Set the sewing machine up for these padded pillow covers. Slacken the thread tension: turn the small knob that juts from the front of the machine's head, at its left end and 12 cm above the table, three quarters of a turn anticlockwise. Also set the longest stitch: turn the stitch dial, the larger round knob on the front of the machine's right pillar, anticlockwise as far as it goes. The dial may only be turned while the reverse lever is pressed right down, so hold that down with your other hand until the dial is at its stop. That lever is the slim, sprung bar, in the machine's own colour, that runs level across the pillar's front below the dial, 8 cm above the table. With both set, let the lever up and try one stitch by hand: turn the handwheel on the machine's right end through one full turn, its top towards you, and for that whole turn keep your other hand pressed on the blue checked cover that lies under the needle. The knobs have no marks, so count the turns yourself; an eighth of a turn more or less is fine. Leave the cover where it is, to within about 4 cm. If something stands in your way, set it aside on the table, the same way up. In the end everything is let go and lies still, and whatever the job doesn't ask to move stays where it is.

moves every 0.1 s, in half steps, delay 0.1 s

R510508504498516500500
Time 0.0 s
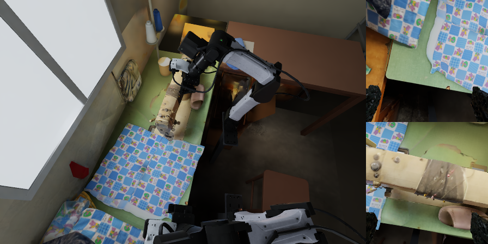C562 R497649378454589507510498600094 L487649240452587505509499600094

R522516508496532500500
R530520512494548502500
R536510514496556508500
R534500514496558512500
R534502516496560512500
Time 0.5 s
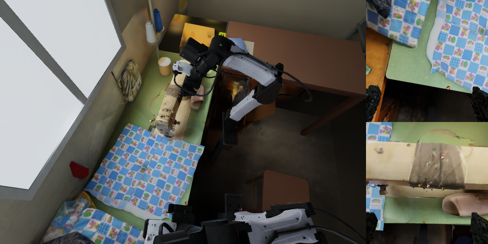C562 R502655379460591512529500596094 L487649240452587505509499600094

R530506518496562510500
R530510516496562510500
R532512518496564510500
R534512518496564510500
R532514520498564510500
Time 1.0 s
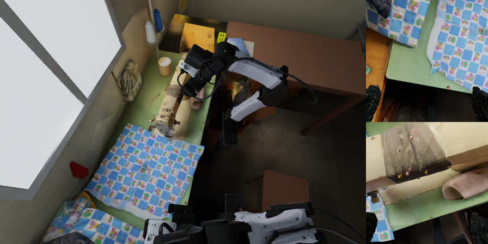C562 R509659381466592522560503580094 L487649240452587505509499600094

R532516520498564510500
R530522520498564510500
R530524520498564510500
R528530520498562510500
R526534522498562510500
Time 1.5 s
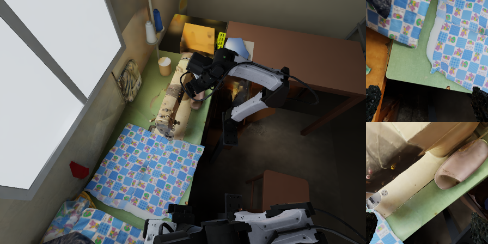C562 R515666384476592529584505554094 L487649240452587505509499600094

R524540522498562510500
R522544524500564510500
R520552526500564510500
R518556530502566510500
R516554530502562510500
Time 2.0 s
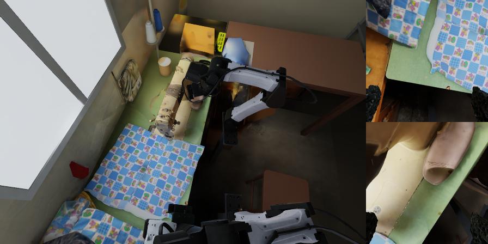C562 R520678386487594532597506522094 L487649240452587505509499600094

R512548528502556510500
R508540526502548508500
R506524522504536506500
R506522520504530502500
R508520518504528502500
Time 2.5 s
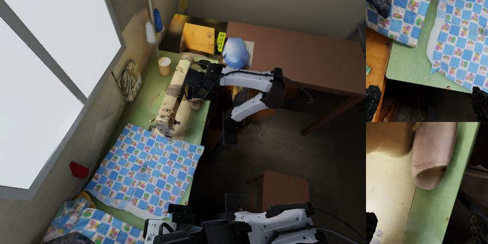C562 R521687388492594533600509497094 L487649240452587505509499600094

R512524518502526498500
R512522516502524498500
R512518516504522498500
R512518514504520498500
R514518514504520498500
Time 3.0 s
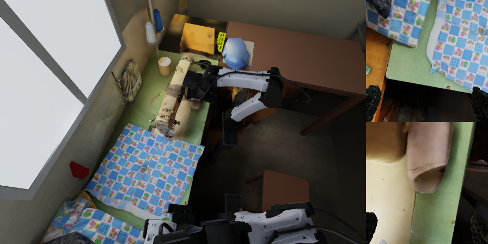C562 R521691390495594533598511485094 L487649240452587505509499600094

R514516514504518496500
R514510512504514496500
R512506512504512496500
R514502510504510496500
R514502510504508496500
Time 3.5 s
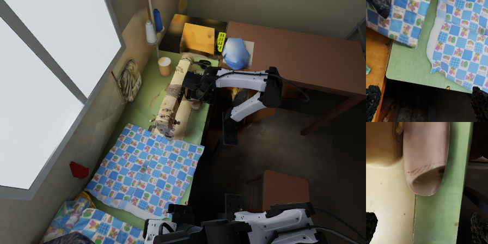C562 R521693390496594533597512479094 L487649240452587505509499600094

R514502508504508494500
R514502508504506494500
R514502506502506494500
R512502504
R508502502
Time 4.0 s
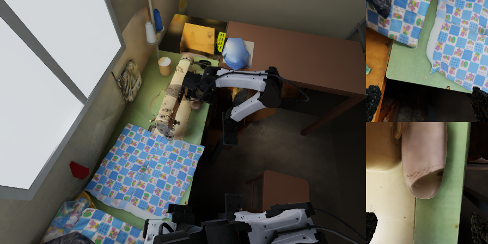C562 R522693391497594534597511477094 L487649240452587505509499600094

R506502500
R506502498
R506502498
R504502498
R504500498
R504500498
R504500498
R504500496
R502500496
hold
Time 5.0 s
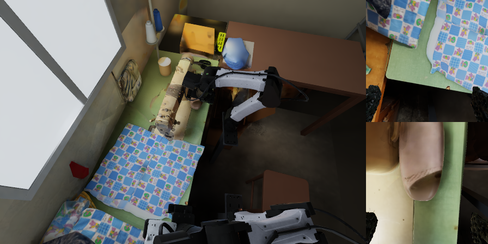C562 R523694392498594535596511476094 L487649240452587505509499600094

hold
hold
hold
R492522510496500500500
R488546522490500498500
R482566530486500498500
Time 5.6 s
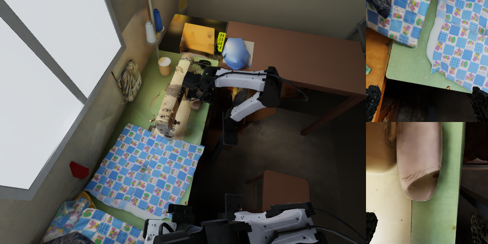C562 R524695392502594533596508474094 L487649240452587505509499600094

R468572532484496502500
R460566528488492510500
R458562528492490514500
R462558524498490516500
R464552524500492516500
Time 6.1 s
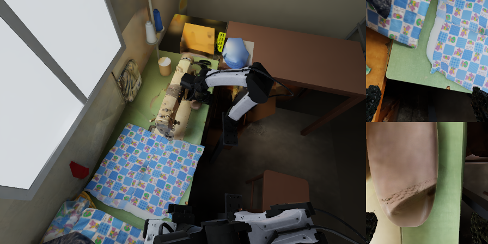C562 R525708397509596525596499471094 L487649240452587505509499600094

R466538520502492516500
R478542512498494508500
R490546506496494502500
R500548500492494498500
R506552496492494496500
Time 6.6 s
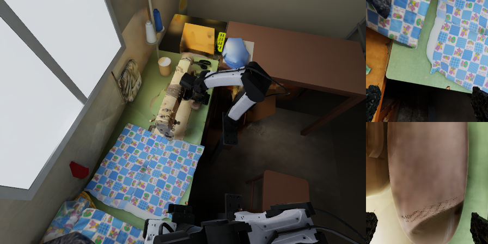C562 R519712401500596529596509472094 L487649240452587505509499600094

R508554496492494496500
R508552496490494494500
R510556496490494492500
R510562496490494492500
R510566498490494492500
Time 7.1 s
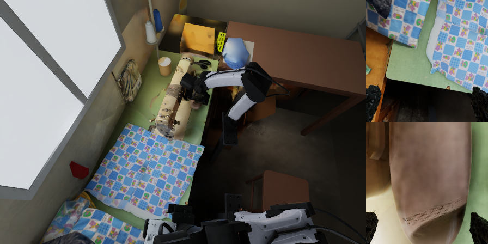C562 R519713402498595530596510473093 L487649240452587505509499600094

R510566498490494492500
R508564498490494492500
R508562498490494492476
R508562498490494492476
R518562488486494488487
R522562486486494486500
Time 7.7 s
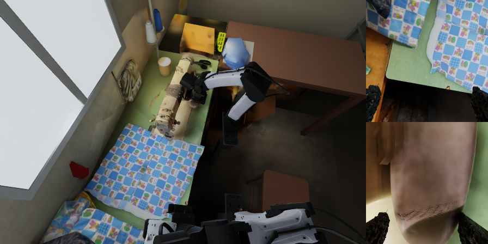C562 R517713404494594532595515473070 L487649240452587505509499600094

R500500500500500500500
R500500500
R502498500
R504500498
R504498498
R504498498
R502498494500500498525
R500498490500500498525
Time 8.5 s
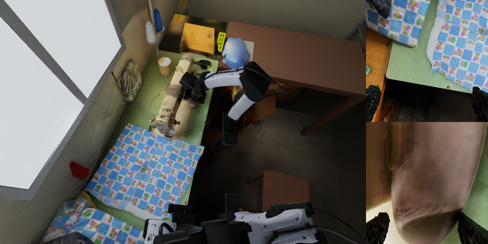C562 R516713404494594533595515473075 L487649240452587505509499600094

R492502488500500498514
R474504490
R472504488
R470510486502496500500
R470516484502494498500
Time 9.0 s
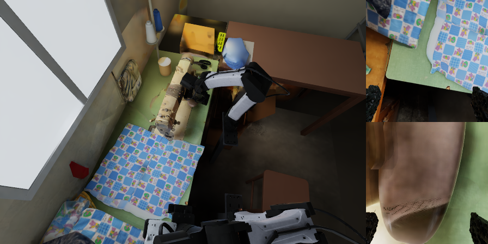C562 R519713403498594533594513469093 L487649240452587505509499600094

R468520484500492498500
R500500500500500500500
R500500500
R500502500
R498504498
R500502492500498498500
R502502486502498496500
R508500484504498496500
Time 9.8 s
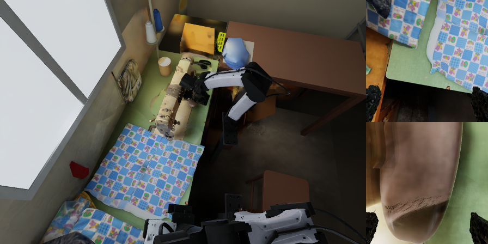C562 R519712403499594534593513467093 L487649240452587505509499600094

R510498480506498494500
R514498476506498494500
R518500474506500494500
R520500478506500494500
R518502478506502492500
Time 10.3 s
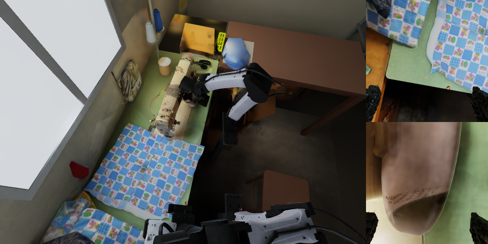C562 R518712401499593537594514468093 L487649240452587505509499600094

R518504478508502492500
R518508476508502490500
R520510474508500488500
R524514472508502486500
R528518472508502484500
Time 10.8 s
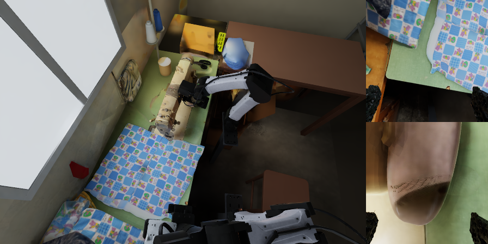C562 R517710398498590543593517469093 L487649240452587505509499600094

R534520474506502482500
R538524474506502478500
R540528472506500474500
R542532470506500472500
R546536468506500468500
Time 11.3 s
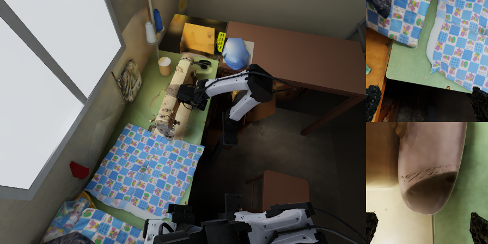C562 R514709396495587549592523469093 L487649240452587505509499600094

R500500500500500500500
R500500500
R502500502
R504502498
hold
R518486498496496504500 L508514526504510504500
R532472496496496510500 L518530550508520506500
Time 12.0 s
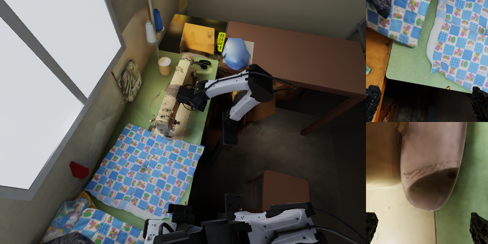C562 R514708395495586550591525468093 L487649240452587505509499600094

R542462496494496516500 L524536566510528510500
R536456504494496524500 L522526580514534518500
R528462512492494528500 L515520584516536522500
R520468516490492528500 L511520584516536522500
R510470516490488532500 L511522584516536522500
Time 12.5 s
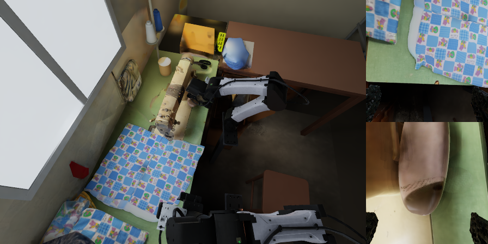C562 R521701397486586550587535464093 L494658250453587515522495597094

R502468518490484536500 L511522586518536522500
R496468518492482536500 L511520584518534522500
R486464520494482540500 L511518586518534522500
R478462524496480544500 L511518586520534522500
R474460526500480546500 L511518584520532520500
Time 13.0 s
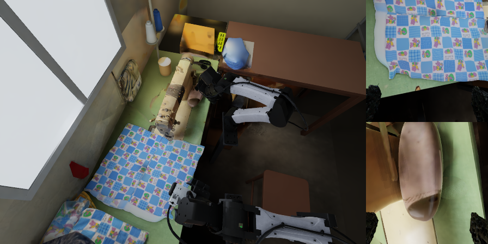C562 R529697403473586543577546456093 L499668267452581534545490589094

R468456532504480550500 L511518584522532520500
R464452536508478554500 L511518588522532520500
R462450540510478554500 L513516586522530520500
R462450542512478554500 L513514586524530520500
R460450544514478554500 L513512586526530520500
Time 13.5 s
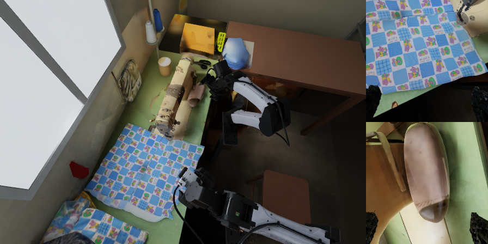C562 R532696408458583538565556449093 L504677280456576548563488577094

R462452546514478552500 L511510586526530520500
R464454548514480550494 L513510590526530518500
R466452550518480550494 L513508592526530520500
R468450550520482550500 L513508592526530520500
R472448548522482550500 L511510592526530518500
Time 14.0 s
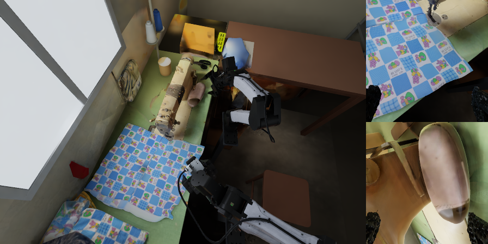C562 R532695415438571533548568444088 L510686296464568563579487560094

R472450546522484550500 L511510594526530516500
R474452544522484550500 L511508598526530516500
R476452534524484540500 L508494576524522516500
R478452534522488540495 L508490578526522516500
R478452534520490540495 L507492584526524516500
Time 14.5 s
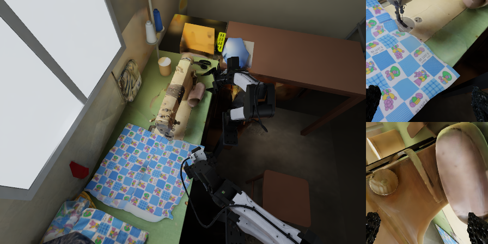C562 R531695421424557533532576443087 L514694309472562573589488544094

R482458536516490544500 L515506596524528514500
R484460530518490538500 L512500576522522512500
R484458528520490538500 L512492578524522514500
R482458524520490540500 L509488584526524516500
R484460528518492544500 L515500596526528514500
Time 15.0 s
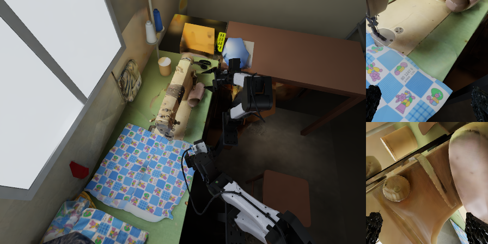C562 R529695425416544533518579441084 L517700322480557580594489532094

R486458522518492536500 L514492578522524514500
R488452524520492536494 L509480582526524516500
R488448524524490538494 L507472594528524518500
R490458524520490542500 L507480608528526518500
R490458516522490534500 L505472592526522516500
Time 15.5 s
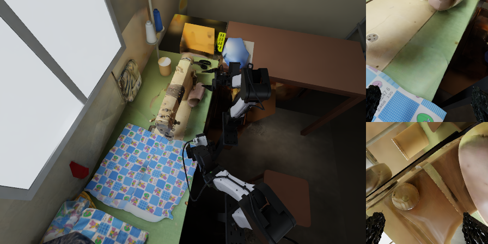C562 R528697429411529534501578437079 L520708335490554584598489519094

R490444510528490524500 L503468592526522518500
R492434504534488514500 L505470596528524518500
R494442500530488510500 L509482608526528516500
R494456494524488508500 L511482584522522514500
R494462494522488506500 L509480584522520512500
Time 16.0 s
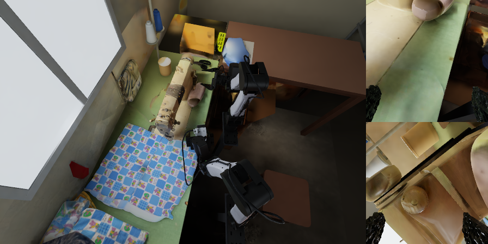C562 R528696432408519535492578438079 L521712350497548587599493508094

R496468494522490504500 L507480592522520512500
R498476496518492502500 L507488606520522512500
R500484498514496500500 L505492606518518510500
R500490500508498500500 L503488600516516508500
R500494502 L499486590514512508500
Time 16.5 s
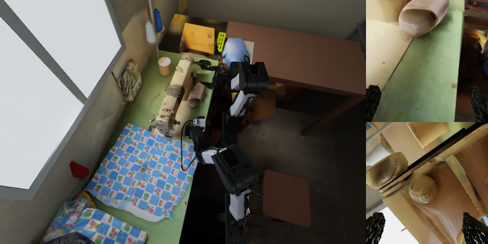C562 R527692431406513532492582443079 L521715365503544590600496499094

L502486564512510506500
L504492552508508504500
L506500546504506502500
L504502548504506502500
L506504542502506502500
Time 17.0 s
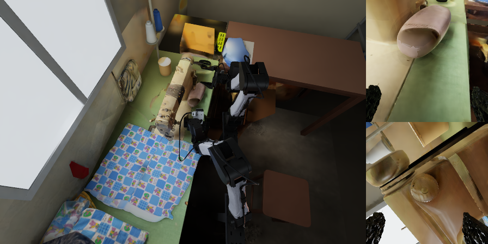C562 R527691431406513532493583444079 L519714377504539592600499496094

L504508534
L504510528
L504510528
L506508528
L506508528
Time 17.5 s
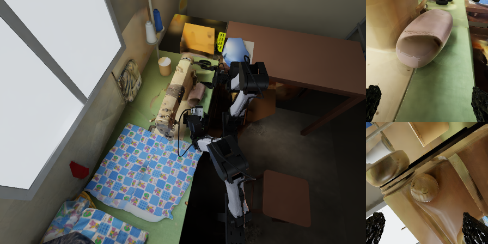C562 R527691431406513532493583444079 L518714382505538592600499495094

L506508524
L506508518
L506508512
L506508510
L506506512
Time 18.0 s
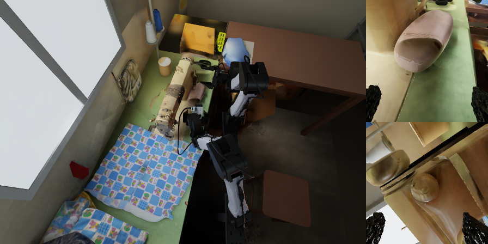C562 R527691431406513532493583445079 L518714384505538592600499495094

L504506510
L504504506
hold
hold
hold
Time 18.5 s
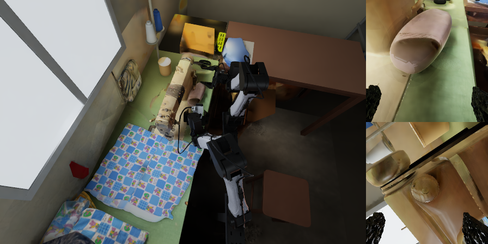C562 R527691431406513532493583445079 L519715385506539592600499494094

L486506520
L474514538
L468520552500502500500
L470524550
L480520528
L492516526
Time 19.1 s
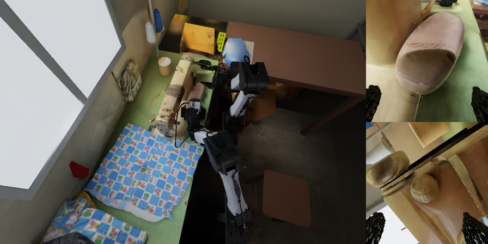C562 R527691431406513532493583445079 L515717394506537593600500494094

L500514524
L500510524
L504510522
L510510520
L510510520
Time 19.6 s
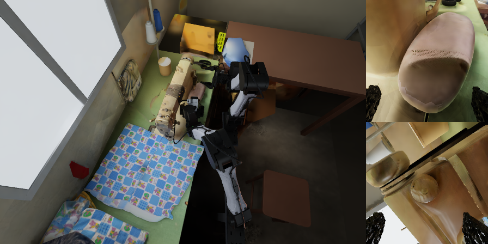C562 R527691431406513532493583444079 L513719399506538592600500493094

L508510514
L504510512
L502508512
L504506514
L504506514
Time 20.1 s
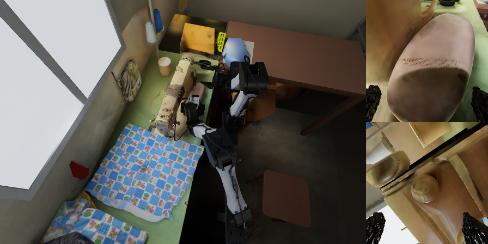C562 R527691431406513532493583445079 L515720403507538592600501492094

L504508508
L502508504
L500508500
L498506500
hold
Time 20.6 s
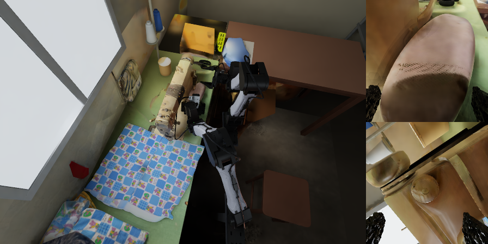C562 R527691431406513532493583445079 L516720405507538592600501492094

hold
hold
hold
hold
hold
hold
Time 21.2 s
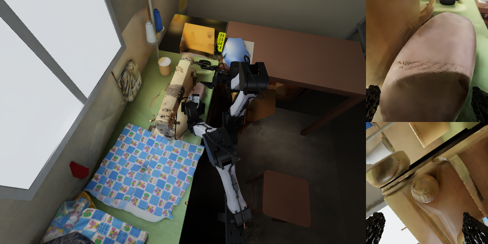C562 R527691431406513532493583445079 L515721405507539592600500493094

hold
L500500500500502500472
L500500500500502500472
L500500498500500502486
L496500498500500502489
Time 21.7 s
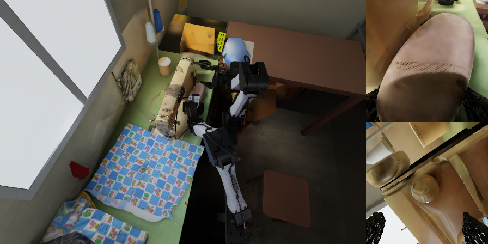C562 R527691431406513532493583445079 L516721405508539592600499492078

L496500498500500502489
L498500498500500502489
L506494482
L516490468
L522486444
L526482426498498500490
L521478414498496500490
L513476410500494500490
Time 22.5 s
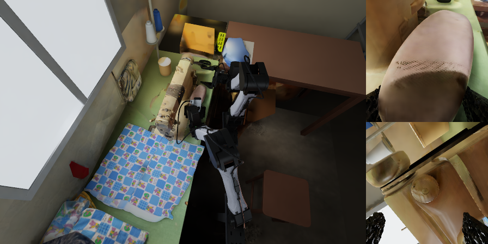C562 R527691431406513532493583445079 L518721399507539592600499493077

L504474432
L498472432504496502490
L492472424504494502490
L492472432504494502490
L488472428506494504490
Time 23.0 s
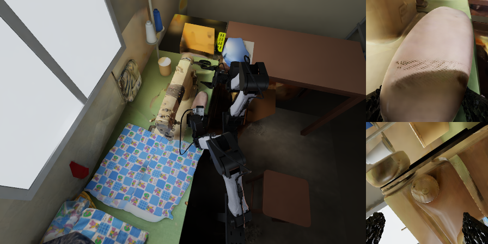C562 R527691431406513532493583445079 L520721383504541591600498497075

L486472430506494504490
L488472436506496504490
L486474442506496504490
L488476448506498506490
L492478450506498506490
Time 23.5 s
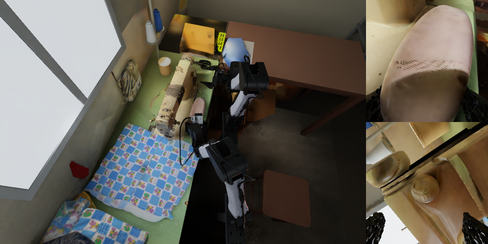C562 R527691431406513532493583445079 L518721372500541591600497501075

L494480454506500504490
L498480462506500504490
L500484468504502504490
L502488474504504504490
L502494474
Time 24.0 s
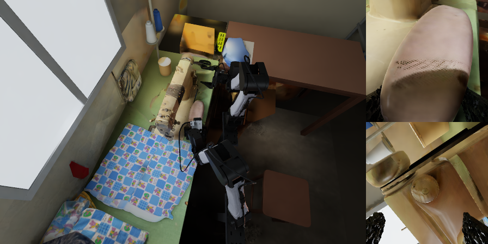C562 R527691431406513532493583445079 L516721366497540592600498504075

L502498474
L502502474
L504504476
L506504478
L508502482
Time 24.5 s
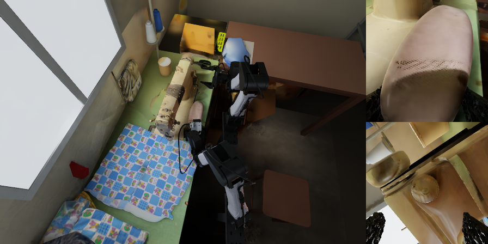C562 R527691431406513532493583445079 L515720364497538592600499504075

L508502482
L508502484
L508504484
L508504486
L508504490
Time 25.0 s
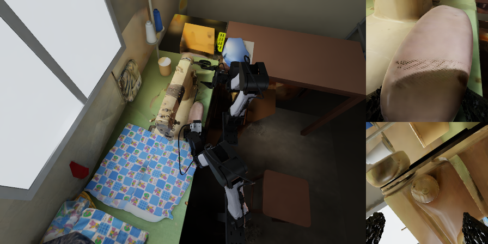C562 R527691431406513532493583445079 L515720363497537593600500503075

L508504492
L506504494
L506504496
L506504498
L504504498
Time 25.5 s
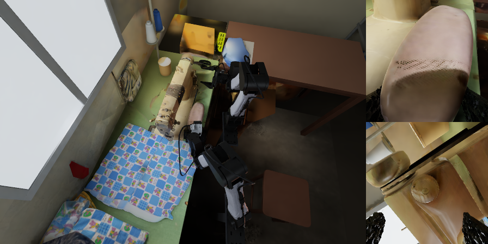C562 R527691431406513532493583445079 L515720362498537593600501502075

L504504498
L504504498
L502504498
L502504500
L502504500
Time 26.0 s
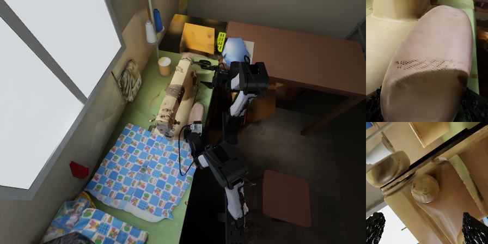C562 R527691431406513532493583445079 L516720362498538593600501502075

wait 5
L500502500498498498520
L500502500498498498520
L498498500500498500514
L492488506506498502500
L492488506506498502500
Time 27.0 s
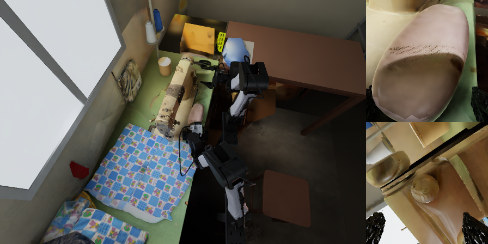C562 R527691431406513532493583445079 L516722361499541591600499502094

L494488506506498502500
L496462486506498504500
L494436466504496504500
L494420460500490518500
L484408472498484532500
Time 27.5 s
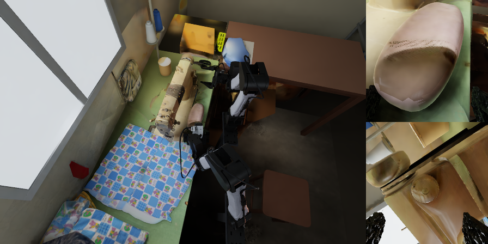C562 R527691431406513532493583445079 L517722358499542591600498502094

L480422482494478544495
L480444484488474548495
L482462484484472550493
L476466484482470552495
L470464484484468554493
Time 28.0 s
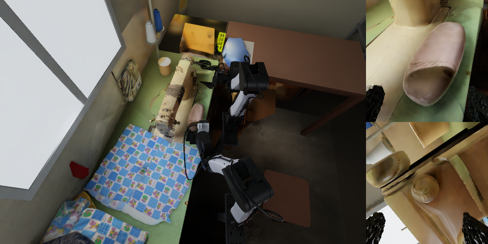C562 R527691431406513532493583445079 L517708354480544587597519513086

L466460486484468556495
L466460486486468556492
L464458486486466556495
L462454488488466558492
L462450490490466558495
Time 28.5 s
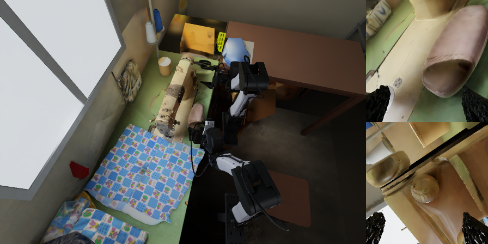C562 R527691431406513532493583445079 L515706352457546578587544521076

L462446494490466558492
L460444498492466558494
L460444504494466558491
L462444508496466558494
L464440510498466558491
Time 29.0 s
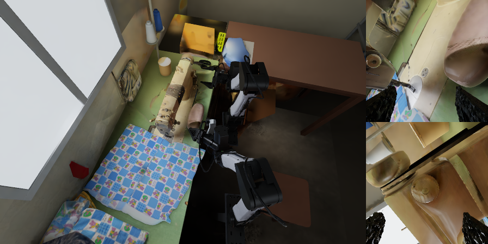C562 R527691431406513532493583445079 L511705348432539562564573524061

L466434508500466556494
L466432508502466556492
L468432506502466556494
L472434504502466556491
L476434500500466554494
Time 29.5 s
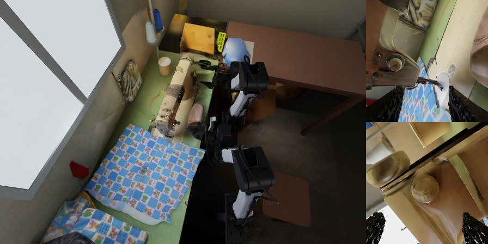C562 R527691431406513532493583445079 L506702348415521548535591522047

L482438498506474540500
L488442498512480526500
L494448498516486516500
L498460502516490510500
L500472504512494506500
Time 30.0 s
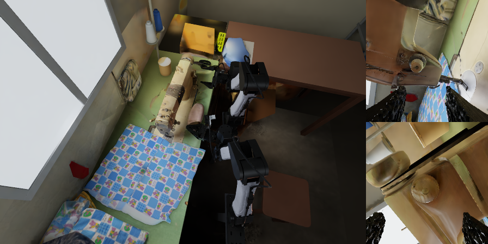C562 R527691431406513532493583445079 L503697348408506539515597521043

L500480506510494504500
L500484506510496504500
L500488504508498502500
L500494500
L500496500
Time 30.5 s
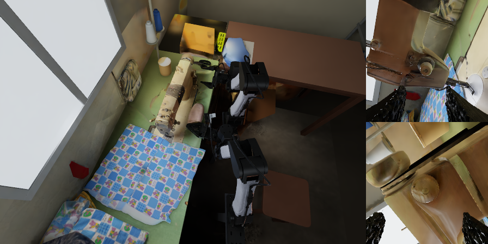C562 R527691431406513532493583445079 L503694348407502537512596525043

hold
hold
hold
L482502508500492500495
L466504514500486500495
L456506516498482500500
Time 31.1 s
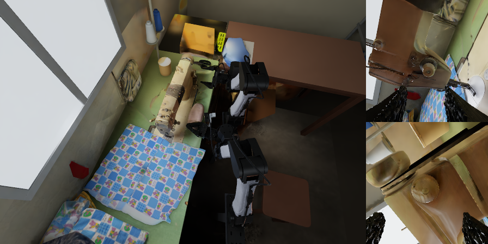C562 R527691431406513532493583445079 L503694349407501536511596527041

L458514506494482498500
L458520498490486498500
L464522498488492498500
L470524500486496498500
L472522502486498498500
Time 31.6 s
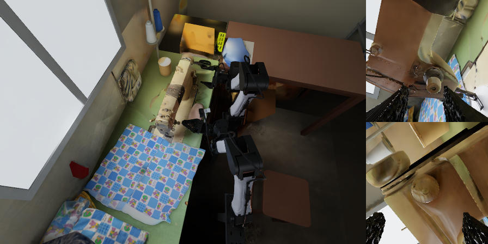C562 R527691431406513532493583445079 L497692352404499529508594532039

L474520504488498498500
L476520506488500498500
L478520506488500498500
L480522506488502498500
L484520506488504498488
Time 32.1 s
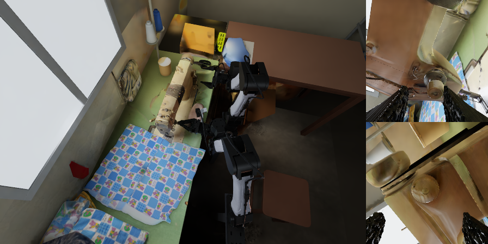C562 R527691431406513532493583445079 L493692352403499526507594532039

L488522506488504498488
L490518506490504498494
L490512504492502498500
L490512504492502498500
L490512504492502498500
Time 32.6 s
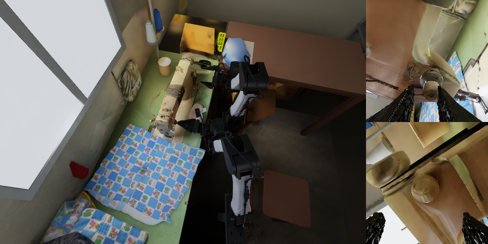C562 R527691431406513532493583445079 L493693352404500526508595530027

L492512504492502498483
L496510504494502498483
L500504502498502500492
L498502502500502500494
L500502502500502500494
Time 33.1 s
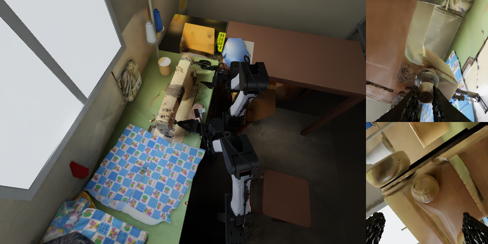C562 R527691431406513532493583445079 L492695352404501527509596527017

L500502502500502500494
L500502502546502488490
L500502502592502475490
L498502502630502465504
L498500502650500459500
L500500500660500457490
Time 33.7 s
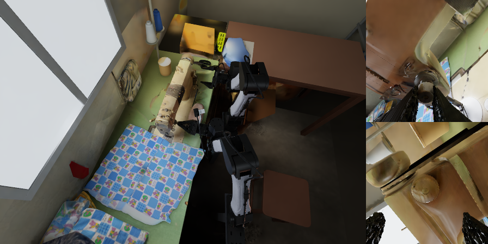C562 R527691431406513532493583445079 L492695353404501527518577561017

L500500500664500455490
L498500500668500455504
L498498500668500453500
L498498498670500453490
L498498498670500453490
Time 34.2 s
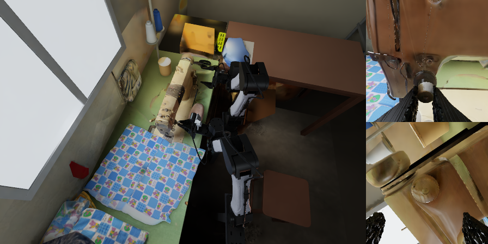C562 R527691431406513532493583445079 L492694354404500527527488596017

L498498498668498453504
L498498496668498453500
L498500496622498467522
L498500494576498478522
L498500494538498490513
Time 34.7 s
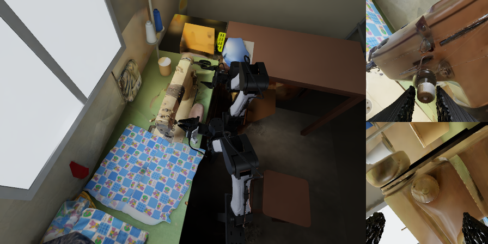C562 R527691431406513532493583445079 L492693354404500527514415550024

L500500496520498494500
L500500496510498498500
L502500496506498498500
L502500496458498512500
L500500496410498525500
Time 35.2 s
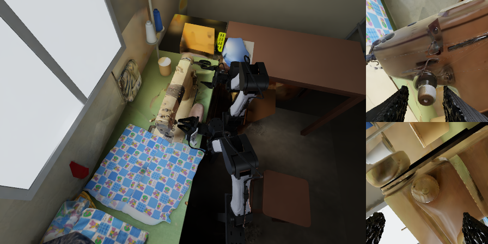C562 R527691431406513532493583445079 L492693353404500527510407536038

L500500496368498537500
L500500496348498543500
L500500496338498545500
L500500496332498547500
L500500496330498549500
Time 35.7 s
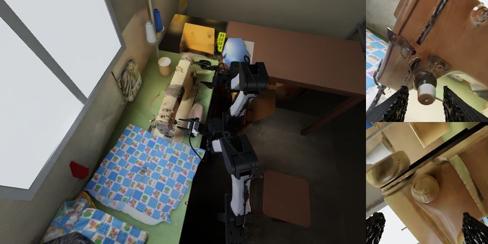C562 R527691431406513532493583445079 L492693354404500527525458588038

L500500496328498549500
L502500498328498549500
L500500498328498549500
L500500498328498549500
L502500498330498549500
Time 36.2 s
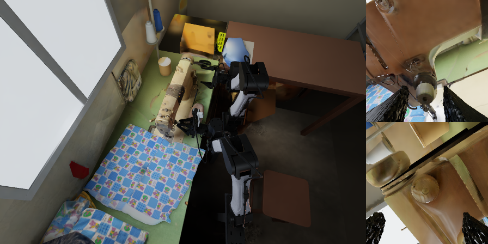C562 R527691431406513532493583445079 L492694353404501528525548584038

L502498498376498535472
L502498498422498522472
L500498498458498512486
L502502500474500506493
L502500500484500504493
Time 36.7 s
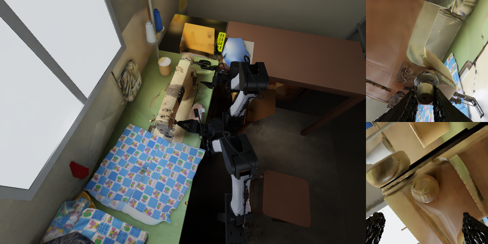C562 R527691431406513532493583445079 L491695353404501527510594533018

L502502500488500502493
L502502500532500490490
L502502500574500478490
L502502500610500469490
L502500500632500463490
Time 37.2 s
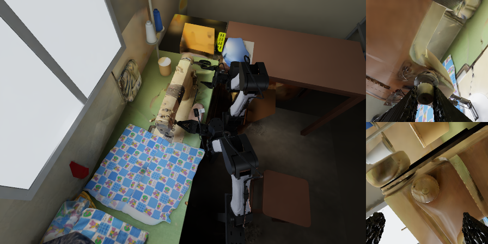C562 R527691431406513532493583445079 L492695353404501527514587548018

L502500498642500461490
L502500498648500459490
L502500498650500459490
L502500498652500457490
L502500498652498457490
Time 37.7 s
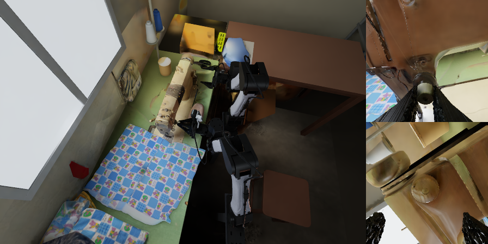C562 R527691431406513532493583445079 L492694354404500528527517595018

L502500496652498457490
L500500496652498457490
L500500496652498457490
L500500496650498457490
L500500496650498457490
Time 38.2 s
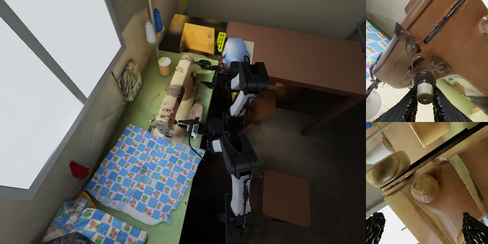C562 R527691431406513532493583445079 L492693354404500528520429568018

L500500496608498469490
L500502496564498480490
L500502494530498490490
L500502494512498496490
L500502494
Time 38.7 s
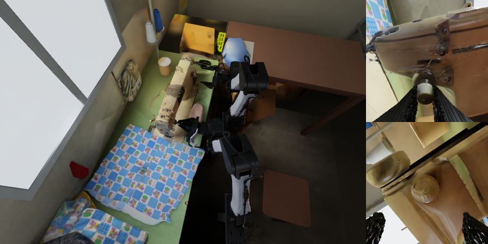C562 R527691431406513532493583445079 L492693353404500527506402520018

L500502494
L500502494
L500502496
L500502496
L500502496
L500502496
L500502496
L500502496
L500502496
L500502496
L500502496
L500502496
L500502496
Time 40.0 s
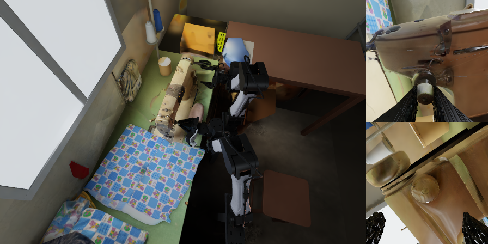C562 R527691431406513532493583445079 L492693353404500527505402518018

L500502496
L500502496
L500502496
L500502496
L500502496
L500502496500498500521
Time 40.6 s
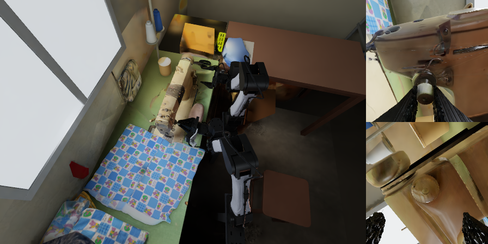C562 R527691431406513532493583445079 L492693353404500527505402519018

L500502496500498500521
L500500498500500500515
L502494510
L502494512504506500500
L502494512504506500500
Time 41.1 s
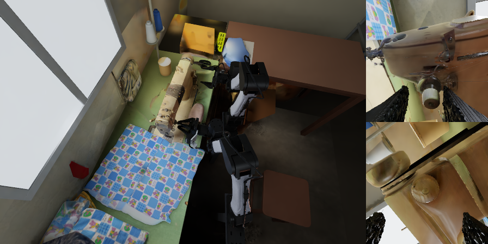C562 R527691431406513532493583445079 L491694351403501524504402521038

L502494512504504500500
L502494510
L530494502
L558494494
L564494488
L562486490496508508495
L546472494490514514495
L530466500484520522491
L526466510478526524494
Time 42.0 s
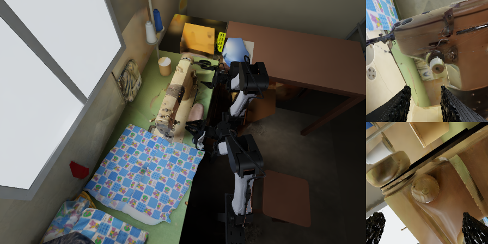C562 R527691431406513532493583445079 L501697352405501531507404527033

L528462524476532526491
L528466528472536528494
L528466530470538528491
L528466530470538530494
L526460532472538530492
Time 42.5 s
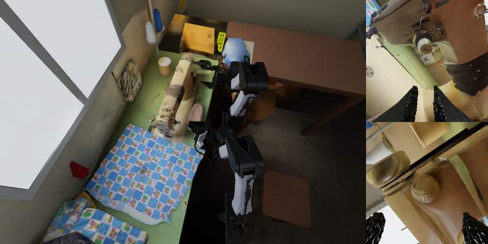C562 R527691431406513532493583445079 L506697355413499549527415546018

L524458532474538530494
L522460534474538530495
L522466536470538528500
L524474542468538528500
L524482544464538528500
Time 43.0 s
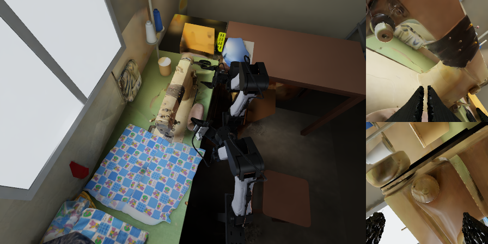C562 R527691431406513532493583445079 L510694362426498568550431552007

L522486550464538528493
L522486558464538530493
L518478570468538530500
L518472576468538530500
L518474580468538530500
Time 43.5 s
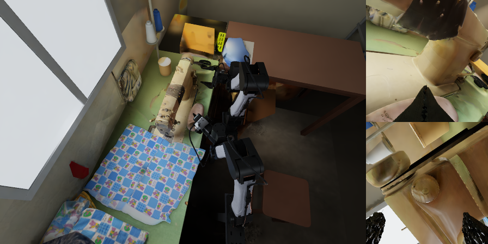C562 R527691431406513532493583445079 L513697371443508582571454554000

L516478580468538528500
L515482584466538528500
L513488586466538528500
L511498590466536526500
L511514592464534524500
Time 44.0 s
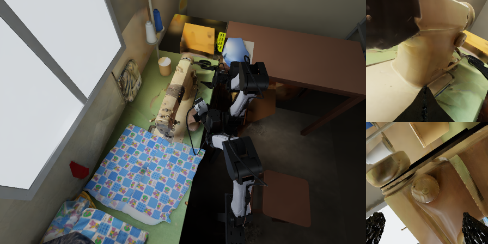C562 R527691431406513532493583445079 L515692387460516590587476543000

L510534576464528520500
L506540574466524516500
L504536578468522516500
L499526588472522516500
L502522560478516512500
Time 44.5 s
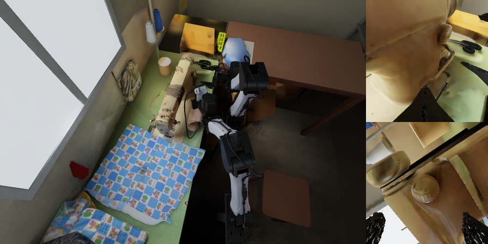C562 R527691431406513532493583445079 L516693405472528592595494531000

L502528558484512506500
L500534562486508504500
L498530574492506502500
L500528550492504502500
L502536528494502500500
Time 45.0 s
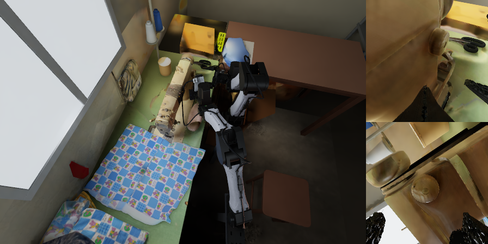C562 R527691431406513532493583445079 L514695417475534591597500526000

L506542518
L504542520
L504534518
L506524516
L506524512
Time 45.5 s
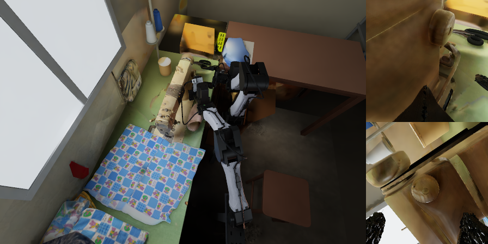C562 R527691431406513532493583445079 L514701420476537590597501526000

L506530512
L506534510
L506540510
L506546508
L508548506
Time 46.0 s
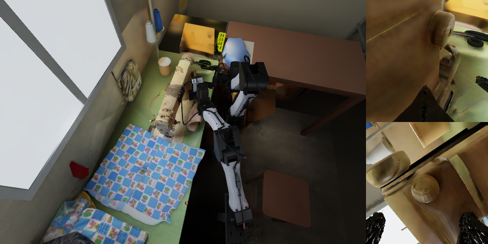C562 R527691431406513532493583445079 L514702420476536590597500526000

L508548504
L508548504
L508548502
L508548502
L508548500
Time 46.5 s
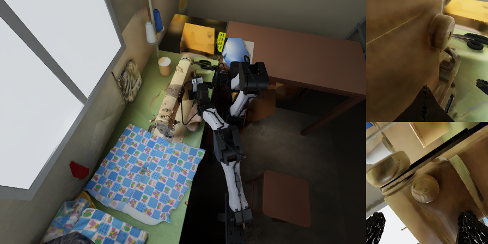C562 R527691431406513532493583445079 L513701421475533591597500526000

L508548498492502498500
L508546496490502498500
L508538494490502498500
L508534494490502496500
L510534494490502496500
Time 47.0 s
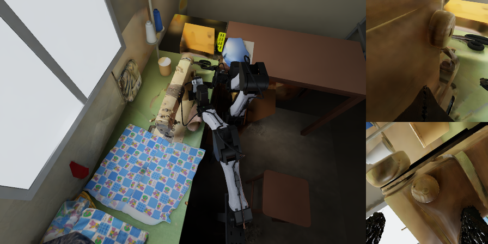C562 R527691431406513532493583445079 L513703422475531592597501526000

L508532494490502496500
R480504510502492506500 L506548492486502496500
R460508520504484512500 L502564488484502496500
R448508526504484512500 L498578486482502494500
R442494522508486508500 L496590484480502494500
R460476514514492506500 L498582484480502494500
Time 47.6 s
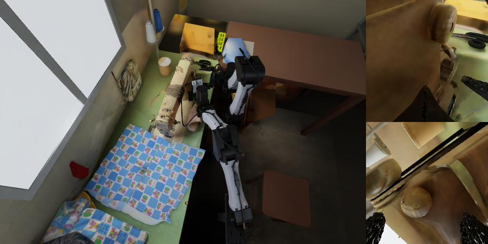C562 R522695434404511527493581442079 L513705422475531592597501526000

R466482516512500504500 L496584482478502492500
R470498518 L498586480478502492500
R468504518 L496590478476502492500
R476502518 L498588478476502492500
R486502516500504500480 L498590478474502490500
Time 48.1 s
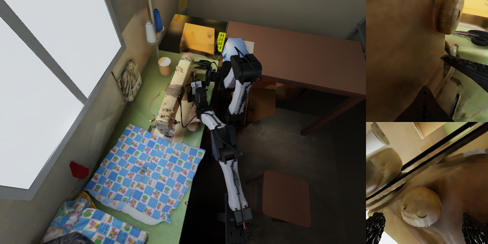C562 R516693434403508523494584446079 L512708422475530592597502526000

R492506514500504500480 L498594476474502490500
R494508512498504500490 L498598476472502490500
R494510510 L498602474470502490500
R494512508 L498604474470502490500
R494512508 L498604472470502490500
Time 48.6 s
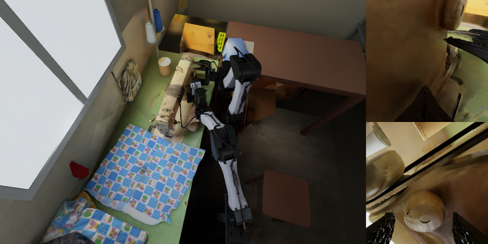C562 R515693435403508525493584446060 L511709422475529592597502525000

R494510508 L500604472470500490500
R494506508 L500604472470500490500
R494506506 L500604472470500490500
R494506508 L500604472468500490500
R494504506 L498604472468500490500
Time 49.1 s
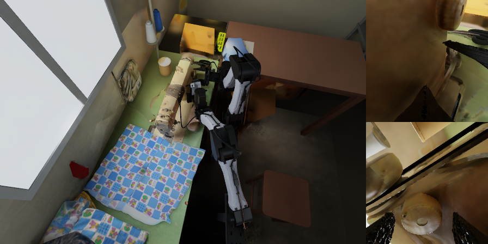C562 R515693435403508525493584446060 L511709422476529592597502525000

R496500504 L498604472468500490500
R498498504 L500604472468500490500
L498604470468500490500
L498604470468500490500
L500604472468500490500
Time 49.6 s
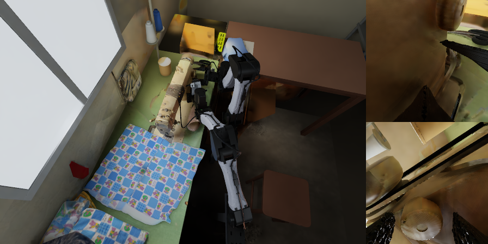C562 R515694436404508526492584446060 L511709423476529592597502525000

L500604472468500490500
L498604470468500490500
R500502498500498500474 L498606470468500490500
R500502498500498500474 L500604470468500490500
R500500498500498500486 L500604470468500490500
L498604470468500490500
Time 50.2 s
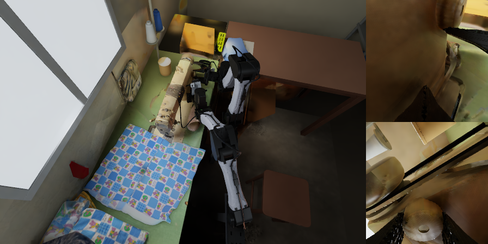C562 R515694437404507526492584446038 L511709423476529593597502525000

L500604470468500490500
L500604470468500490500
R500502498544496488506 L498606470468500490500
R500502498590494475500 L498606470468500490500
R500502498630492465500 L500604470468500490500
R500504498652490459500 L500604472468500490500
R500504498662490455500 L500606470468500490500
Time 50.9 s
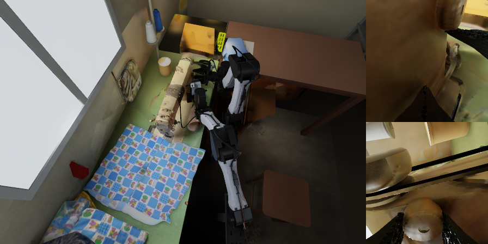C562 R515693437404507526502598481039 L511709423476529593597502525000

R500504498668490453500 L500604470468500490500
R500506498668490453500 L498606470468500490500
R500506498668490453500 L500606470468500490500
R500508498670490453500 L500604470468500490500
R500508498670490453500 L500604470468500490500
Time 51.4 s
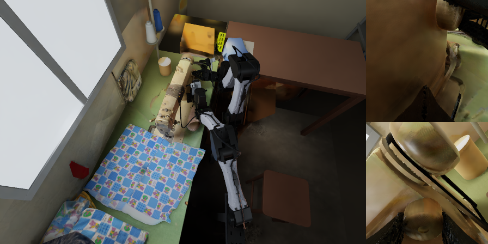C562 R514692437404507527524567571038 L511709423476529593597502525000

R500508498670490451500 L498604470468500490500
R500510500670492453500 L498606470468500490500
R502510500670492453500 L500604470468500490500
R502510500668492453500 L500604470468500490500
R502510500622496465521 L500604470468500490500
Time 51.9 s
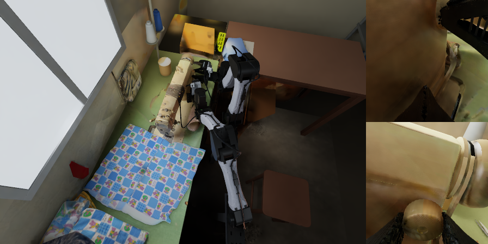C562 R514691436404506526523471593039 L511709423476529593597502525000

R502508500586498475520 L500604470468500490500
R502506500548500484513 L500606470468500490500
R502506500524500492500 L500606470468500490500
R502506500510500494500 L498604470468500490500
R502506500 L500604470468500490500
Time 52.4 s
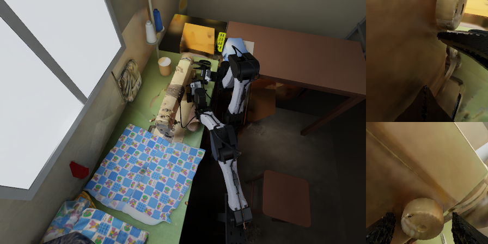C562 R514692435404506526515431571058 L511709423476529593597502525000

R502506500456504510500 L498606470468500490500
R502506500406508523500 L498606470468500490500
R502504500366510533500 L500604470468500490500
R502504500344510539500 L500604470468500490500
R502504498332510543500 L498606470468500490500
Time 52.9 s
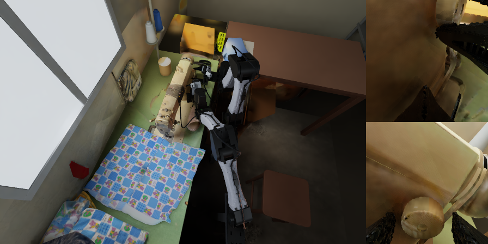C562 R514692436404506527522461589058 L511709423476529593597502525000

R500502498326512545500 L498604470468500490500
R502502498324512547500 L500606470468500490500
R502502498324512547500 L500604470468500490500
R502502498324512547500 L500606470468500490500
R500502498324510547500 L498604470468500490500
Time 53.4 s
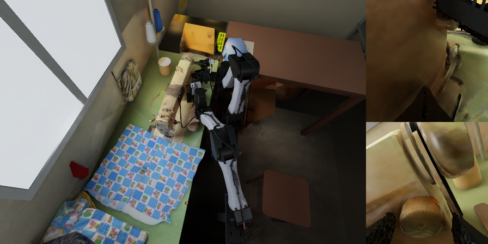C562 R514693437404507526526558577058 L511709423476529593597502525000

R500500498326510547500 L498604470468500490500
R502500498326510547500 L498604470468500490500
R502502500326512545500 L500604470468500490500
R502502500328512545500 L500606470468500490500
R502502500372508533475 L498606470468500490500
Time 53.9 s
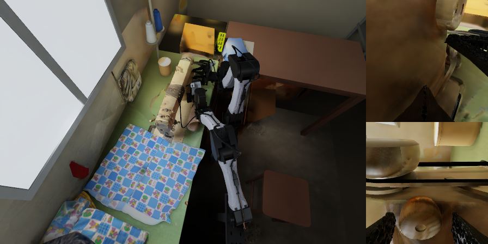C562 R514694436404508525505599488058 L511709423476529593597502525000

R502500500418506521475 L500604470468500490500
R502500500456504512486 L500604470468500490500
R502504498472502506495 L498606470468500488500
R502504498480502504495 L498604470468500490500
R502504498484500502495 L498604470468500490500
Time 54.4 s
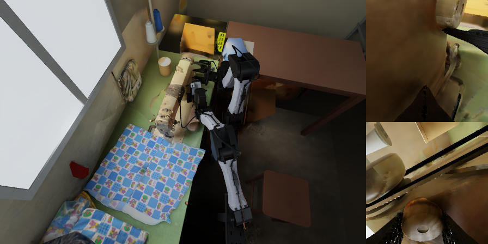C562 R514693437403507525493587451039 L511709423476529593597502525000

R502504498534498490505 L500604472468500490500
R502504498584496477500 L500604470468500490500
R502504498628494465500 L500604470468500488500
R502504498652492457500 L500606470468500488500
R500500500500500500500 L500604470468500490500
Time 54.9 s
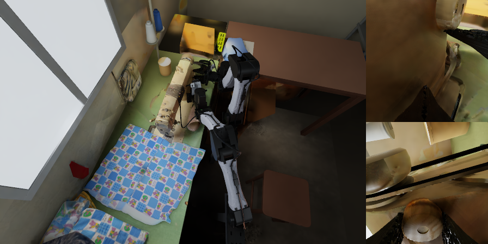C562 R514693437404507526499596471038 L511709423476529593597502525000

R500500500500500500500 L500606470468500490500
R500500498492500502500 L500606470468500490500
R500500498506498498500 L498604470468500490500
R500500498506498498500 L498604470468500490500
R500500498520498494500 L500604470468500488500
R500500498532498490500 L500604470468500488500
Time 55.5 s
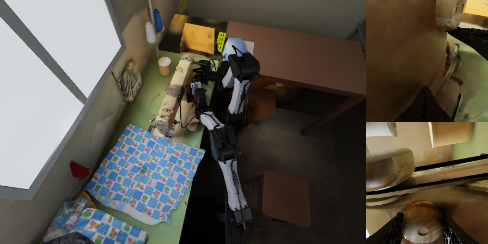C562 R515693438404507527502598482040 L511709423476529593597502525000

R500500498546496488500 L498606470468500490500
R500500498552496486500 L498606470468500490500
R500500498556496484500 L500606470468500488500
R500500500500500500500 L500604470468500490500
R500500500500500500500 L500606470468500490500
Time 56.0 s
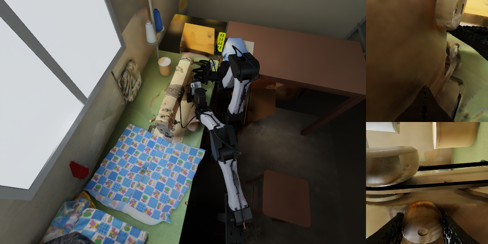C562 R515693438404507528505600492040 L511709423476529593597502525000

L498604470468500490500
L498606470468500488500
L498604470468500488500
R500500500512500496500 L500606470468500490500
R500500500522498494500 L500604472468500490500
R500500500520498494516 L500604470468500490500
R500500500518498494516 L498604470468500488500
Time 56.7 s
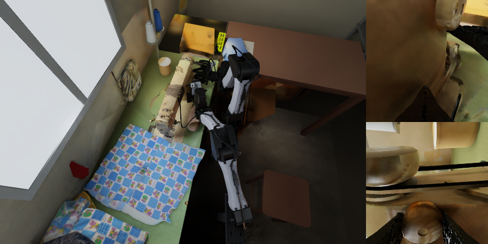C562 R515693438404507528506600493042 L511709423476529593597502525000

R500500500514498496511 L498604470468500488500
R500498500514500498500 L500604470468500488500
R500496500512500498500 L500606472468500490500
R500496500512500498500 L500604470468500490500
R522492492512500498506 L500604470468500488500
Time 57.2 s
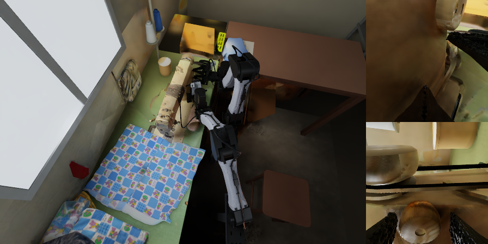C562 R515694438404508528507600496055 L511709423476529593597502525000

R546490486508500498506 L500604470468500488500
R556488480506498500509 L502576472472500490500
R556484474504496500507 L504544474474500490500
R544484468502492500500 L508516476476500490500
R530488468500492500500 L508512476476500490500
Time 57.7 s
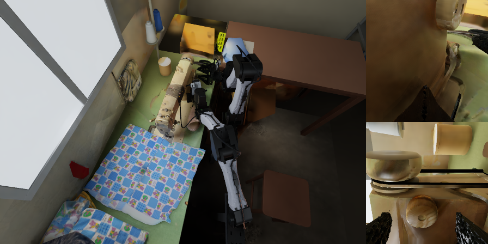C562 R523693438405508531508600500066 L511709423476529592597502525000

R520482478496494492515 L510484478478500492500
R510476486492494484515 L512456482482500494500
R510466496490496476508 L512432484488498494500
R510476500490498480500 L508434486490498494500
R512494498480502476515 L508430464492498496500
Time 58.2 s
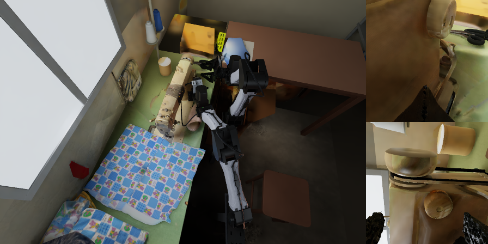C562 R526685438405513529515599505080 L514705422477533592597502523000

R514502496474506472515 L512426440496496496500
R516488500478506470508 L514428428496496496500
R514476498484504470500 L514440420
R512478494482504470500 L513440418504496498500
R512480492482504470500 L511434412510494500500
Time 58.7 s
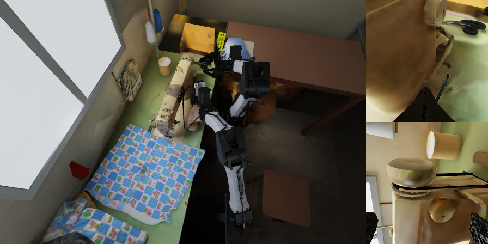C562 R528681441410531530532595498094 L517706409479543588597502523000

R510484488484504476500 L502386448524494504500
R504490482488502486500 L490342492538494506500
R500498478490500492500 L486350512538494506500
R496484486492500488500 L484366486532492504500
R494468494494500482500 L482372454526490504500
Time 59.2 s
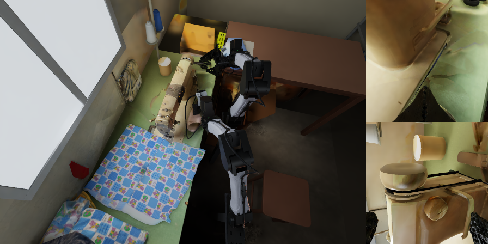C562 R530681442415544530543590490094 L520711398480550584597501523000

R492454502494500476500 L478368434524488502500
R496466498494500482500 L476356462530488504500
R500486492492502488500 L472364484532488504500
R496498490486502484500 L464378472526484502500
R490490496486504478500 L460390446520482502500
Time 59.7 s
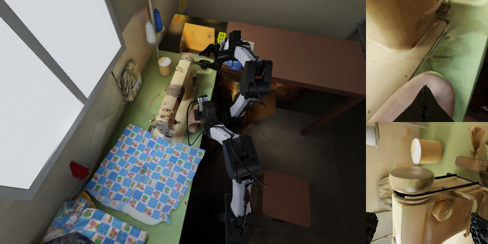C562 R529675444421554530553584489094 L522710387480554582597501523000

R484476504488502474500 L456386428516478500500
R490484502488504480500 L456380448520480502500
R490496500482506478500 L458390444516480502500
R486504498480508476500 L462406434512480500500
R476496504480508472500 L463418416506478498500
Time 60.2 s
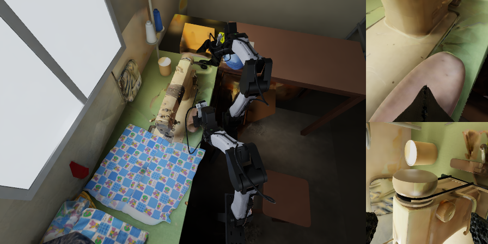C562 R526671446429563530563577489094 L519707376476556579596500528000

R484496500482510478500 L462416436510478500500
R484498502482512476500 L462414438510478502500
R484502502480514474500 L462420432508480502500
R474500506480512472500 L463426414504478500500
R482502500482512478500 L462424434508480502500
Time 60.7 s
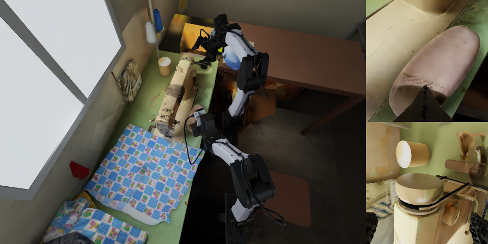C562 R519668449441576527576564486094 L517707359473565571593500536000

R486504498482514476500 L462430436506480500500
R486504498480516472500 L460438432504478500500
R476498504482514470500 L457446414498476498500
R484502500484514476500 L460442432502478500500
R502510490484514482500 L456448436500478498500
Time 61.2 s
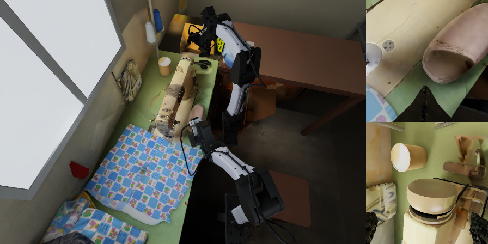C562 R512665452453585526584552483094 L512706345469572562590500544000

R516514486484512488500 L452458436498478496500
R514510488488512492500 L442464424494474492500
R510508492490510496500 L456456444500480496500
R506506494490508498500 L456454452498482496500
R506506492492508498500 L450454456498482494500
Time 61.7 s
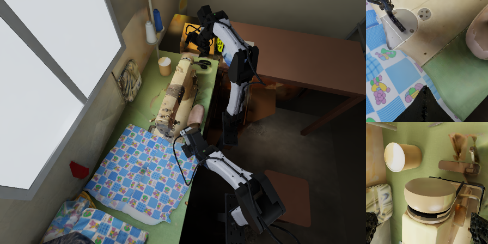C562 R512666451458588524586547479094 L504711330468581548584501555000

R504504494492506498500 L442454456498480494500
R502504496496504498500 L428462454496476494500
L432478452490478490500
L438488454488482490500
L450504464492486494500
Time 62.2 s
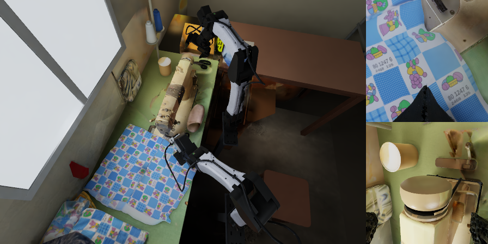C562 R513667450460589522586545475094 L496713321470588537576499565000

L462518476496490498500
L472512490500494502500
L482514492502496504500
L488518490504496504500
L492530484502496502500
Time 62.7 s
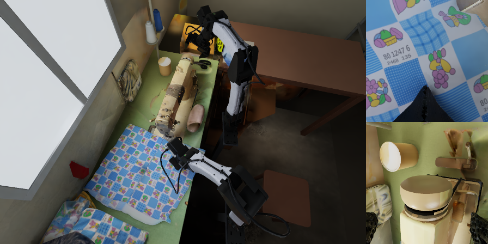C562 R513667450460589522586545475094 L492721315475593527573500569000

L492528484
L498536478498496500500
L504542474494496498500
L508548468492496496500
L512554466490496494500
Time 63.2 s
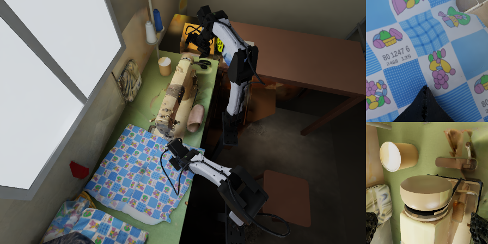C562 R513667450460589522586545475094 L491722315474592530573499569000

L514558462488496492500
L516558462486496492500
L518560460486496490500
L520564456484496488500
L520564456484496488500
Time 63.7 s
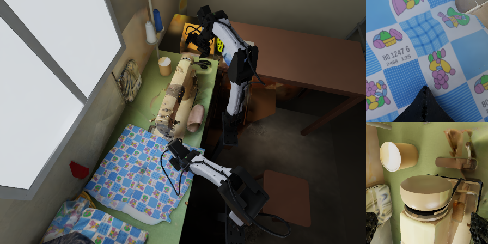C562 R513667450460589522586545475094 L491722315473591531573499569000

L518562458484496490500
L518562458484496490500
L518562458484496490500
L520562458484496488500
L520562458484496488500
L520562458484496488500
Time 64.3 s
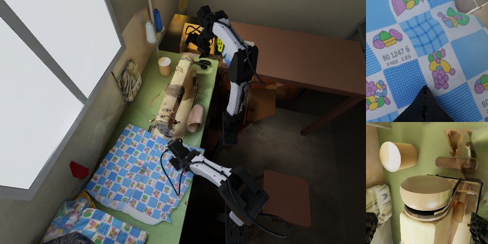C562 R513667450460589522586545475094 L491722315472591531573499569000

L520562458484496488500
L520562458484496488500
R492516506498500488500 L520562458484496488500
R484532512494502474500 L520562456484496488500
R478544516492502462500 L520562456484496488500
R484548514492506456500 L520562456484496488500
R502550508492508452500 L520562456484496488500
R514550504492510450500 L520562456484496488500
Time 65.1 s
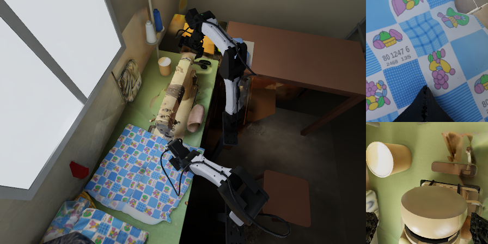C562 R506675454474595520593530477094 L491722316472591531573499569000

R520552504492512448500 L520562456484496488500
R520558504492510446500 L520562456484496488500
R522538498494510460500 L520562456484496488500
R522518494496508476500 L520562456484496488500
R520498492498508488478 L520562456482496488500
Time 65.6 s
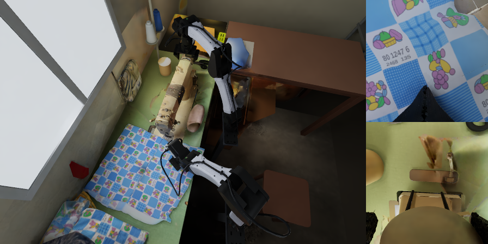C562 R505686456502599516597502475094 L491722316472591532573499569000

R518490494498506492478 L522562456482496488500
R512490496500506496487 L522562454482496488500
R504490496500506500493 L524564454482496486500
R504490498500506502493 L522562456482496486500
R504490498500506502493 L522562456482496486500
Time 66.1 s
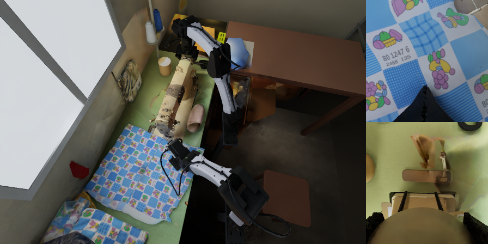C562 R507686455507599515597498475080 L491722316472591532573499569000

R502490498502504518490 L524564452482496486500
R500490498504504532490 L526564452482496486500
R496490496506502548490 L524564452482496486500
R496490498506502556490 L524564454482496486500
R496490496506502560490 L522562454482496486500
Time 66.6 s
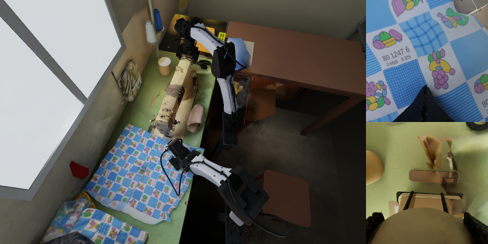C562 R507686456498598518597507475080 L491722316472591532573499569000

R496488496504500560490 L524564452482496486500
R496488496504498560490 L524564452482496486500
R498488494504498560490 L524564452482496486500
R498488494504498562490 L524564454482496486500
R500488494504496562490 L524564452482496486500
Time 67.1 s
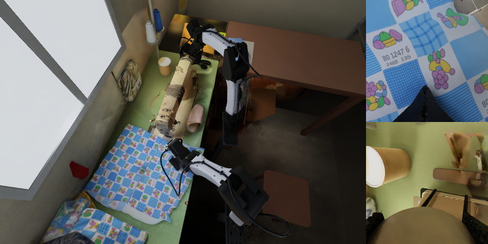C562 R505686456466591523589539477080 L491722316472590532573499569000

R500486494504496560490 L524564452482496486500
R502486492506496560490 L524564452482496486500
R502486492506494560490 L522562454482496486500
R504486492506494560490 L522562454482496486500
R504486492506494560490 L524564452482496486500
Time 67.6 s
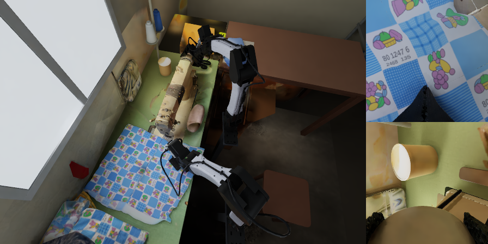C562 R504685456436573526570568481080 L491722316472590532573499569000

R506486492508494560490 L524564452482496486500
R508488490508492560490 L524564452482496486500
R508488490508492560490 L524562452482496486500
R510488490508492560490 L524564452482496486500
R510488490508490558490 L524564452482496486500
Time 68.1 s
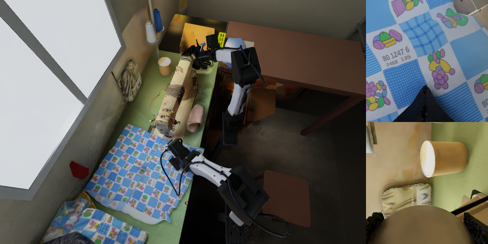C562 R503684456413542527541591489080 L490722316472590532573499569000

R510490490508488560490 L524562452482496486500
R512488490510488560490 L524562452482496486500
R512490490510488560490 L524562452482496486500
R514490488512490558490 L524562452482496486500
R514492488508494542515 L524562452482496486500
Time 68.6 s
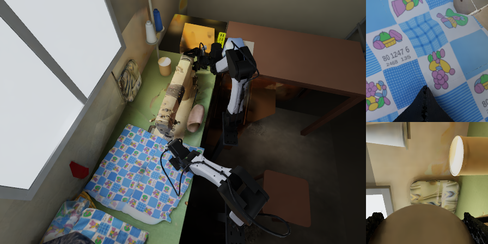C562 R502683456403508522508600498080 L490722316471590532573499569000

R516494490504500526515 L524562452482496486500
R516496490502504514512 L524562452482496486500
R516484488512506508500 L524562452482496486500
R516490488514506504500 L524562452482496486500
R516496488514506502500 L524562452482496486500
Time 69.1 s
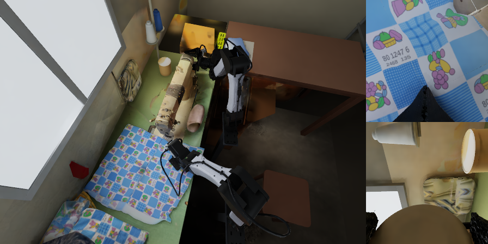C562 R502683456402496520494600493094 L490722316471590532573499569000

R542496484514504500500 L524562452482496486500
R564496478512502498500 L524562452482496486500
R576494474512498496500 L524562452482496486500
R564480470508496482500 L524562452482496486500
R544466466506494468500 L524562452482496486500
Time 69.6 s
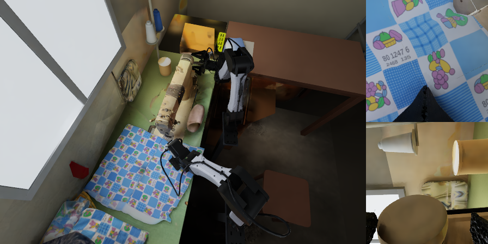C562 R513686456404497527494599492094 L490722316471590532573499569000

R516456466504492456500 L524562452480496486500
R502470472496494450500 L524562452480496486500
R494502480484496444500 L526564452480496486500
R492512482478500438500 L526564450480496486500
R490502476480502432500 L526566450480496484500
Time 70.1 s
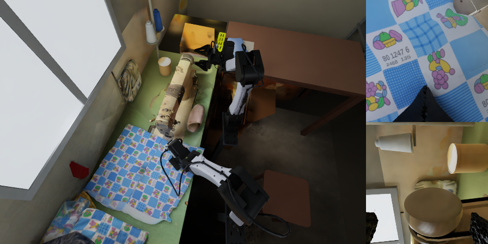C562 R517678455405513528512599495094 L490722316471590532573499569000

R484490468482500430500 L528564450480496484500
R482486462484498430500 L528564450480496484500
R488494458484498432500 L526564450480496484500
R494504458482498436500 L526566450480496484500
R496504462484500438500 L526564450480496486500
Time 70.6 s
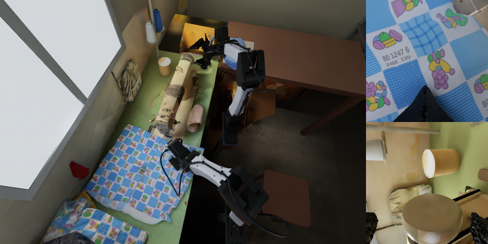C562 R515676457417548530545588484094 L490722316471590532573499569000

R494500470486498440500 L526564450480496486500
R492508474484498440500 L526564450480496484500
R494520478482498440500 L526564450480496484500
R496524476482500440500 L528564450480496484500
R496522476482500438500 L526564450480496484500
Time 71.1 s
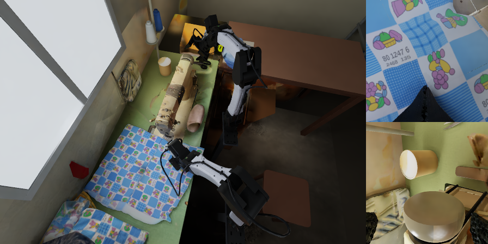C562 R511673456439574528571567478094 L490722316471590532573499569000

R498518478484498438500 L526564450480496484500
R498526480484500440500 L526566450480496484500
R502536478482500438500 L526564450480496486500
R508544476482502440500 L526564450480496486500
R512542476482502444500 L526564450480496484500
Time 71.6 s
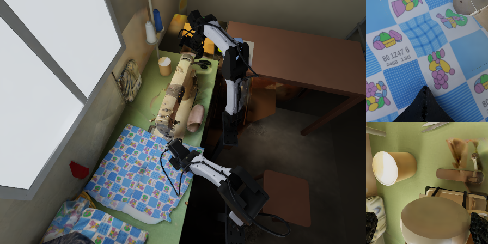C562 R506676457470592524590536475094 L490722316471590532573499569000

R516534474484502454500 L528564450480496484500
R516526474486500462500 L528564450480496484500
R516520476488500466500 L526564450480496486500
R514518476490498468500 L526566450480496484500
R512518478490498470500 L526564450480496484500
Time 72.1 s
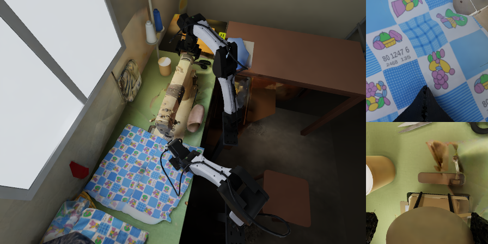C562 R506682458492598521595514472094 L490722316471590532573499569000

R512520476488498470500 L528564450480496484500
R512516476488498476500 L526564450480496484500
R514510474490498480500 L526564448480496484500
R514504470490496484500 L526564450480496484500
R510500472492496488500 L528566448480496484500
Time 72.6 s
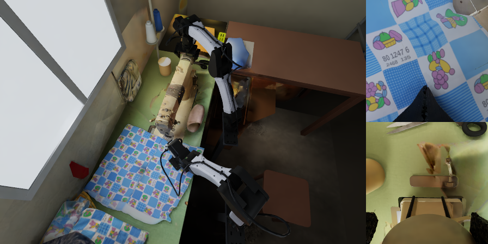C562 R506685458501598519596504471094 L490722316471590532573498569000

R508500474492496490500 L528564450480496486500
R506500474492496490500 L526564448480496486500
R506500478492496492500 L526564450480496486500
R506500484494498494500 L526564452480496486500
R506502490494498496500 L526562452480496484500
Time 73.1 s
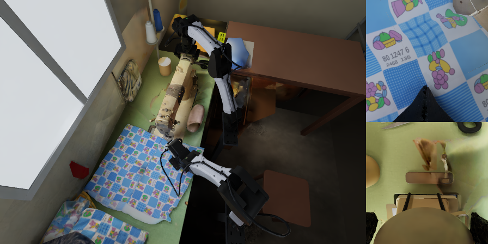C562 R507684456505598518596501472094 L490722316471590533573498569000

R504506496 L528564450480496484500
R502504498 L528566450480496484500
L528564450480496484500
L528564450480496484500
L528564450480496484500
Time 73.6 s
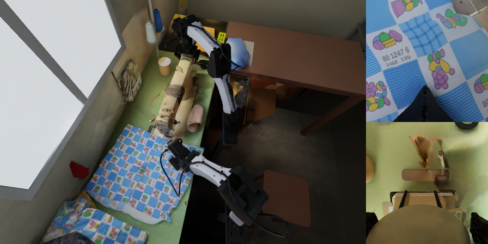C562 R507685455507599515596498472094 L490722316471590533573498569000

R500500502500500500478 L528566448480496484500
R500500502500500500478 L528566448480496484500
R500500500500500502488 L528566448480496484500
R504500500500500500491 L526564448480496484500
R504500500500500500491 L526564450480496484500
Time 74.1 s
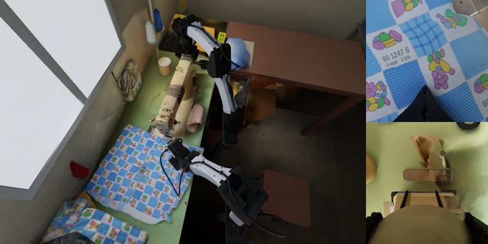C562 R507685455506599516596499472082 L490722316471590533573498569000

R502500500500500500491 L528564448480496484500
R500500498502500516490 L528566448480496484500
R498500498504500534490 L528566448480496484500
R494500498506498548490 L528564448480496484500
R492498498506496556490 L528564448480496486500
R492498498504496558490 L528564448480496484500
R492498498502494560490 L526564450480496486500
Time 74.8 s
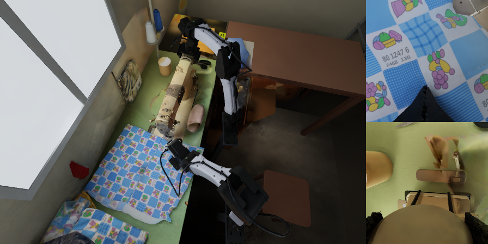C562 R506685455485597521594521473082 L490722316471590533573498569000

R492496496502494560490 L526562450480496486500
R492496496504492562490 L528564448480496484500
R492494496504492562490 L526564450480496484500
R494494496506492562490 L528564450480496484500
R494494496506492560490 L528564448480496484500
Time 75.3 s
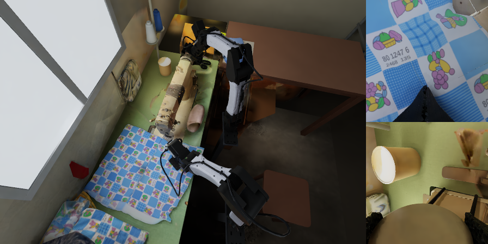C562 R505685455451584525581554477082 L490722316471590533573498569000

R494492496506492560490 L528566448478496484500
R496492496508492560490 L528566448478496484500
R496492496508492560490 L528564448478496484500
R496490494508492560490 L528564448480496484500
R498490494508490560490 L528564448480496484500
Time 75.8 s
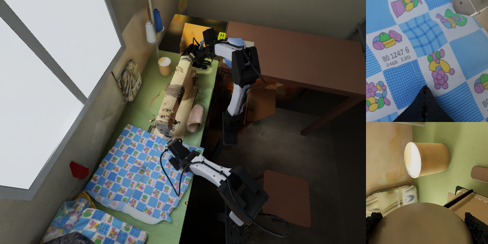C562 R504684456426562526559579483082 L490722316471590533573498569000

R500490496510490560490 L528566448480496484500
R500490496510490560490 L528566448480496484500
R502490496510490560490 L528564448480496484500
R502490494510488562490 L528564448478496484500
R502490494512486562490 L528564448478496484500
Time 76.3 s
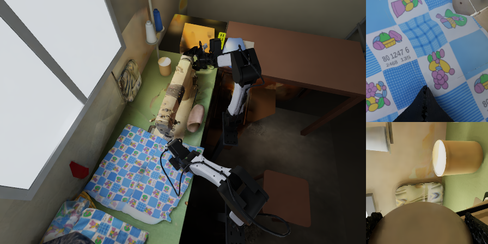C562 R504683456408527527526596493082 L490722316471590533573498569000

R504490494512488560490 L528566448478496484500
R504490492508490542514 L528564448480496484500
R504492494502496528514 L528564448480496484500
R506494494498500516510 L530566448480496484500
R506486494502502510500 L528566448478496484500
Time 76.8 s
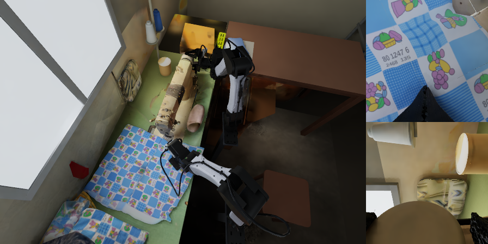C562 R503684456402500521500600497094 L490722316471590533573498569000

R506486494506500506500 L528564448478496484500
R506486494508500504500 L528564448480496484500
R534486486510500502500 L530564448480496484500
R562488478508500500500 L530564448480496484500
R578488476508498496500 L528564448480496484500
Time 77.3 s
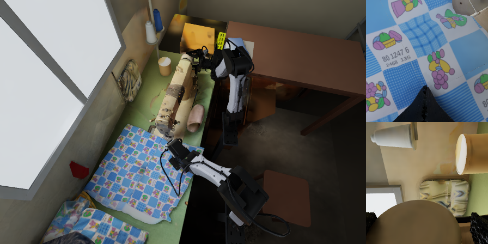C562 R504684456403499523497600494094 L490722316471590533573498569000

R566478472504496480500 L528564448480496484500
R546462468502494466500 L528564448480496484500
R516448468504492454500 L528564448478496484500
R500460472498492448500 L528564448478496484500
R492484480488496440500 L528566448478496484500
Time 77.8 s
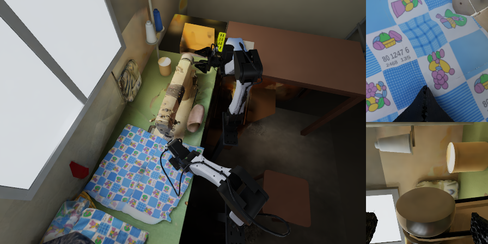C562 R517681454405509529507599492094 L490722316471590533573498569000

R490494478482500434500 L530564448478496484500
R486488472484500430500 L530564448480496484500
R482478466488498428500 L530564448480496484500
R488478462490498430500 L530566448478496484500
R494486462488500434500 L528564448480496484500
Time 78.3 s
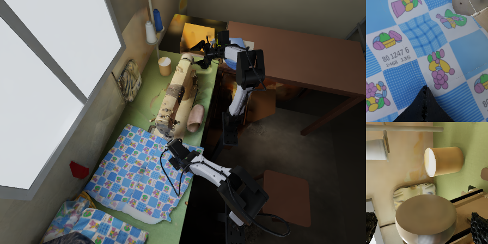C562 R515678457416546528542589483094 L490722316471590533573498569000

R496488464488500436500 L530564448480496484500
R494486472490500438500 L530564448478496484500
R494492478490498438500 L528564448478496484500
R494506482486500436500 L530564448480496484500
R498512480486500436500 L530564448480496484500
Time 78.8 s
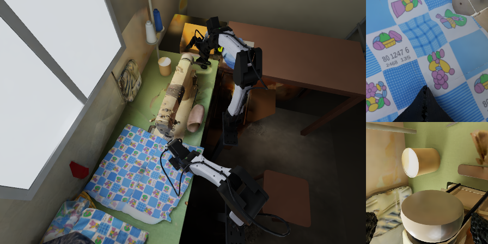C562 R512674455436571528568570478094 L490722316471590533573498569000

R498510478486500436500 L530564448478496484500
R500514480486500436500 L528564448480496484500
R500522484486500436500 L530564448478496484500
R504532482486502436500 L530566448478496484500
R512538480486502436500 L530564448478496484500
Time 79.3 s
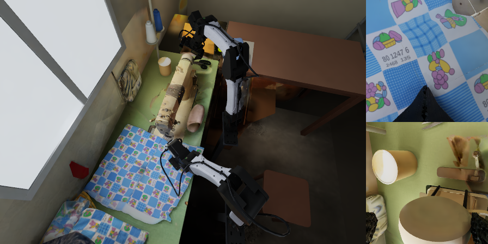C562 R506676457465591523588540475094 L490722316471590533573498569000

R516538482486502436500 L530564448478496484500
R520538484488502436500 L530564448478496484500
R522524480490500454500 L530564448478496484500
R522508476492500470500 L530566448478496484500
R516490476496500484478 L530564448478496484500
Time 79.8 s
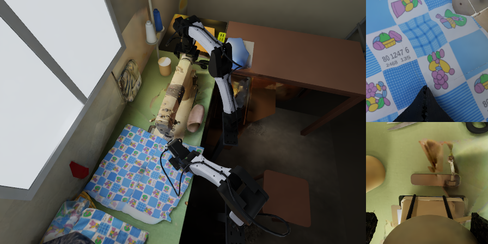C562 R506687458501599517596504472094 L490722316471590533573498569000

R512482480498498490478 L530564448478496484500
R506484482498498492487 L530566448478496484500
R500484484498496496494 L530566448478496484500
R500484484498496498494 L530564448478496484500
R500484484498498498494 L530564448478496484500
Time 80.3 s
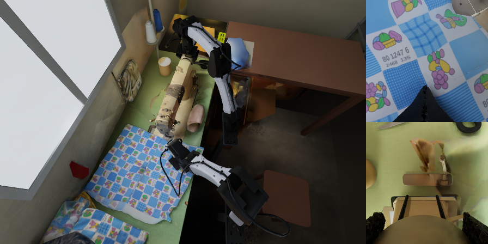C562 R508687457506598516596499471079 L490722316471590533573498569000

R498484484500496516504 L530566448478496484500
R496486486502496532500 L530564448478496484500
R494486486506496548500 L530564448478496484500
R492486486504496560500 L530564448478496484500
R490486484502492564500 L530566446478496484500
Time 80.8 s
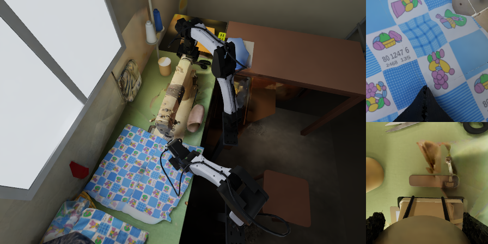C562 R507687457495598521595511471079 L490722316471590533573498569000

R490484482502490566500 L530564446478496484500
R492484482502490566500 L530564448478496484500
R494484482502488566500 L530564448478496484500
R494482480502488566500 L530566446478496484500
R496482480504486566500 L530566446478496484500
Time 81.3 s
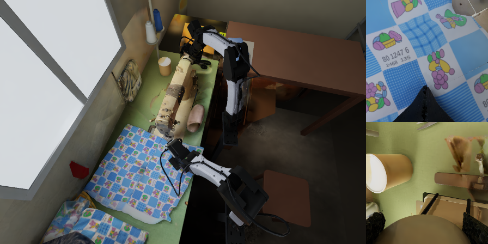C562 R505687458461588526585545474079 L490722316471590533573498569000

R498482480506486566500 L530566446478496484500
R500482480506486566500 L530564446478496484500
R502480480508486566500 L530564448478496484500
R504482480508484566500 L530566446478496484500
R506482480510484564500 L530566446478496484500
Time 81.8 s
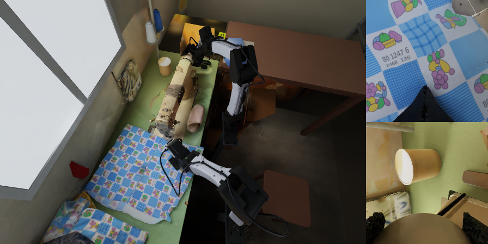C562 R504686458434569528566572479079 L490722317471590533573498569000

R506482480510484564500 L530564446478496484500
R508482478512484564500 L530564448478496484500
R510482478514484566500 L530564446478496484500
R512482478514484566500 L530564446478496484500
R512484478514482566500 L530566446478496484500
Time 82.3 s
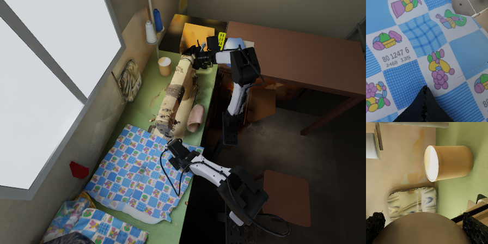C562 R502684458412537530535593488079 L490722317471590533573498569000

R514486476516478566500 L530564446478496484500
R516486476518478564500 L530564446478496484500
R518488478514484548516 L530566446478496484500
R518492478510490532516 L530566446478496484500
R522490478510496518511 L530564446478496484500
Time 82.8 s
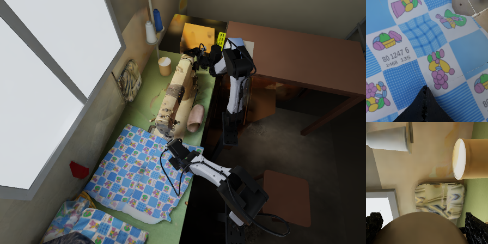C562 R501683458403506524504600494083 L490722317471590533573498569000

R522480478514496510500 L530564446478496484500
R522484480518498506500 L532566446478496484500
R522488480518498504500 L530566446478496484500
R538492478518498502500 L530564446478496484500
R546490478516498502500 L530564448478496484500
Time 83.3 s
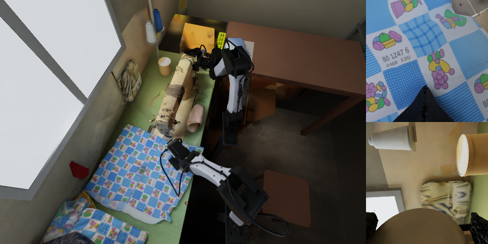C562 R502684457403500524498600491094 L490722317471590533573498569000

R544486478516496500500 L532566446478496482500
R536482478516496500500 L532566446478496482500
R530480478516496500500 L532564446478496484500
R526480478516496500500 L530564446478496484500
R526480478516496498500 L530564446478496484500
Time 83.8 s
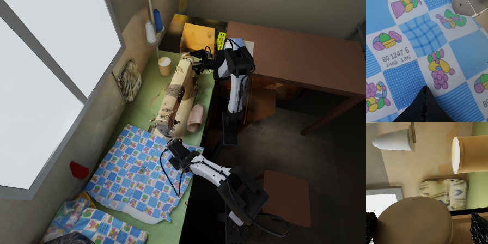C562 R510685456403500524498600491094 L490722317471590533573498569000

R522476480516496498500 L530564446478496484500
R520472480518496498500 L532566446478496484500
R518470482518498498500 L532564446478496484500
R514470484518498500500 L530564446478496482500
R508472486518498500500 L530564446478496484500
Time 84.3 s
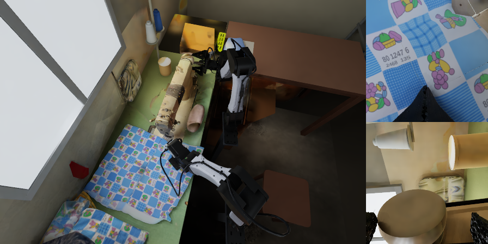C562 R513686454403501524498599489094 L490722317471590533573498569000

R504474488518498500500 L530564446478496484500
R504474488518498500500 L530564448478496484500
R504474488518498500500 L532564446478496484500
R504474488518498500500 L530564446478496484500
R504472492518500500500 L530564446478496484500
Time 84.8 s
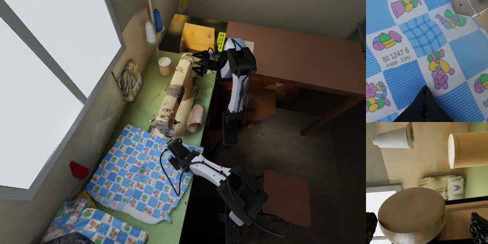C562 R514686454403501523498599489094 L490722317471590533573498569000

R504474494518500500500 L532566446478496482500
R502482498514500500500 L532566446478496482500
R500494498508500500500 L532564446478496484500
L530564446478496484500
L530564446478496484500
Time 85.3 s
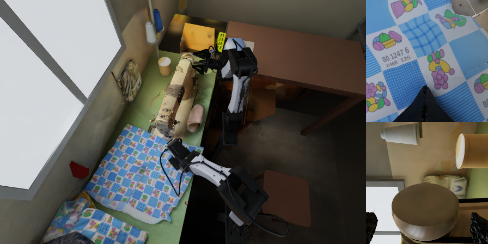C562 R514682453403499523498600497094 L490722317471590533573498569000

R500504502 L532564446478496482500
R500504502 L532564446478496482500
R500504502 L530564446478496484500
R500504502 L530564448478496484500
R500504502 L530564448478496484500
R500504502 L530564446478496484500
R500504502 L530564446478496484500
R500504502 L530564446478496484500
R500504502 L530564446478496484500
L530564446478496484500
L532564446478496484500
L530564446478496484500
L532564446478496482500
R512498498494502484500 L532564446478496482500
R524492494490504468500 L530564446478496484500
R520482492486506454500 L530564448478496484500
R510476492486506446500 L530564448478496484500
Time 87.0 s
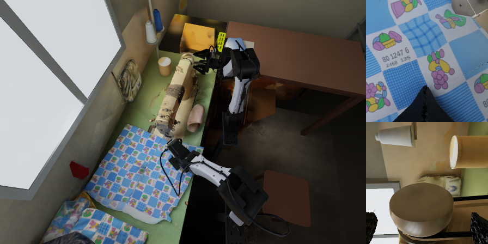C562 R516681453403506524505600497094 L490722317471590533573498569000

R498494492478508440500 L530564446478496484500
R494510486470510432500 L530564446478496484500
R490510478470510426500 L530564446478496484500
R486504468472506424500 L532564446478496484500
R488502462474506424500 L532564446478496484500
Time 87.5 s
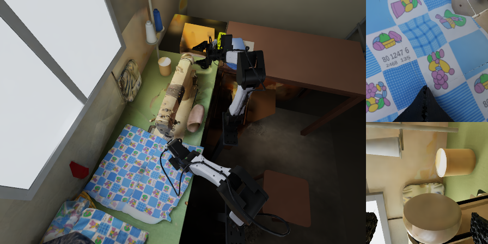C562 R516676457410533529532594491094 L490722317471590533573498569000

R496508460474506428500 L532564446478496482500
R500516460474508430500 L532564446478496484500
R500516466474508432500 L532564446478496484500
R498522474476508434500 L530564446478496484500
R500532478474508434500 L530564446478496484500
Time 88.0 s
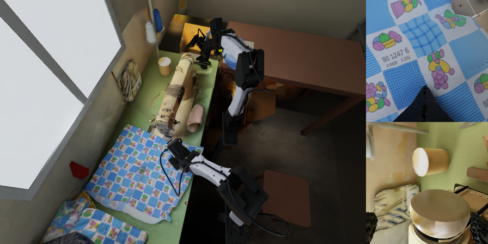C562 R511671455431567529565574484094 L490722317471590533573498569000

R504540478474508432500 L532564446478496484500
R506534478476508432500 L532564446478496482500
R504538480478508432500 L532564446478496482500
R506546480478510432500 L532564446478496484500
R510556478478510430500 L530564446478496484500
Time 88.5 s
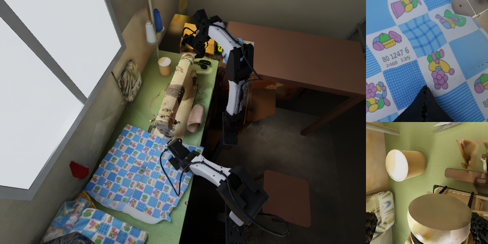C562 R506673457459588525586546479094 L490722317470589533573498569000

R516560478478512430500 L530564446478496484500
R520562478480510432500 L532564446478496482500
R522564478480510432500 L532564446478496484500
R524548472482508448500 L530564446478496484500
R522532468484508466500 L530564446478496484500
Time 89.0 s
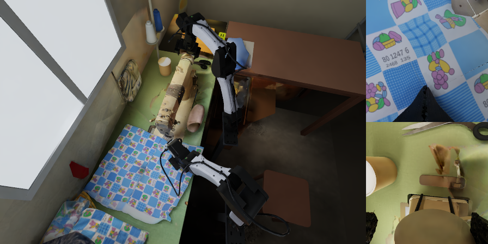C562 R505681459491597522596514476094 L490722317470589534573498569000

R520518464486506480478 L532564446478496482500
R516506470490506486478 L532564446478496482500
R510506474490504490487 L532564446478496484500
R500506476492504494500 L530564446478496484500
R500504478492504494500 L530564446478496484500
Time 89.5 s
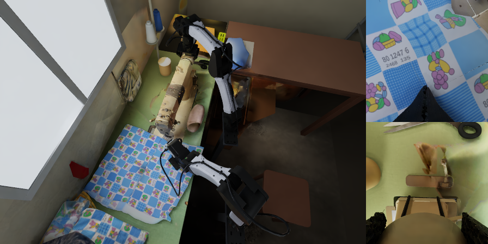C562 R508684458504598519597501474077 L490722317470589534573498569000

R500504478492504494500 L532564446478496484500
R498506478494502512506 L532564446478496482500
R498504480496502530500 L532564446478496482500
R496504480498502544500 L530564446478496484500
R494504480496500554500 L530564446478496484500
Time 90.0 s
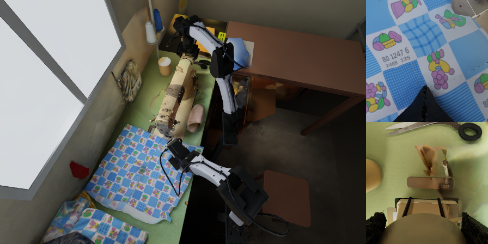C562 R508684458503598522596503474077 L490722317470589534573498569000

R492504480494498558500 L530564446478496484500
R490504478494494562500 L532564446478496484500
R488504478494492562500 L532564446478496482500
R488502478494492562500 L532564446478496482500
R488502476496490562500 L532564446478496484500
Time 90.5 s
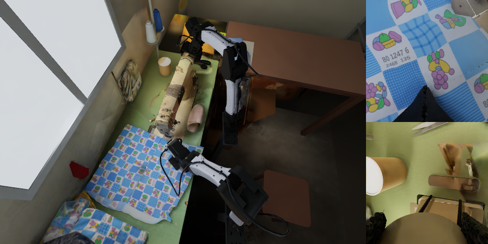C562 R507684458470591527589537475077 L490722317470589534573498569000

R490500476498488562500 L530564446478496484500
R488500476498488562500 L532564446478496484500
R490498478500486560500 L532564446478496482500
R490498478500486560500 L532564446478496482500
R492498478502486560500 L532564446478496482500
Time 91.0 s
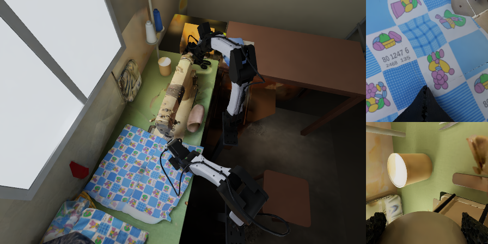C562 R506684458440574529572566479077 L490722317470589534573498569000

R494496478504486560500 L530564446478496484500
R494496478506486560500 L530564446478496484500
R494494478506484560500 L532564446478496484500
R494494478508484558500 L532564446478496482500
R496494478510484558500 L532564446478496482500
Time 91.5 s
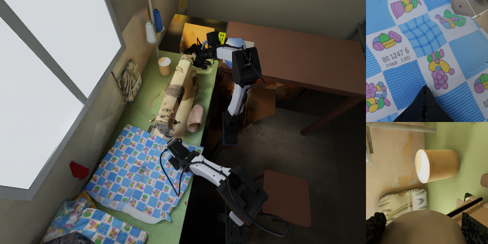C562 R505684458418548531546588486077 L490722317470589534573498569000

R496492478510482558500 L532564446478496484500
R496492478512480560500 L532564446478496484500
R496492476512480560500 L532564446478496482500
R498492476514480558500 L532564446478496482500
R498490476516484556500 L532564446478496482500
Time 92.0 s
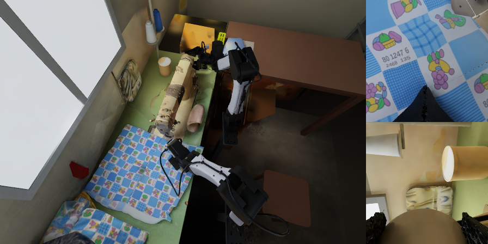C562 R505683458405515528514599494077 L490722317470589534573498569000

R500492478512488540518 L532564446478496484500
R500492476510492524518 L532564446478496484500
R504490478510496512512 L532564446478496484500
R508480482518500506500 L532564446478496482500
R510480484522500504500 L532564446478496482500
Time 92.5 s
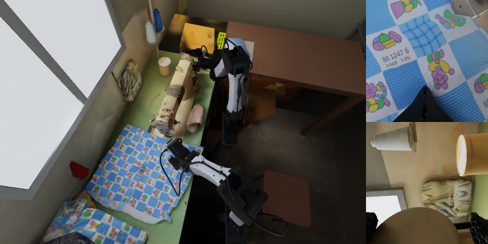C562 R503685458403497523495599490094 L490722317470589534573498569000

R512482486524502504500 L532564446478496482500
R538482482524502502500 L520538458482496488500
R564486478520502498500 L508514470488496492500
R582492475514500496500 L496490482492496496500
R562486478512498496500 L498496480490496494500
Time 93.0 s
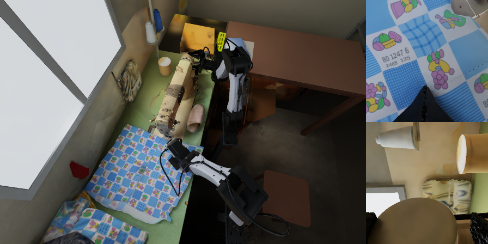C562 R508685455403495524494600493094 L490722317471590533573498569000

R556478478510498490500 L496468482492496496514
R550464478512498484500 L494440484494496500508
R558454476514498480500 L492412486496496502505
R560452482512502470500 L496394482498496504522
R552466482504502464500 L492378486504496508526
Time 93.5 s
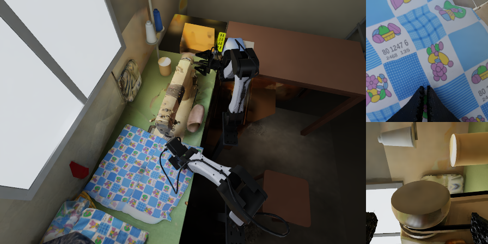C562 R519683452403503524501600492094 L491720315476593528573498569012

R534482482500500468500 L488382490508496512514
R522488488500498476500 L488386492510496514527
R518494486502498484500 L490396490510496514527
R512494490504500492500 L490398490510496514514
R512486496510502494500 L484404494512496516500
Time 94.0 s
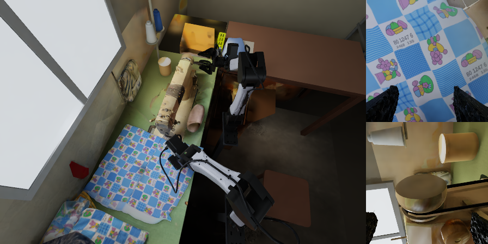C562 R523682450404517523514598488094 L493711313478594526573498569058

R512474502516502496500 L482406498512496516536
R512470504516502496500 L482410498512496516536
R510470506516502498500 L482410498512496516518
R504474508514502498500 L482406498512496518500
R502482508510500500500 L482406498514496518500
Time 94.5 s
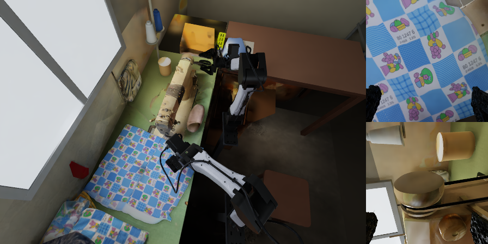C562 R525681449405518524516598489094 L494708312479595525573498569094

R500490506 L482406498514496518500
R500494504 L482412498514496516500
L482418500514496516500
L480422500514496518500
L480424500514496518500
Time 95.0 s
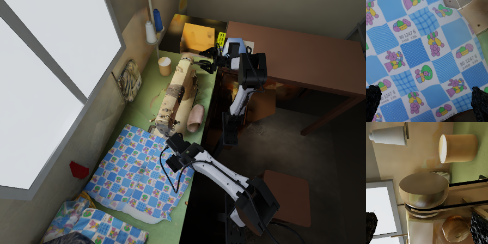C562 R525680449405518524516598492094 L495705311479595525573498569094

L478424502514496518500
L478426502514496518500
L480432502512496516500
L486450500510496512500
L494474498504498506500
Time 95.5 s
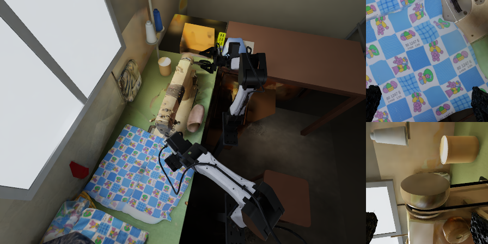C562 R525679450405517524516598494094 L493697312474592529572499569094

L498494496
hold
hold
hold
hold
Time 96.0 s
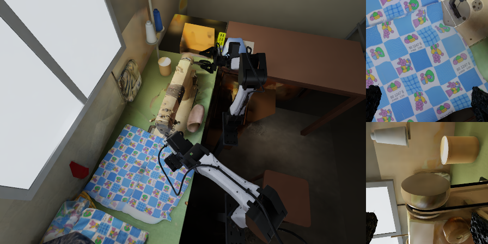C562 R525679450405517525516599494094 L492695312472591530572499570094

hold
hold
hold
hold
hold
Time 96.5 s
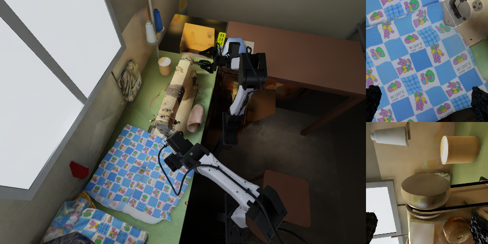C562 R525679450405517525516599493094 L492695312472591530572499570094

hold
hold
hold
hold
hold
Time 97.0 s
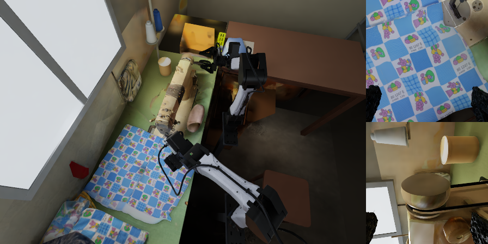C562 R525679450405517525516599493094 L492695312472591530572499570094

done
